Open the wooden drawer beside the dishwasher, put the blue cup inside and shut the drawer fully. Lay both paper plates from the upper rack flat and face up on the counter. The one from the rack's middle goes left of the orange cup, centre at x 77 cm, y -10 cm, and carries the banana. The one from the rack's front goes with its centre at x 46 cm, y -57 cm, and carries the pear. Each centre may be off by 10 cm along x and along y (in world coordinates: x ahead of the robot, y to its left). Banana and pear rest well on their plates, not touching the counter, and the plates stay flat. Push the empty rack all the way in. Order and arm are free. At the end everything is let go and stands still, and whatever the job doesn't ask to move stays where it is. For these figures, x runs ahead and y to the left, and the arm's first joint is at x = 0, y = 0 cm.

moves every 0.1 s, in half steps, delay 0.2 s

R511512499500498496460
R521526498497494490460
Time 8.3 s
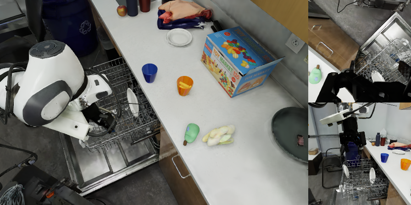C557 R455662328510599498407510536088e385573230

R547560496493486479460
R570590491491480466460
R588616488488474459470
R595630487484472456480
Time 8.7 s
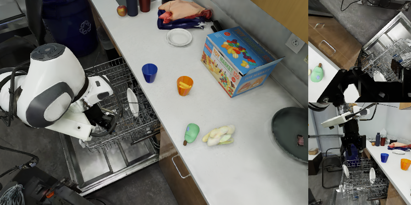C557 R459666328516599497407516532060e386572232

R597634487483474455490
R596634490480474454500
R594636494480474457500
R593636496480474457500
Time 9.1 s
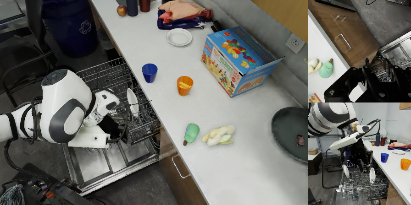C557 R474684325539592493410540517034e390571242

R593638501479476459500
R599638507479476459500
R606640512477478460500
R611640514475482457500
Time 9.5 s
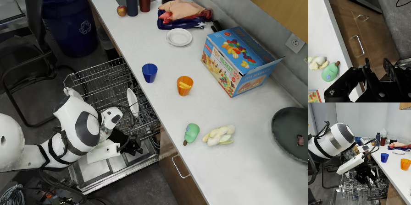C557 R487702321562578488421562498034e402571259

R612634516477484460500
R609628518478486462500
R603610516485490472500
R599592512489494479500
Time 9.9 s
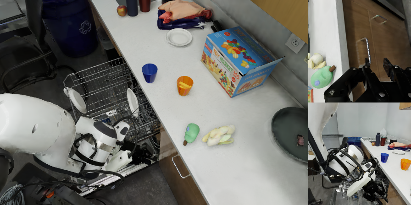C557 R502721319577562486436575480034e422580276

R596572506495496487500
R596558502497498490500
R586544500501498493500
R574538499
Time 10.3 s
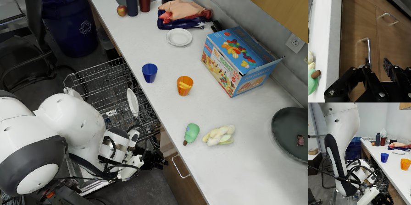C557 R515735319583554485444578473034e436592288

R564536498
R557536497
R540528499
R526520502
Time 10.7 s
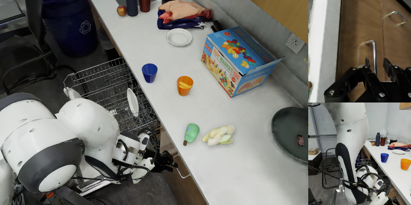C557 R524740319584552485446579472034e441598290

R513512504
R507506505
R505504504504500503466
R504504503504500503466
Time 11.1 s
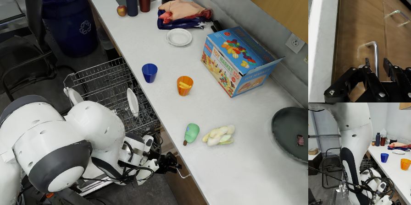C557 R529743318585551485447580472034e444602291

R503504501504500503469
R502502499503500501479
R502500499502500499490
R504500500502500499491
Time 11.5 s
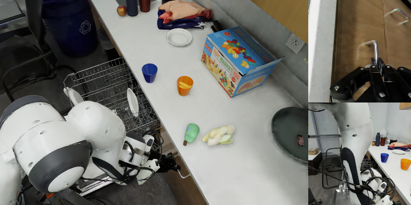C557 R529743319584552485446579473010e444602291

R504500500502500499491
R486500491500500500491
R468500483
R438500467
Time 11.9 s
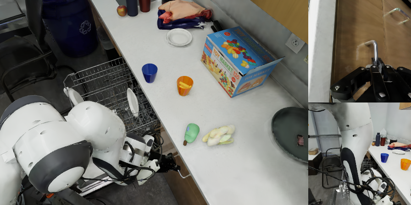C557 R529743319584552486446580473009e444602291

R408500453
R380500439
R361500428
R352500424
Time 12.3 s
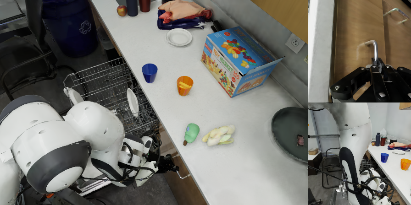C557 R526743317584552487446580474009e443600291

R349498423
R352498424
R355498425
R370498433
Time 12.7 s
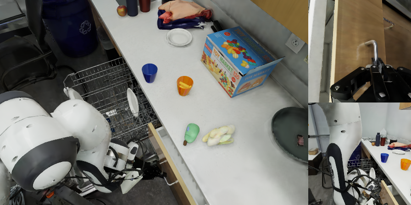C557 R513743311584552487446580474009e439596291

R383498440
R412498453
R437498465
R456498476
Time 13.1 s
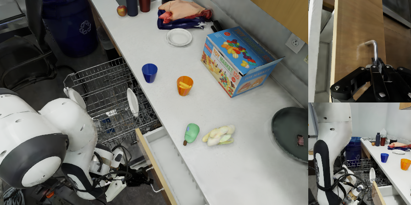C557 R497743303584552488446580474009e434593290

R465498480
R470498482
R471498484
R476498485
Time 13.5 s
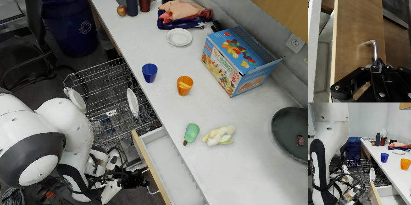C557 R494743301584553487446580474009e433592290

R485498490
R495498496
R504498500
R507498501
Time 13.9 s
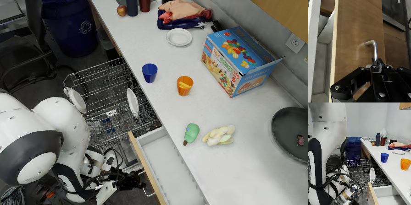C557 R490743300584553486445580474009e432591290

R508498503
R508498503
R508498503
R508498503
R508498503
R508498503
R508498503
R507498501499500498523
R507498501499500498523
R486488503499500498522
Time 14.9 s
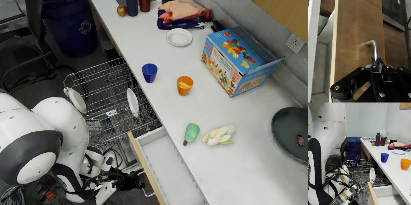C557 R490743299584553486445579474009e432591290

R464478505499500498513
R446456508503500501500
R433434510505498502500
R445386511514500506500
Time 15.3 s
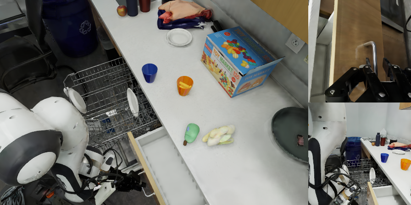C557 R488743299583553484444579474032e430590290

R461348507523502513500
R476314510531506520500
R486292512535508524500
R492290536538510525540
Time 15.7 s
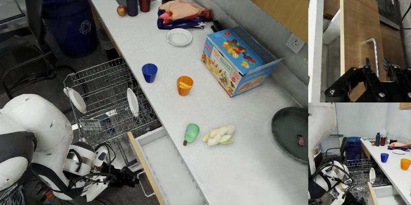C557 R482733301580558485440577479032e420582281

R496296565543510525540
R497324603540510524540
R497356624538510525540
R504390645534510525533
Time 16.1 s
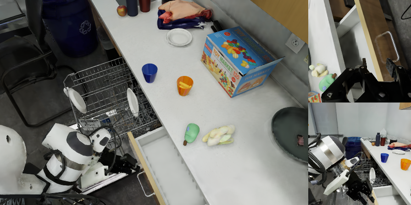C557 R483706308570571489428570497050e399570255

R508414663530512527524
R513438676527512531514
R519456682526514532505
R525476686521516532500
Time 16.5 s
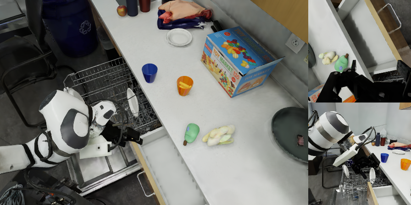C557 R483686328559581499420559515086e392570248

R529488688518518531500
R530502692517520532500
R531510696514520531500
R531516696512520532500
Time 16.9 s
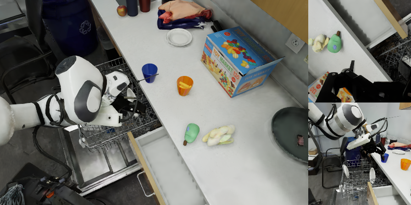C557 R485679354545589508414541530088e401571258

R528518700512520532500
R527518703511520535500
R525518703511520535500
R524518697511520535500
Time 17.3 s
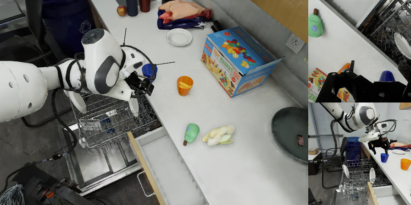C557 R489679381532594514413523542088e412577276

R524520693510520533500
R520520659508516528500
R518520628505512522500
R512518584501510515500
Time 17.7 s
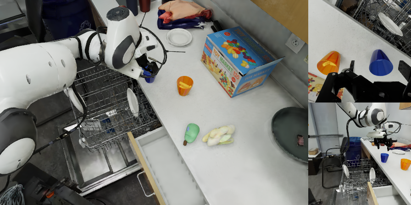C557 R491679407518596519415506552088e422588292

R505514549498508510500
R501510527497506506500
R494508514496506505500
R491508509496506505500
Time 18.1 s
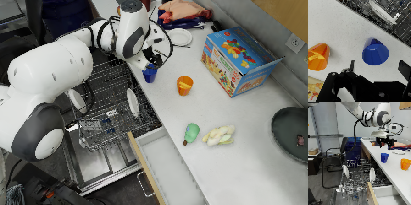C557 R494680419512597522416499554088e428598301

R491510505496506505500
R493510504
R496508502
R498504501
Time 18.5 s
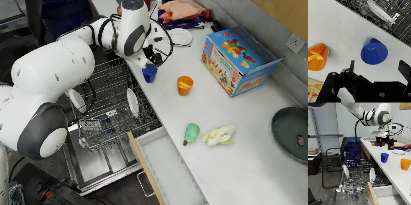C557 R494680420511597520417498555088e429599302

hold
hold
hold
hold
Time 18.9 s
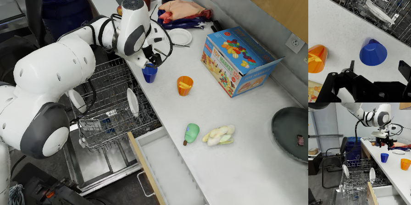C557 R493681420511597520417498556088e429601303

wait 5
R502526508501498497500
R506552520
R508582528
R514602536504500495500
R521604541506500495500
R525600539506500495500
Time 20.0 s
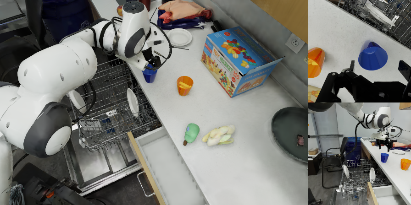C557 R492687421509598518417497556088e430603305

R526566532506500495500
R523534526505500493500
R520508521505500493500
R516496518505500493500
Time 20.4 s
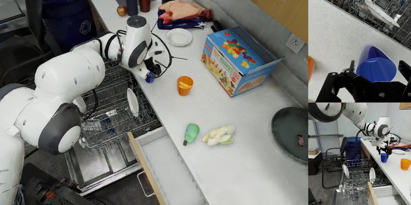C557 R493701424509598519417497556088e432609309

R515496515503500494460
R514500513503500494460
R512504510502500495460
R510508506503500496460
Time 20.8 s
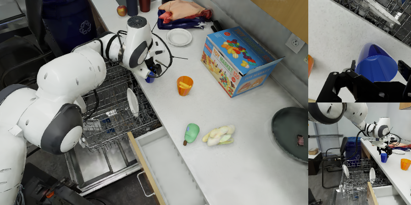C557 R494701425510597520417497556080e432611309

R505512502501500497460
R504512500500500500460
R501512497498500501460
R501512497
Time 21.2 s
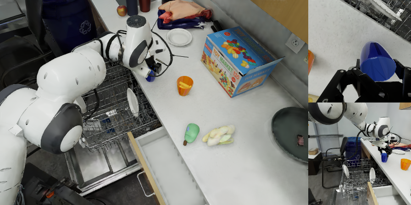C557 R495700427512597521417498555068e432611310

R500512496
R500512496
R500512496
R500512496
R500512496
R499512494
R499512494
R499486494
R499462494
R501414484498502501490
R499366473498504501490
R501370416496512502490
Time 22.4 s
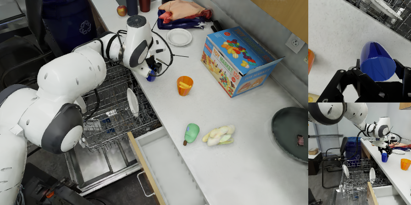C557 R496699427512597522417498556068e432611309

R500390362496520505490
R499430313494524505490
R493462285493528508490
R486478275497528508490
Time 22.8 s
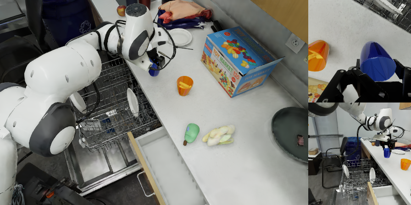C557 R500685421516596521421500561068e430603304

R480484276502528508490
R473484277504528507490
R471482280503528505490
R468480284505530504490
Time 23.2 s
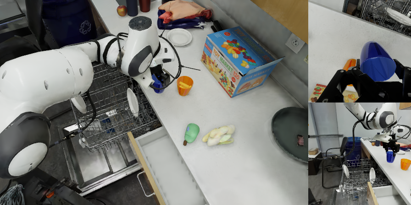C557 R506684393518597516430501571068e426588290

R468478289506530503490
R470480292506528503490
R472482296506528503490
R472508314507526501490
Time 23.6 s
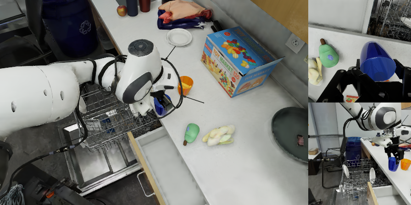C557 R508684368519597513440501580068e420579278

R474536333507524501490
R472582386507516501490
R473616431504508500490
R475640470
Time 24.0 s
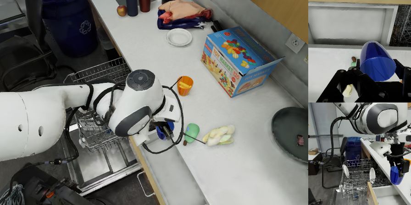C557 R510687338521597511454500589068e414574265

R481652494
R490658503
R497660506
R497640508
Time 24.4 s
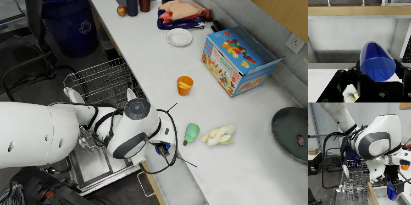C557 R508708331522597511456500590068e419576269

R498622510
R501588511
R504562512
R504544512
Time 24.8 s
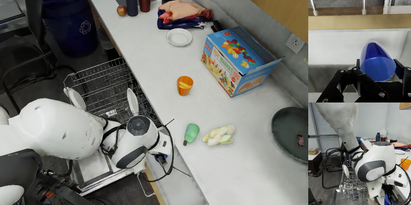C557 R508730331521597510457500590068e430585280

R503538510
R500520509
R500508509
R497498508
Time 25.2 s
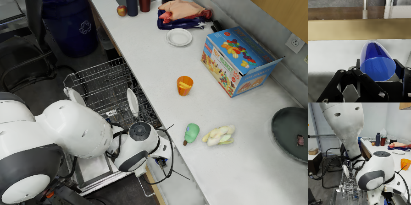C557 R508740331522597510457500590068e436590285

R494498505
R494498505504498503520
R493498504504498503520
R493498504502498504521
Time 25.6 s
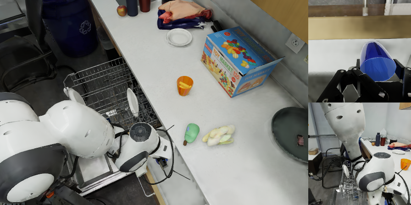C557 R509740331522597511457500590068e437591286

R495496503501498502513
R498492501
R500492500
R500492500
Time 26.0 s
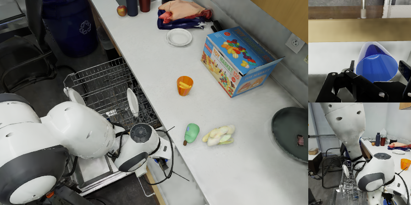C557 R508741332521597512456498590088e437592285

R499492498
R499494498
R496494497
R496494497
R496496497
R495496496
R495498496
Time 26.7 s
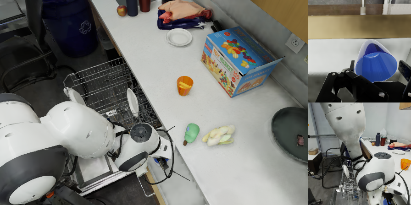C557 R509740333521597512456498590088e437591285

R495500496
R495500494
R489478492
R486454491
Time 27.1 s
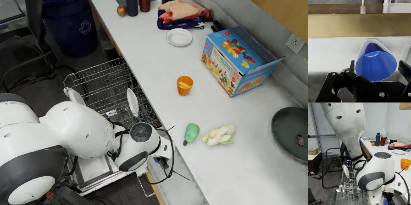C557 R509740333521597512456498590088e437591284

R486422491
R486398491
R484366486
R479344482495498498500
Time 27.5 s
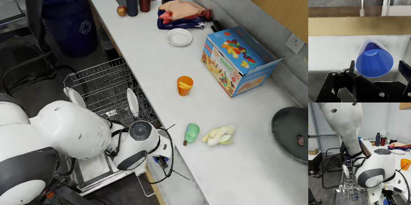C557 R508734332520597512456498590088e433587281

R443374447480494497460
R407412413469492496460
R377464386461492495460
R363498376459492495460
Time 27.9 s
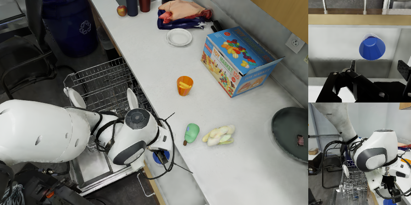C557 R506717330520597510454500589085e423579273

R364518375456490494460
R370524376454490495460
R406560398452488494460
R441594418448486496466
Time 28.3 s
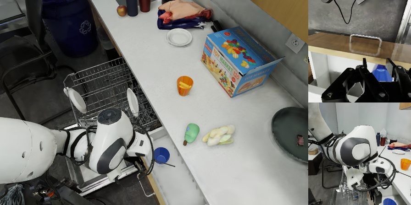C557 R485715309521597485448523582039e411572261

R489628454450486495476
R524656481451488496486
R545650504460490496500
R557636518466492495500
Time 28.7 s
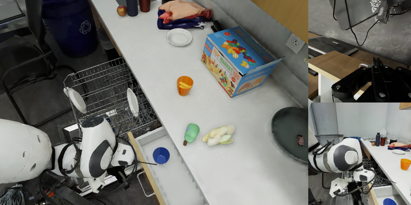C557 R473726294522590464443542570002e412574265

R560598528477494491500
R560562532487494489500
R557532536495494487500
R554514535501494484500
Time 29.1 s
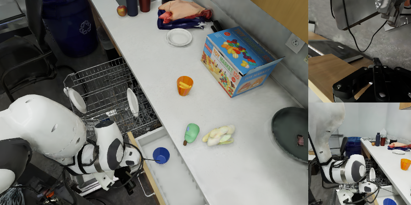C557 R477742292522584451440552561000e424583283

R551506532502494483500
R549504529502496483500
R549506529503496485500
R550508530505494484500
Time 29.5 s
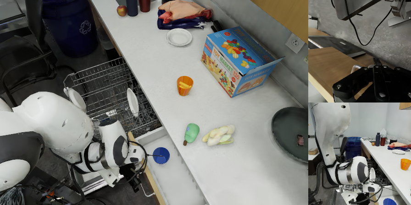C557 R483743295527583451441555560000e427586287

R571512542507492478500
R597512555512490471500
R626514572516488467500
R646516584519484463500
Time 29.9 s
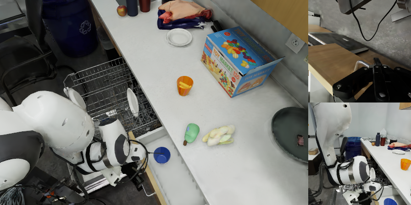C557 R487742297532581452444558559000e427587288

R654518591520484460500
R655520593520484460500
R641522589519484463500
R625522584517484468500
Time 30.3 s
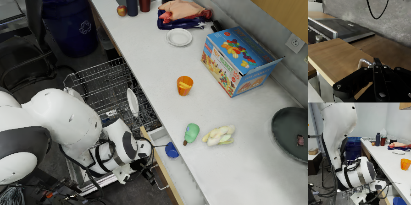C557 R503741303547578459450562561000e428590292

R600524570514486475500
R577524561512488480500
R562524553510490485500
R553524549510490488500
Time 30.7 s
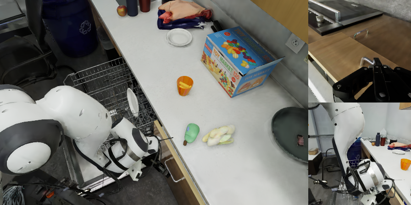C557 R518741311560572465457565562000e431596297

R540524542509490491500
R528524537508490494500
R519524533505490497500
R513524529506492499500
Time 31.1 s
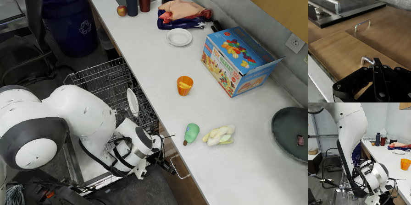C557 R524741314564569467460566563000e432599299

R510524528504492500500
R510524528504492500500
R509522527504492500500
R508518520504494498500
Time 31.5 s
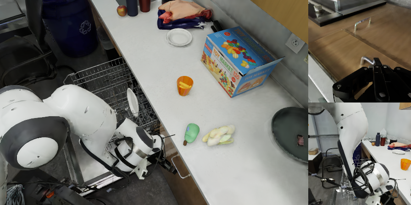C557 R525742314565569469460566563000e432600300

R506510511
R509502509
R510498506
R508494503
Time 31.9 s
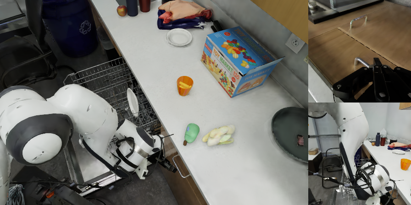C557 R525745317566570471458565563000e432602302

R505490502
R505488502
R505488502
R505488502
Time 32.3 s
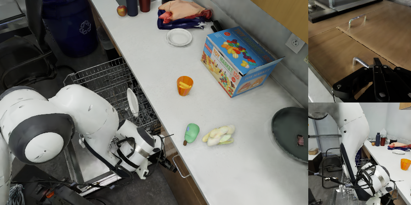C557 R525746317566570472458565563000e433603303

R505488502
R504488500
R504488500
R486476491497494504500
R466464482497490506500
R424438476491478514500
R384416473488468520500
R359410515487458527538
R339420550484454531538
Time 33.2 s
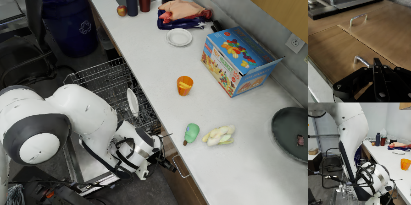C557 R524742317567570475453566559000e431600301

R343436589484454531535
R352450609484456529525
R364462619483456527515
R375468620482456525506
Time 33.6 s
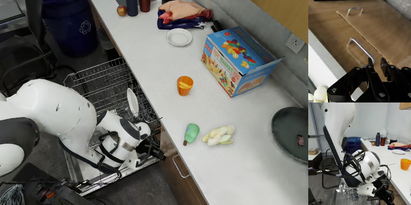C557 R508729330564576487435562543028e422588292

R385472617480456522500
R394474621481454519500
R401480626482454516500
R407486628481454515500
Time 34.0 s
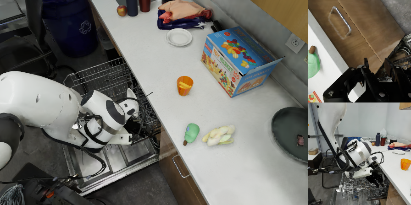C557 R492722353558582498421557522038e416584290

R411496632481454512500
R416508637481454512500
R423528642481454512500
R430542647482454509500
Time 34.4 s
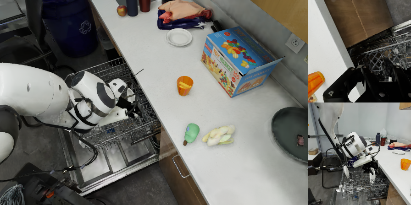C557 R480716376553585509415553499038e414585292

R437552648484454508500
R441558646484456508500
R452556620486464507500
R460552596488472506500
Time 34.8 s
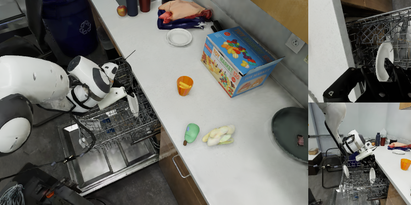C557 R471715397548586518417551479038e414589298

R475546551488484506500
R485540519489492508500
R489534497490498507500
R488530486490500507500
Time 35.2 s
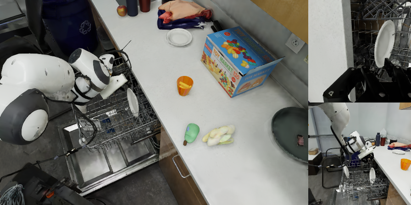C557 R466719416545586524422551463038e416598307

R485528481490502507500
R483528480490502507500
R484526482492502506500
R488518486494500505500
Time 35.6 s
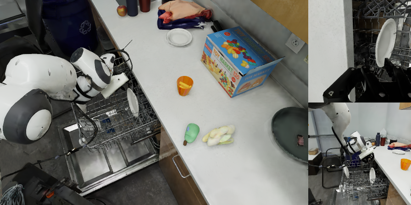C557 R466720417544587524422550462038e417600308

R494510489
R498502492
R500498496
R500496496
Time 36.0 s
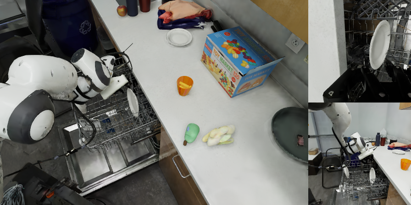C557 R464723416542588521421547460038e418600309

R498496496
R498496496
R498496496
R498496496
R498496496
R498496496
R498496496
R499496498
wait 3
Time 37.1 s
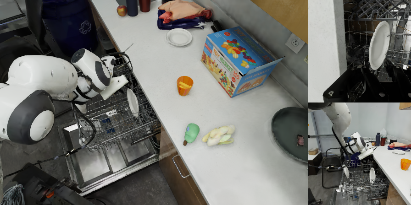C557 R464723415542589521421546460038e418600308

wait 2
R508520507
R517540511
R528566519
R540588529
R545592538
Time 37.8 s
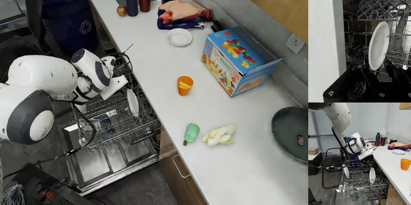C557 R464724414542589520421546460038e418601309

R545590547
R544582549506498499500
R541576548508498498500
R532554544508496498500
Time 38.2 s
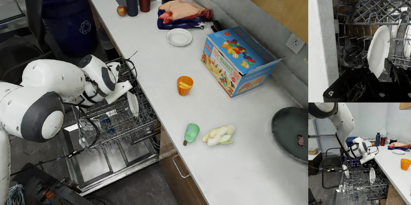C557 R468734414542589517420545460038e421607312

R525538539508496498500
R518522534508496498500
R513514529508496498500
R512512528506496499462
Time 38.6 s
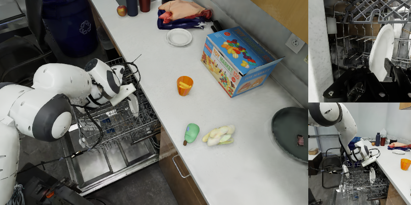C557 R472741416542589517420545461038e423614316

R510514524506496499462
R510514519505496497465
R509514513504496498475
R506508508502498499486
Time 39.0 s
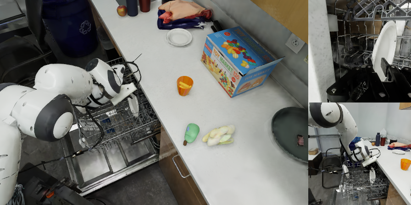C557 R472742419542589519420546461020e423615317

R502504504502500499491
R499504503500500500491
R499504503500500500491
R499504503
R499504503
R498504501
R498504501
R498504501
R498504501
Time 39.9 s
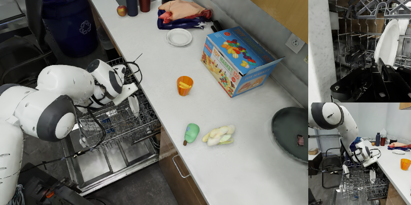C557 R474742420542588520421547460009e423616317

R498504501
R496480500
R496456500
R493418499
R491382496500498500491
R484348486489484492491
R476330467479472486491
R455334444461450477491
R435344428448434469491
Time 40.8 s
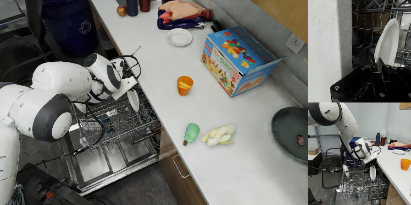C557 R473731424543587524425549457009e422612315

R422360416437422465491
R417368410430416462491
R422374412428416461491
R428376414425416460491
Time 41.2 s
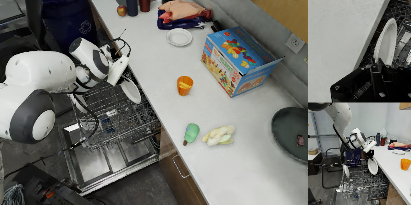C557 R468713423548585523447548430009e418601309

R446388422423416461491
R462398432423416461491
R487420446421418462491
R506436456420420463491
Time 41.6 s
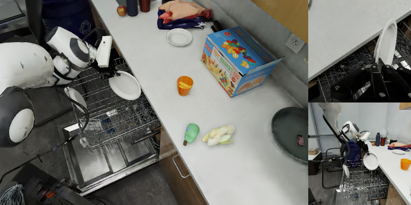C557 R458696419555581518493526404009e412591301

R528454472416422465491
R543464487414422466491
R553472502413424467491
R558480512414426469491
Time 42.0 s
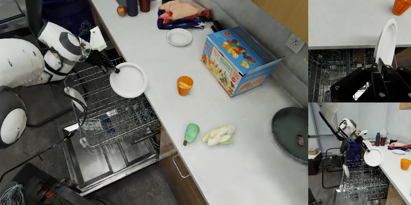C557 R459688416563576515537487408009e410588299

R564486518410428470491
R565488520408430471491
R572504521409434473491
R577520523412438474491
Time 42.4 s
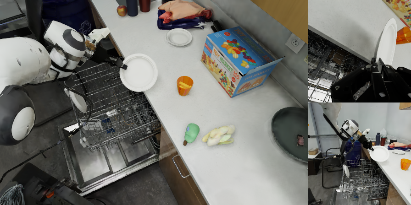C557 R469685419571569511564442449009e412593303

R576554516432456482491
R574582508452474487491
R562590502471488492491
R547586500485496497491
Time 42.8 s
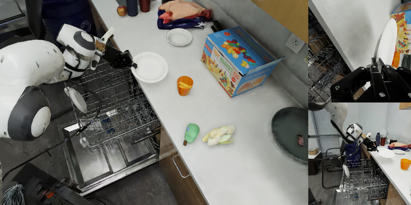C557 R480690424577563509564423495009e416600309

R528564501491498500491
R515544503
R505530502
R500524500
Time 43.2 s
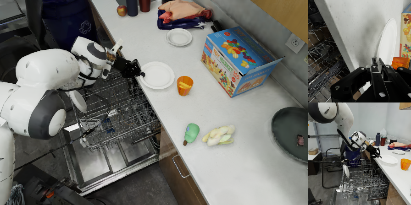C557 R488705423578562505562422504009e420610315

R496512497
R495502496e509500495
R495500494e508496494
R492500493
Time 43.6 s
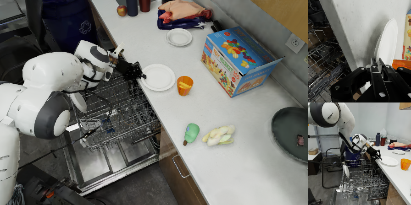C557 R489709424578562506562421505009e421613317

R493498490
R490498489
R490498489
R490498489
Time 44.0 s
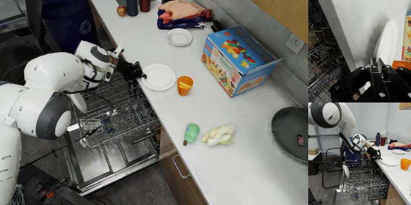C557 R489710425579562506561421505009e421614317

R492500489
R492500489
R494500489
R497500490
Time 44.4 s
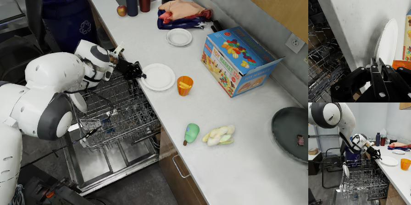C557 R489709425578562506562422504009e422613316

R497500490
R499500489
R495498491500500500514
R494496492500500500513
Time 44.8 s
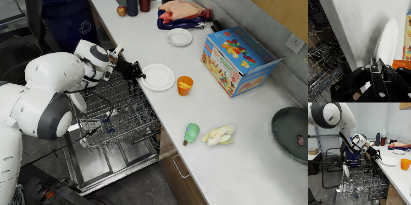C557 R488709425578562506562422505009e422613316

R494494492500500500513
R495486498
R482482500
R471480501
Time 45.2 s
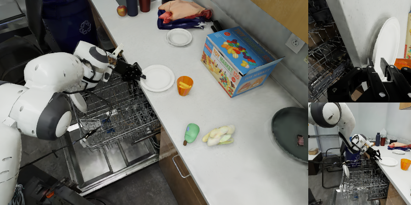C557 R487710423578563505563422505022e421613316

R453474500
R439470500
R432446499513510500500
R432422499526520502500
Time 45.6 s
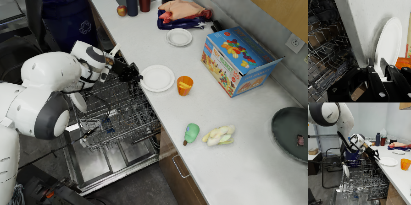C557 R483710423577564505563423505022e420611315

R458386493551542507500
R484358486572560512500
R531362464585576516540
R567376442592584520540
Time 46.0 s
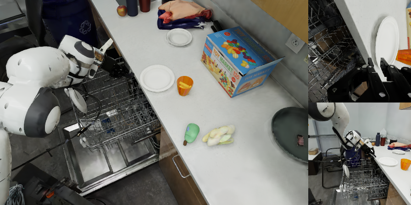C557 R473702423575566505566426485022e417605312

R601408422593588522540
R622434414593588523540
R630458412593590526540
R628468413593590526535
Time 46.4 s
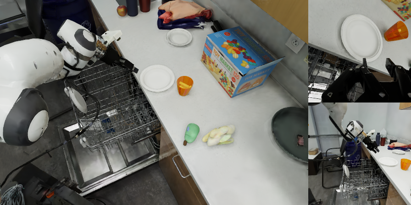C557 R481686414570571502552451430049e417595303

R624476417590594525525
R620478419586596527516
R618480423584598526506
R619480426581600525500
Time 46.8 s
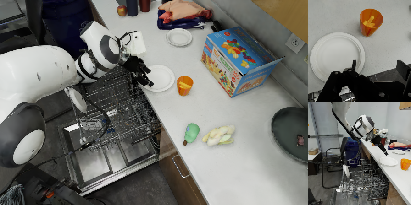C557 R501684398561579502512493401085e423589294

R623480429577602525500
R626480430572604525500
R629480432569606525500
R633478435564608523500
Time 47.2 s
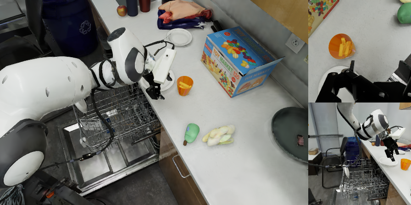C557 R517685383549587502457526414088e428587287

R639476438559612523500
R644478443557614522500
R648484443551616523500
R652488441544616524500
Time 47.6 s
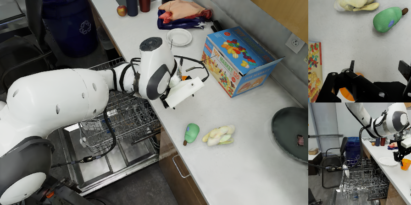C557 R533685368536593505414535463088e433588283

R654490440538618525500
R656490441535618527500
R648490447528610524500
R643490454523600522500
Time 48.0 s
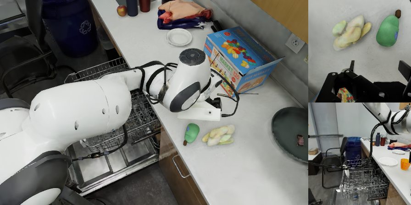C557 R551685355524597507406522528088e442593281

R618490472515576515500
R596490488509556509500
R571490506505532502500
R550488514503516496500
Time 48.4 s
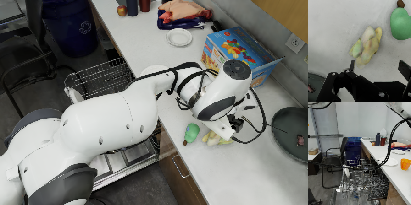C557 R565685344514599508430504571088e452602281

R538486516499506494500
R532484513499502494500
R528482510499500494500
R527482508498498492500
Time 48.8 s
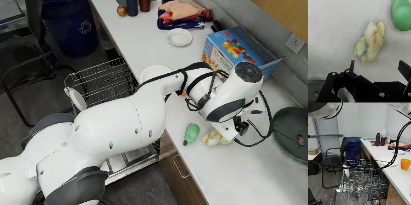C557 R569686344512599509438500579088e456608282

R526482507498498492500
R522482507499498494500
R516482505
R511486503
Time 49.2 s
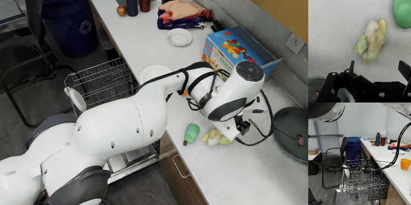C557 R571686345513599508438501579088e457610283

R504490500
R502496499
hold
R498502496
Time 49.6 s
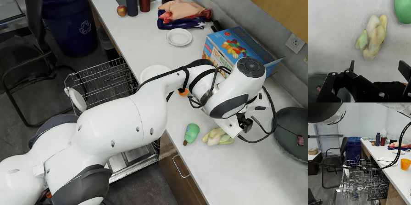C557 R573684346515599509438503579088e457611284

R498502496
hold
hold
hold
hold
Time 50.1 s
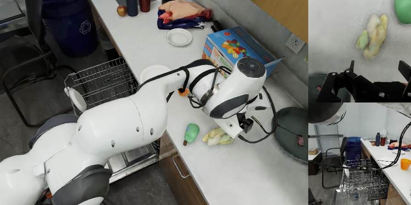C557 R573684346515599508438503578088e457611284

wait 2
R502526499500504500500
R504550498500506500500
R509580500500508500500
R518600504504512498500
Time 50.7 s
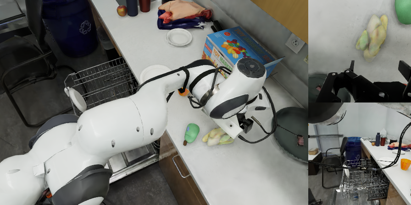C557 R573685345514599508438503578088e457612284

R523606510504512495500
R525606514504510495500
R526594516504508495500
R526582516504506495500
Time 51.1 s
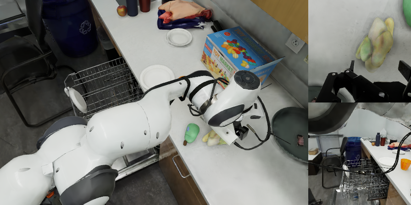C557 R573699345513599507439503579088e459616285

R524550517506506495500
R524522517506506495500
R522502516506506495500
R519494515506506495500
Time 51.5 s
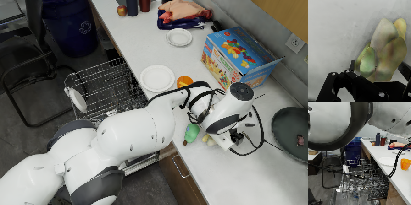C557 R574711345512599506440503580088e462622286

R516494514506506495460
R515498512504506495460
R513500511504504495460
R509502509503504496460
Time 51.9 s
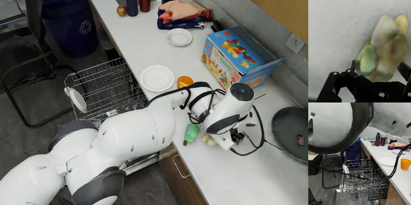C557 R575711346513599507440502580080e462623286

R505504506502502499460
R502506504500500500460
R499504503500500500460
R498504501500500500460
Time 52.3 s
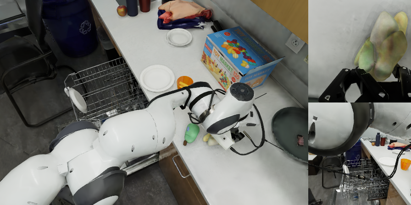C557 R577711347515599508442502581056e462624287

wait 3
R497478499
R497454499
R497406499
R495362496
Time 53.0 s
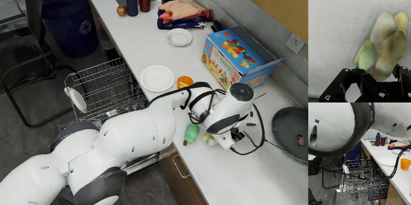C557 R577711347515598508442502581056e462624287

R476332506
R457320518
R422366554497500504490
R395416584497500504490
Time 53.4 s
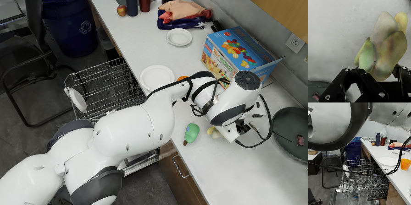C557 R578695349517598510442502581056e461621287

R371464608496500502490
R360492612
R362498608496500500490
R369494603
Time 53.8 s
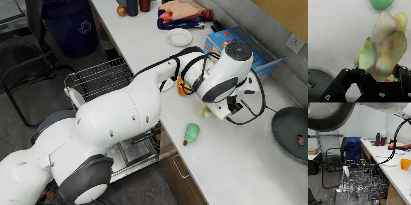C557 R566681365517598513442499581056e455614290

R373488598498500496490
R377486596
R377484598499502494490
R378486600499502494490
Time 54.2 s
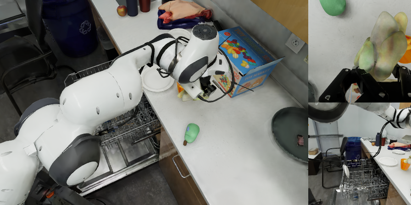C557 R547683386516598515441497581056e447611297

R381486601499502494490
R384488601499500494490
R387490604499500494490
R392492608499502494490
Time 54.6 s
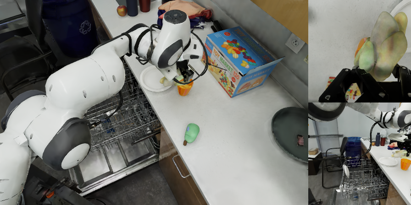C557 R531682403517597516442496581056e441610302

R415522596499502494490
R434554582498502492490
R470588545496502493490
R498604522496500493490
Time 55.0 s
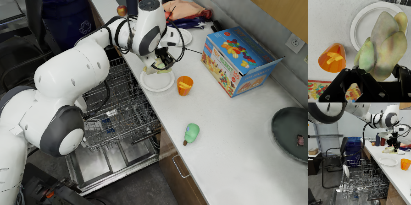C557 R510684423518597518442495581055e434612309

R515588503497500495490
R520566494497500495490
R516542492497500495490
R513530491497500495490
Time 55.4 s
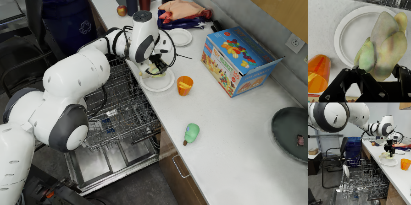C557 R506699428518597518442496581055e433619314

R511514492497500495490
R511504490497500495490
R511496490497500495490
R510492488497500495490
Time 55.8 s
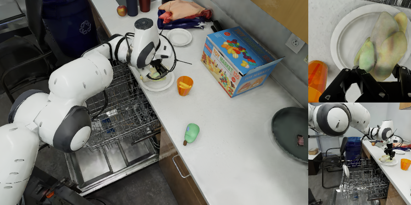C557 R507706428518597518442495581055e434622315

R510492488497500495533
R510492488495500496533
R507492487495500496533
R503492489496500497525
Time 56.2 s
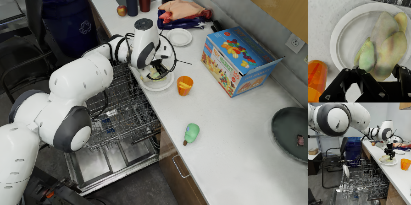C557 R507706428519596518442496581059e434622315

R500494491496500497516
R496494493497500499506
R495494494
R493496495
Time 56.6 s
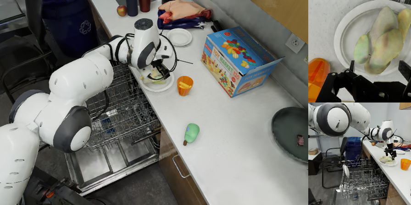C557 R509705428520596518441498581088e434622315

R493498495
R495500494
R495502496
R498502496
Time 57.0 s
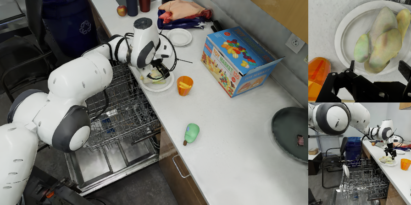C557 R508704427521596517441498581088e434621314

hold
hold
hold
hold
hold
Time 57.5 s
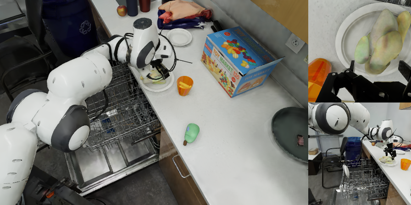C557 R508705427521596517442498581088e434621314

hold
R495476498
R490452494
R479420482498498501500
R469398467497494504500
R428418449489476508500
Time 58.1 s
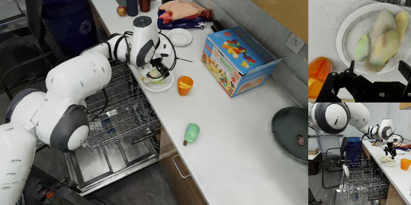C557 R508702427521596517442499581088e433619314

R390444436482458514500
R352492442479444520460
R328524452478440523460
R321546465482438525462
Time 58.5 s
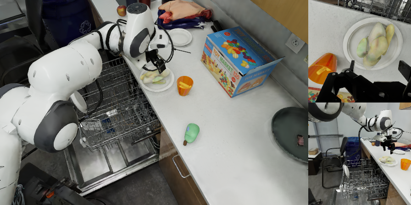C557 R499689421516598513434501575086e430609309

R322554471484438526472
R325556476487438527482
R329552479490438528492
R333554483492438531500
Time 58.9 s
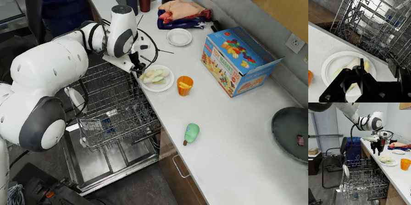C557 R473695416502600503415500553050e425601306

R334554485494438532500
R341564489497440533500
R347572492499440537500
R354588497502440538500
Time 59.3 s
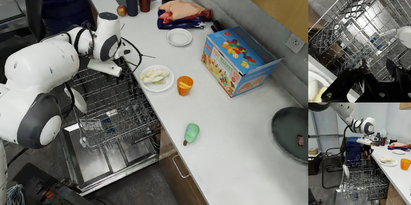C557 R451703412490599495405492530046e422600306

R361600503503440541500
R376618509506442542500
R387630512509444543500
R400636516512448544500
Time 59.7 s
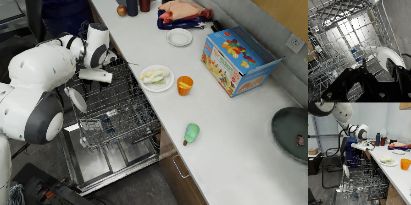C557 R425717408476596485403475498046e422604310

R410638527514452544500
R430614539516464539500
R447592546516472535500
R470554550516484526500
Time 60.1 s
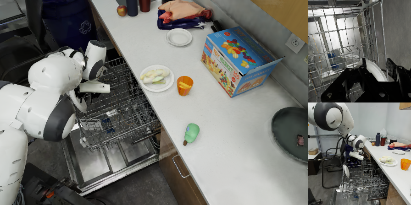C557 R409737403464590475413458473046e424615316

R488526549514494518500
R497504547513498511500
R502496542512500510500
R502494538512500510500
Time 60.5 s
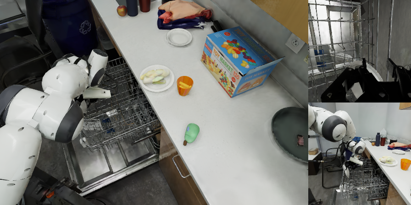C557 R403746403459587473420451464046e425624320

R501496536509502509500
R501500529506502508500
R501502520505502506500
R499504512
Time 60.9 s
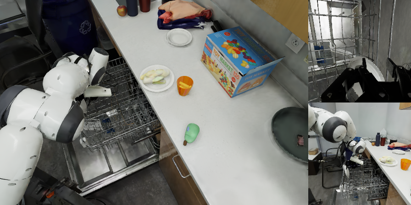C557 R403745407457587476422451462046e426625320

R497504504
hold
hold
hold
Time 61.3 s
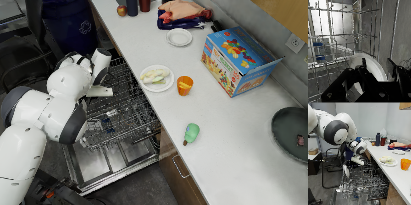C557 R404746409455586477423450462046e427627320

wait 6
R493518490
R483536484
R474558475
R465574473
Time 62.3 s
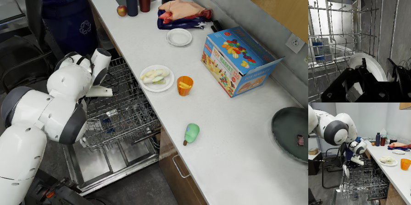C557 R403747408455586477423449462046e427628321

R467572476
R475562482
R480546497
R485534510
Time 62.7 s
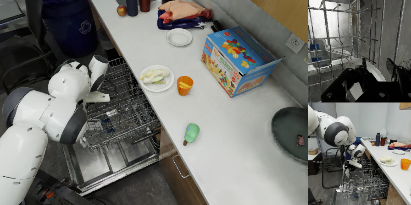C557 R398755405454586477423449462046e426629321

R485522524
R486518534
R486516543
R487516545
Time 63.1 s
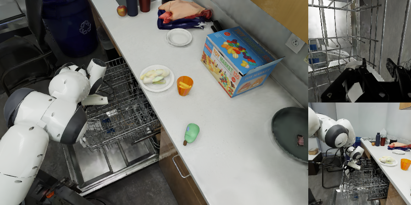C557 R395758405454586477423449461046e425632322

R493516547499502494500
R500518547498502492500
R508516550498502488500
R516518552501502484500
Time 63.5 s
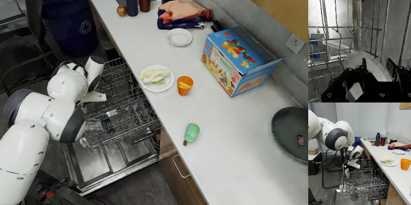C557 R393758410454587480423450460046e423634324

R522512550506500472500
R524508546511500460500
R527498547520500444500
R527486547527502431500
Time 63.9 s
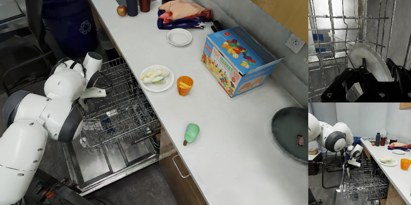C557 R394759418460590483420457459046e419638326

R526474541531502425500
R523464531532502422500
R511462526532502422488
R499464521532502427488
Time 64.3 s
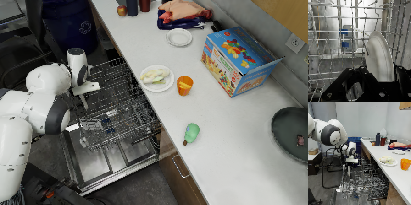C557 R397758428489599497411488455046e408633327

R492470515528502438491
R491478509523502449500
R501486502515502468500
R510494497509502482500
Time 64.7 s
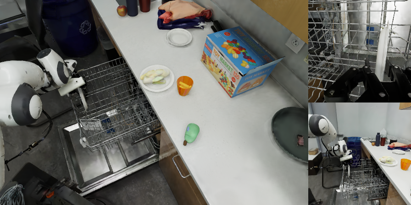C557 R395753433523597512414526457034e391627327

R517498493504500491500
R519500492
R513502491503500496466
R504502491501500497466
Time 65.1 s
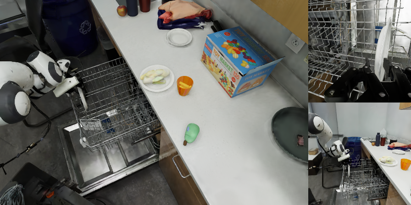C557 R395752434532593515416536459034e384626326

R502502490502500499469
R499500494502500499479
R500498496500500500490
R500498496500500500491
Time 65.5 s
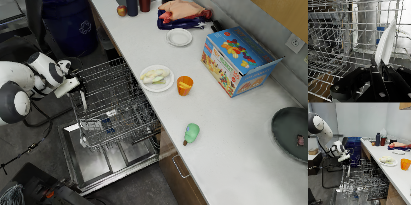C557 R396752434533593516417537459011e385626326

R498500496498500501491
R499500498498500501491
R501474497
R502448499
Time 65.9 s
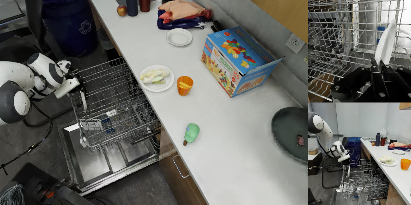C557 R396752433534593517417538459009e385625326

R504406500
R504372498
R513352486493496499492
R523348475489492497492
R548350450483482493492
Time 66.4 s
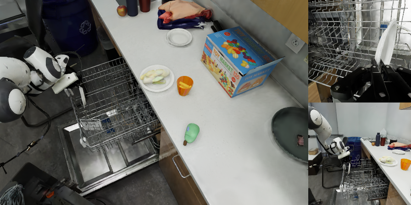C557 R397740435534592519417539460009e385618323

R569356433477474491492
R585360417475468491492
R593362411472464490492
R601370404470460486492
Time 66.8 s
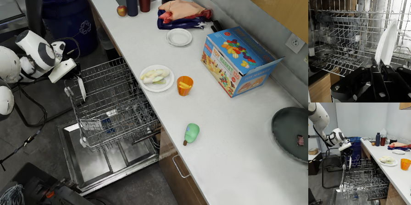C557 R404717431536592517421540453008e388603314

R605376400468456485492
R611392392465454485492
R616404390463450485492
R623420386460448485492
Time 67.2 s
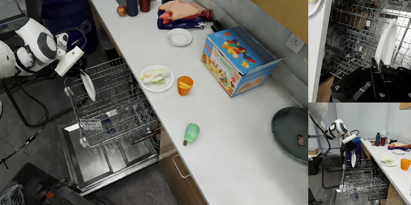C557 R419700420540591512432538437008e394591304

R627432384460446485492
R630444382458444484492
R632452381456444485492
R635456382454444486492
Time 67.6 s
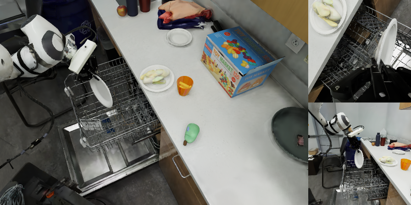C557 R440686402546589505455528415008e399581289

R636458384454444486492
R637460386453446488492
R635462387453446488492
R636466388452446491492
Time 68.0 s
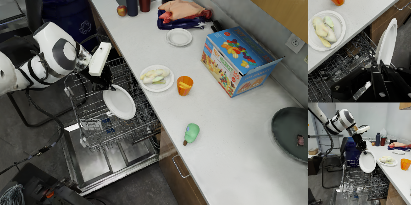C557 R459682385551586500478512403008e401576279

R636468388452446491492
R637474390453446493492
R637478395453444493492
R637484395453446496492
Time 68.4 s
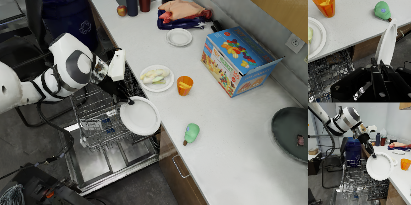C557 R479678365557582491503488401008e403573270

R638486394453446496492
R638490394451448496492
R640492393451448496492
R639494391449450497492
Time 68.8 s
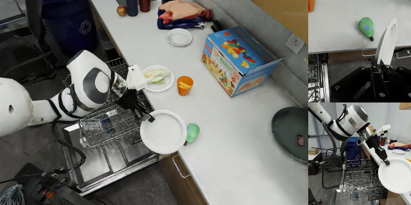C557 R502677343563576485528460413008e406572264

R641496390449452497492
R644498391447452498492
R646500392444454497492
R651510392445456499492
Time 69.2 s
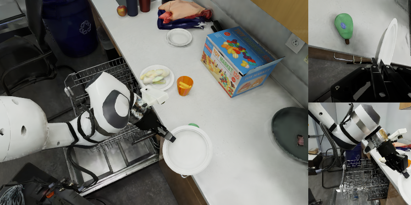C557 R520678323567571481546440435008e409572261

R655516394445458499492
R652532407452466498492
R648546420458472497492
R635570438471480497492
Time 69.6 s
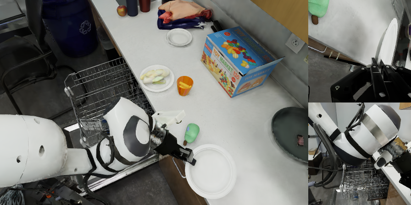C557 R536681303571567478557427462008e414573261

R626588452480484497492
R615594465487490496492
R607594471493494495492
R591576488495496494492
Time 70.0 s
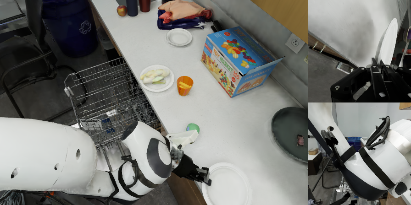C557 R549692290572565476560424477008e424578267

R580560501497496495492
R566546510497496495492
R558540517497494495492
R552524518499494494492
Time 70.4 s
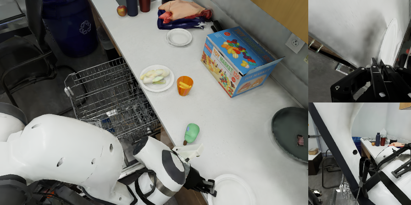C557 R555705285572564475561423479008e434584275

R548512518499496494492
R545504517500496496492
R542502516
R540502515
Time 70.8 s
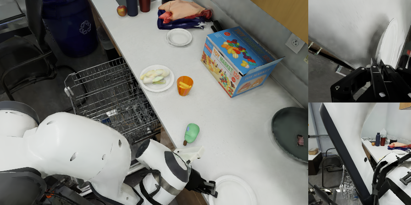C557 R556709285573564475560423479008e437587277

R540502515
R537502515
R530500514
R522500511
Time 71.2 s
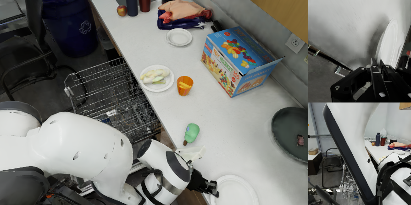C557 R558709285573563475560423479008e437588278

R512496510
R503494505
R498494501
R496494500
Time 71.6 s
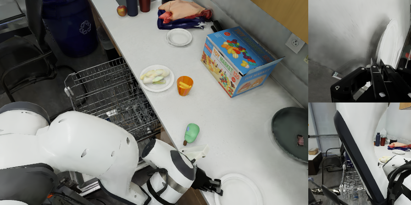C557 R562710287574563476560422481008e440590279

R495494498
R495494498
R495494498
R495494498
R495494498
R495494498
R495496498
R494496497
R495498496
R496498497
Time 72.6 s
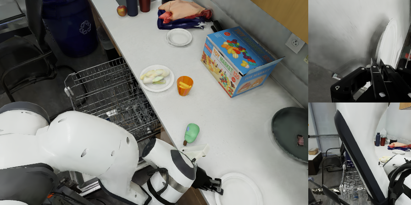C557 R562709287574562476559422480008e440590279

hold
hold
hold
hold
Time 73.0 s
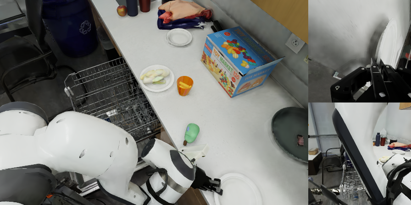C557 R561709287574563476560422480008e440590279

R500498500497500499514
R497496499497500499513
R494494501497500499513
R494492501
R482490505
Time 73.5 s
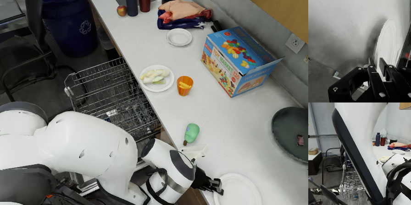C557 R561709287574563476560422480018e439590279

R471488509
R451484514
R438480519
R431462520510510497500
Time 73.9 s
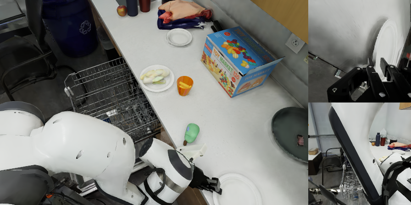C557 R559709288574564477560423480022e438588278

R431448518522522495500
R445420511549546495500
R457402504567566494500
R469400514580580494500
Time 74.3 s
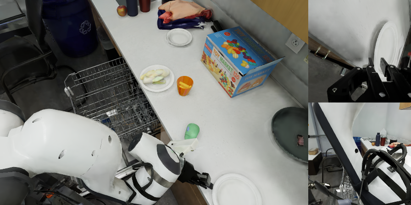C557 R550705292573565478559424472022e432583275

R474406523586588496500
R476432549587594497540
R479454567587596497540
R482478586583600499540
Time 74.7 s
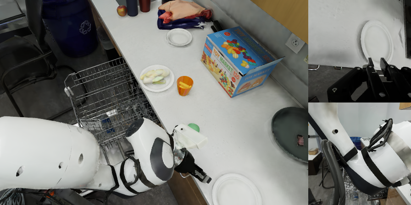C557 R547691296567572480538444426023e424577267

R489490596581604503540
R497494598575606506539
R505498601573608509530
R512504596567612512521
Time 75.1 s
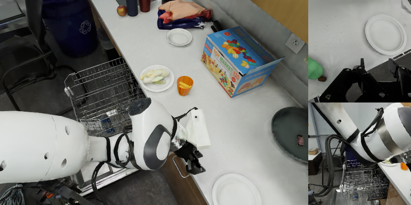C557 R542685308556581483495484402058e420576266

R515510594564614514511
R517514593558616517500
R517516593556618520500
R515516594551620523500
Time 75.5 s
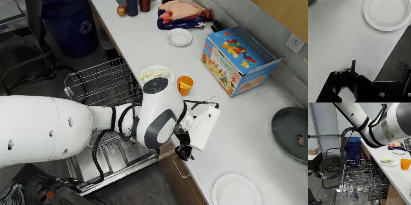C557 R541684319544589487450513414084e422577270

R515514594545620526500
R516514595539622527500
R515514598534624530500
R516516595527618531500
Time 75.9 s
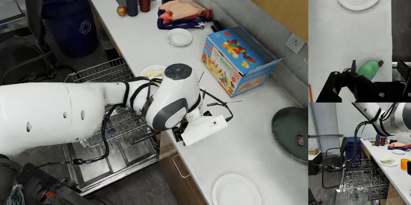C557 R539684331525596493407522470083e427582277

R516518595523614531500
R520518577513592525500
R522518563508572520500
R523518544505544513500
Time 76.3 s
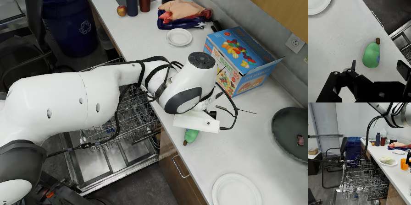C557 R538684341509600498403509523083e432587283

R520516530502526508500
R516514521500514504500
R511512517500508504500
R508512516500506504500
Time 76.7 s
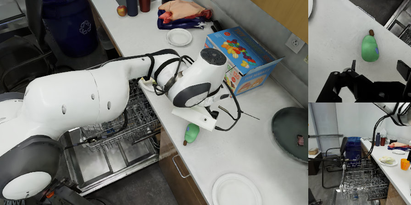C557 R540685347502600500413501549083e437593287

R508512516500506504500
R511512512
R510508511
R505504506
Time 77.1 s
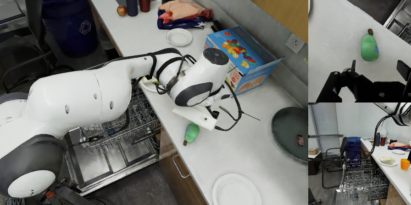C557 R540685348500600500414500551083e438594288

R500498504
R496496502
R496496500
R496498497
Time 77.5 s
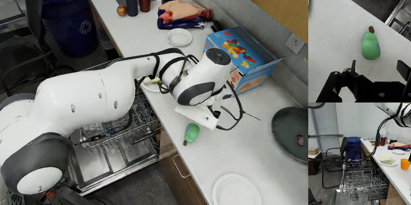C557 R541687349499600500415500553083e440597290

R496498497
R495498496
R496498497
R496500497
R495500498
R495500498
R495520496500494500500
R495542496500488500500
R497572495502484499500
R504592498503480496500
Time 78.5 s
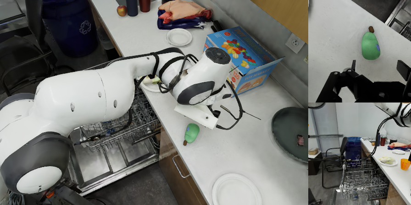C557 R541687349499600499415500552083e440597290

R508604503503484496500
R510608506503488496500
R512598510504492495500
R515588510504492495500
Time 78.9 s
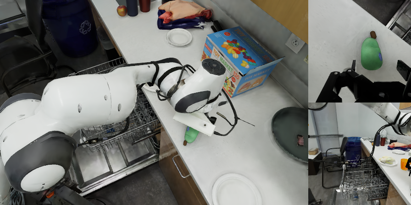C557 R540696347498600498412499548083e440598291

R514560509507494496500
R514534509507494496500
R514516509507494496500
R514506509507494496500
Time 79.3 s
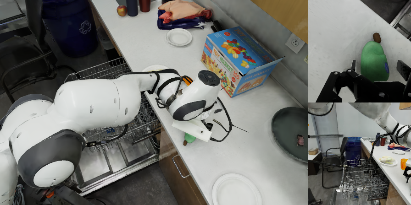C557 R539709347498600497412500547083e442602293

R514506509507494496460
R512506510507494496460
R510506506505496497460
R506506503502498499460
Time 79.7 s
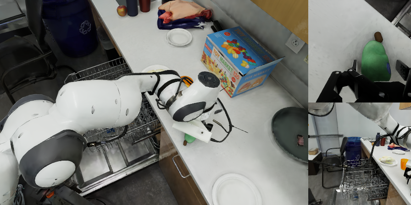C557 R540710348499600498411500546075e443602293

R501504502500498500460
R501504502500500500460
R499504503500500500460
R500504500500500500460
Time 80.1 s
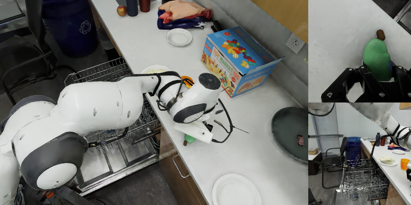C557 R541711348500600500410500545045e444602293

R500504500500500500460
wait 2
R500476500
R500448500
R516414471
R533382442499500498490
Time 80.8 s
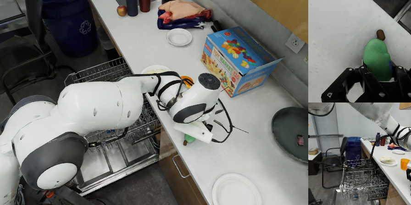C557 R541711348500600500410500544045e444602292

R553398391498500496490
R571424352
R577458329495500496490
R578480321494500497490
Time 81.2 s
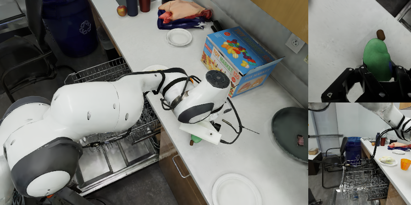C557 R548700342503600503411501545045e444599288

R575488325495500496490
R578488335497498495490
R584488341498498492490
R587492344500498491490
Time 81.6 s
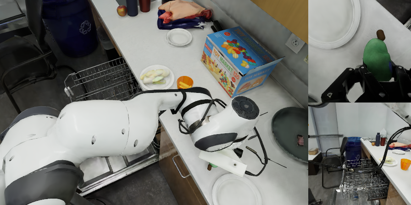C557 R560697319505600502411503545045e447598281

R580516372500498491490
R571540399499498494490
R549554447
R532558483
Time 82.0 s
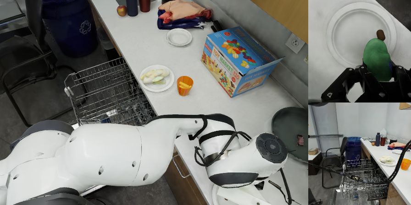C557 R572698291509600503411506545045e453599273

R522552507
R516542514
R515522512
R514504509
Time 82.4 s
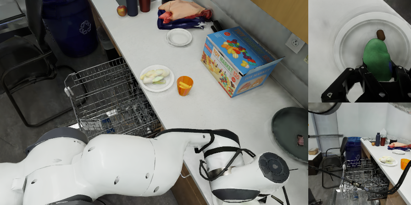C557 R576708285509600502411507545045e457603272

R513494507
R513494507
R513494507501500497540
R513494507501500497540
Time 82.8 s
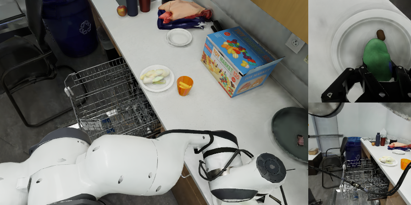C557 R576710286509600502411507545045e458605272

R510496506499500498540
R506496503500500500535
R503498501500500500525
R500498500498500501516
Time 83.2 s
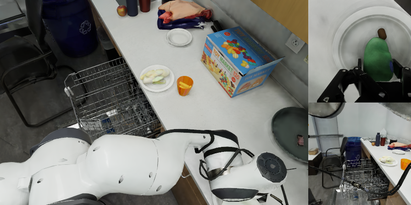C557 R577710287510599502411508545068e458605272

R497498499498500501506
R496498497
R496498497
R496498497
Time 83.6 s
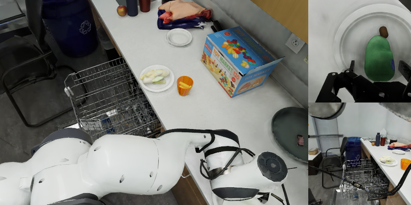C557 R578710287511599502411509545088e458606273

R496498497
R496498497
R495500496
R495500496
R495500496
R496500497
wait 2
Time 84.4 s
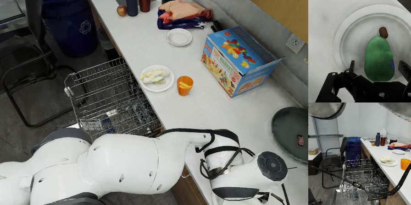C557 R578710287510599502411509544088e458606273

hold
R496474500
R495448498
R482410496
R469378493
R427376507502504499500
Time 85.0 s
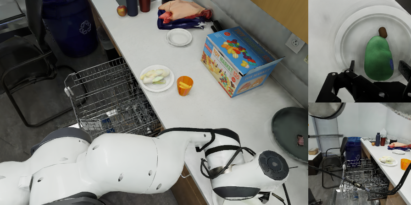C557 R578707287510599501411508544088e457604273

R386386519503508496500
R344430548503510496460
R317468569503512496460
R310498586503510494460
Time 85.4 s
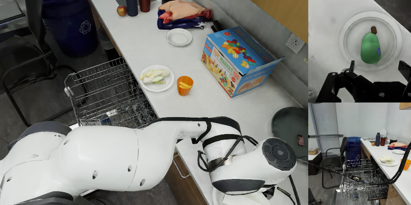C557 R572690288511599501411509545086e449595271

R310514590505510493460
R314518588504510491460
R319514586506510490460
R324510586506510490460
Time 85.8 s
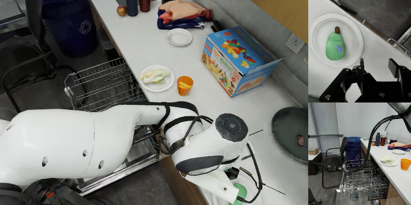C557 R548689301511599500413509549049e433583271

R325506589508508489466
R325506589508508489476
R327506588508508489486
R328510586510508488500
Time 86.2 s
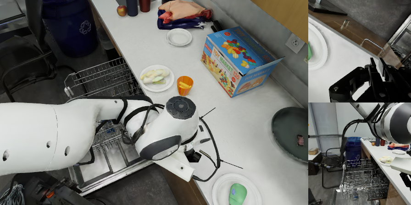C557 R524693315512599499416511553009e420576267

R328512581510508488500
R327516575510508488500
R327518570510510488500
R329524565510510488500
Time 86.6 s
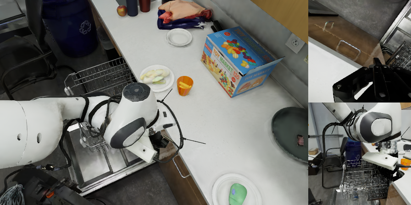C557 R499696328515599499418513556000e411573263

R328526560511508490500
R327532552511508490500
R328536547511508490500
R328542538511508490500
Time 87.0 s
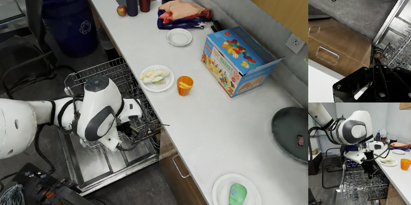C557 R474701339518598499421515560000e405571261

R328546534511508492500
R329550526511508492500
R329554522511508492500
R329558518511508494500
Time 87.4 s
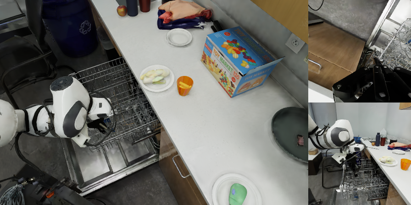C557 R449709345522598499424517563000e400571262

R329564518511508494500
R329570518510508497500
R328572520510508497500
R338592522509508500500
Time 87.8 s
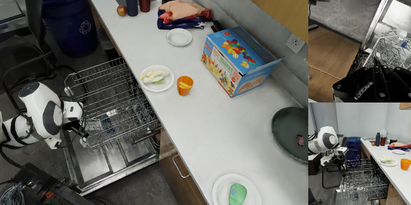C557 R424718347526596500428519566000e397572266

R348608525509510500500
R391640530508510503500
R426668532506510503500
R464686530505510504500
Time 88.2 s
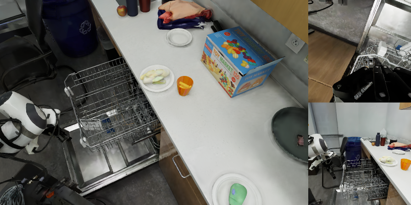C557 R402729347531595502431521570000e397576278

R487696527503510505500
R494670528503508505500
R494642528503506505500
R495590530505504504500
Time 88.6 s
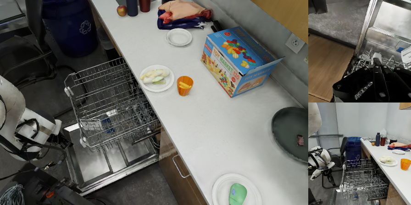C557 R400752349534594503435521573000e399588300

R498550530506502503500
R501520531506500503500
R506502529506500503500
R509496525505500502500
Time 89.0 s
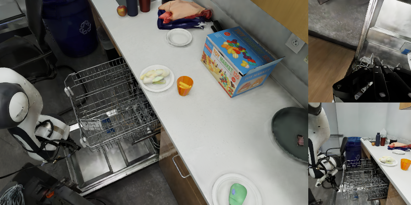C557 R403767352535594501437523574000e400601313

R510496524
R527494531504498498500
R543494539504498495500
R576494555503496489500
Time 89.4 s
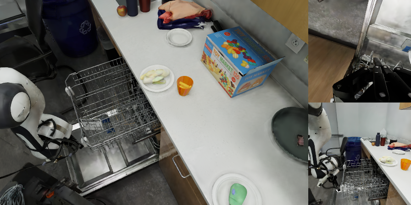C557 R406767354537593502438523575000e400602314

R603494568502496483500
R625494579502496478500
R637494584503496476500
R638494586503496476500
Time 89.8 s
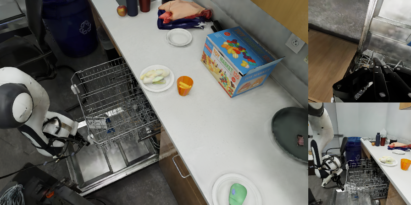C557 R416767359542591502440526576000e401603315

R637496584503496476500
R634498583501496477500
R631500583501494477500
R629502583502494478500
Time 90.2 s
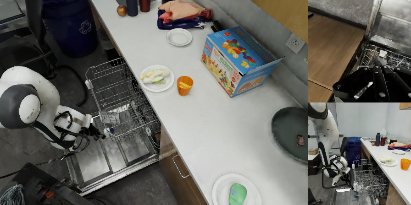C557 R436766369553585503444533576000e404608317

R632504584502494478500
R632504584502496478500
R632504584501496477500
R633504586501496477500
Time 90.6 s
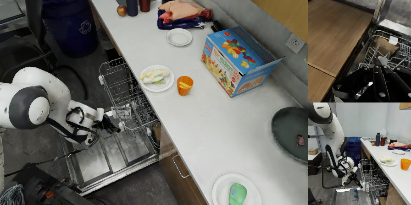C557 R456766378563578503448539576000e407614321

R633506586501496477500
R632506584501494477500
R629508583500494478500
R608510572501494484500
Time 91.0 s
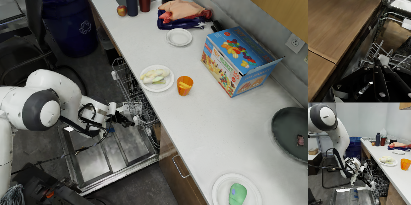C557 R475765387572569503454544577000e411623324

R586510561501496488500
R562512549502496495500e523554509
R544512540
R534512534
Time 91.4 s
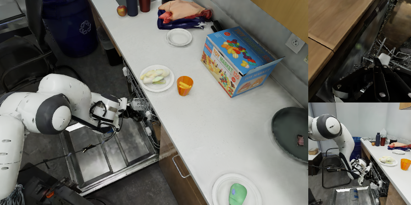C557 R491764395578562504458548577000e415632326

R530514532
R531516529
R533516528498498505500
R524516524499498507500
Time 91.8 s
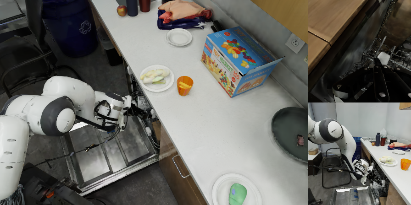C557 R497764399580559505459549576000e416636326

R512516519499498507500
R508514516501498506500
R507514514501498506500
R507514514501498506500
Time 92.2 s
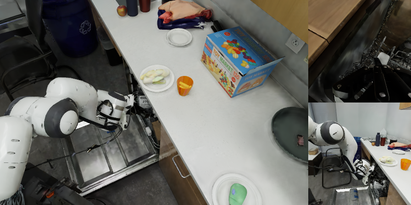C557 R500764401580560504459550576000e418638326

R507514514501498506500
R507514514501498506500
R507514514501498506500
R507514514501498506500
R507514514501498506500
R507514514501498506500
R507514514501498506500
R507514514501498506500
R487508505501498506500
R466504495501498506500
R428484475501498506500
R388464455501498506500
R366434437501500506540
R356406424500500504540
R377404424498500505540
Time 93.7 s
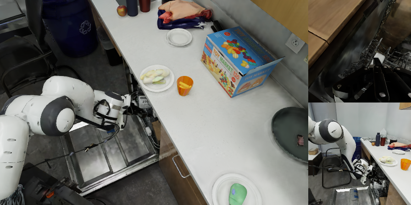C557 R493763400580560506458549576002e415634326

R398414427498500505540
R433442436499502507540
R457470448499502507540
R472488460498502505540
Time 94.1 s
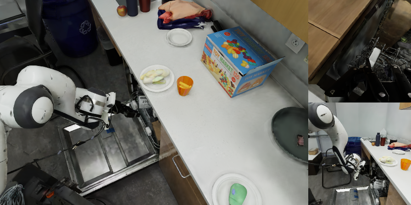C557 R479752396580559506458550576032e406620324

R478500471500500504538
R479502477500500504528
R479502482500500504519
R479500486500500504509
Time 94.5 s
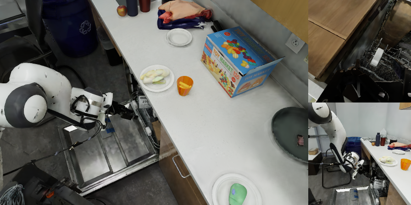C557 R476748391580560505458550576074e405615321

R481498494
R488498499
R496498500
hold
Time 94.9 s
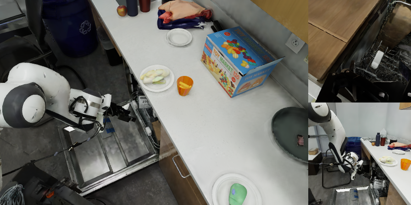C557 R474749389579561505458549576088e404613321

R503504501
R503504501
R504504503
R504504503
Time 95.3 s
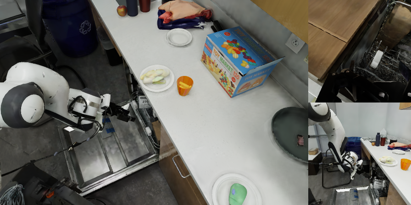C557 R473748389579561505457549576088e404612320

R504504503
R502504504
R500504504
R500504504
R500504504
R500504504
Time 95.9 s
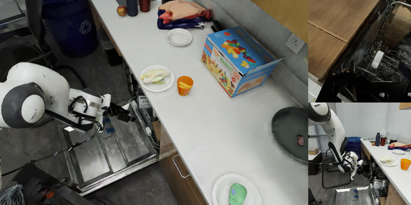C557 R474748389579561505457549576088e405612320

R502504504
R502502504
R502504504
R502504504
R501504502
R501504502
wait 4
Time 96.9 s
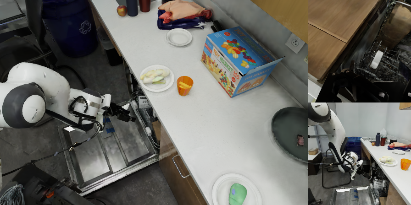C557 R474748389579561505457549576088e405613320

hold
hold
hold
hold
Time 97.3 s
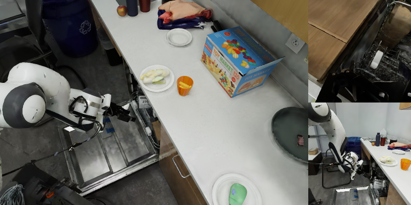C557 R474749389579561505457549576088e405613320

done
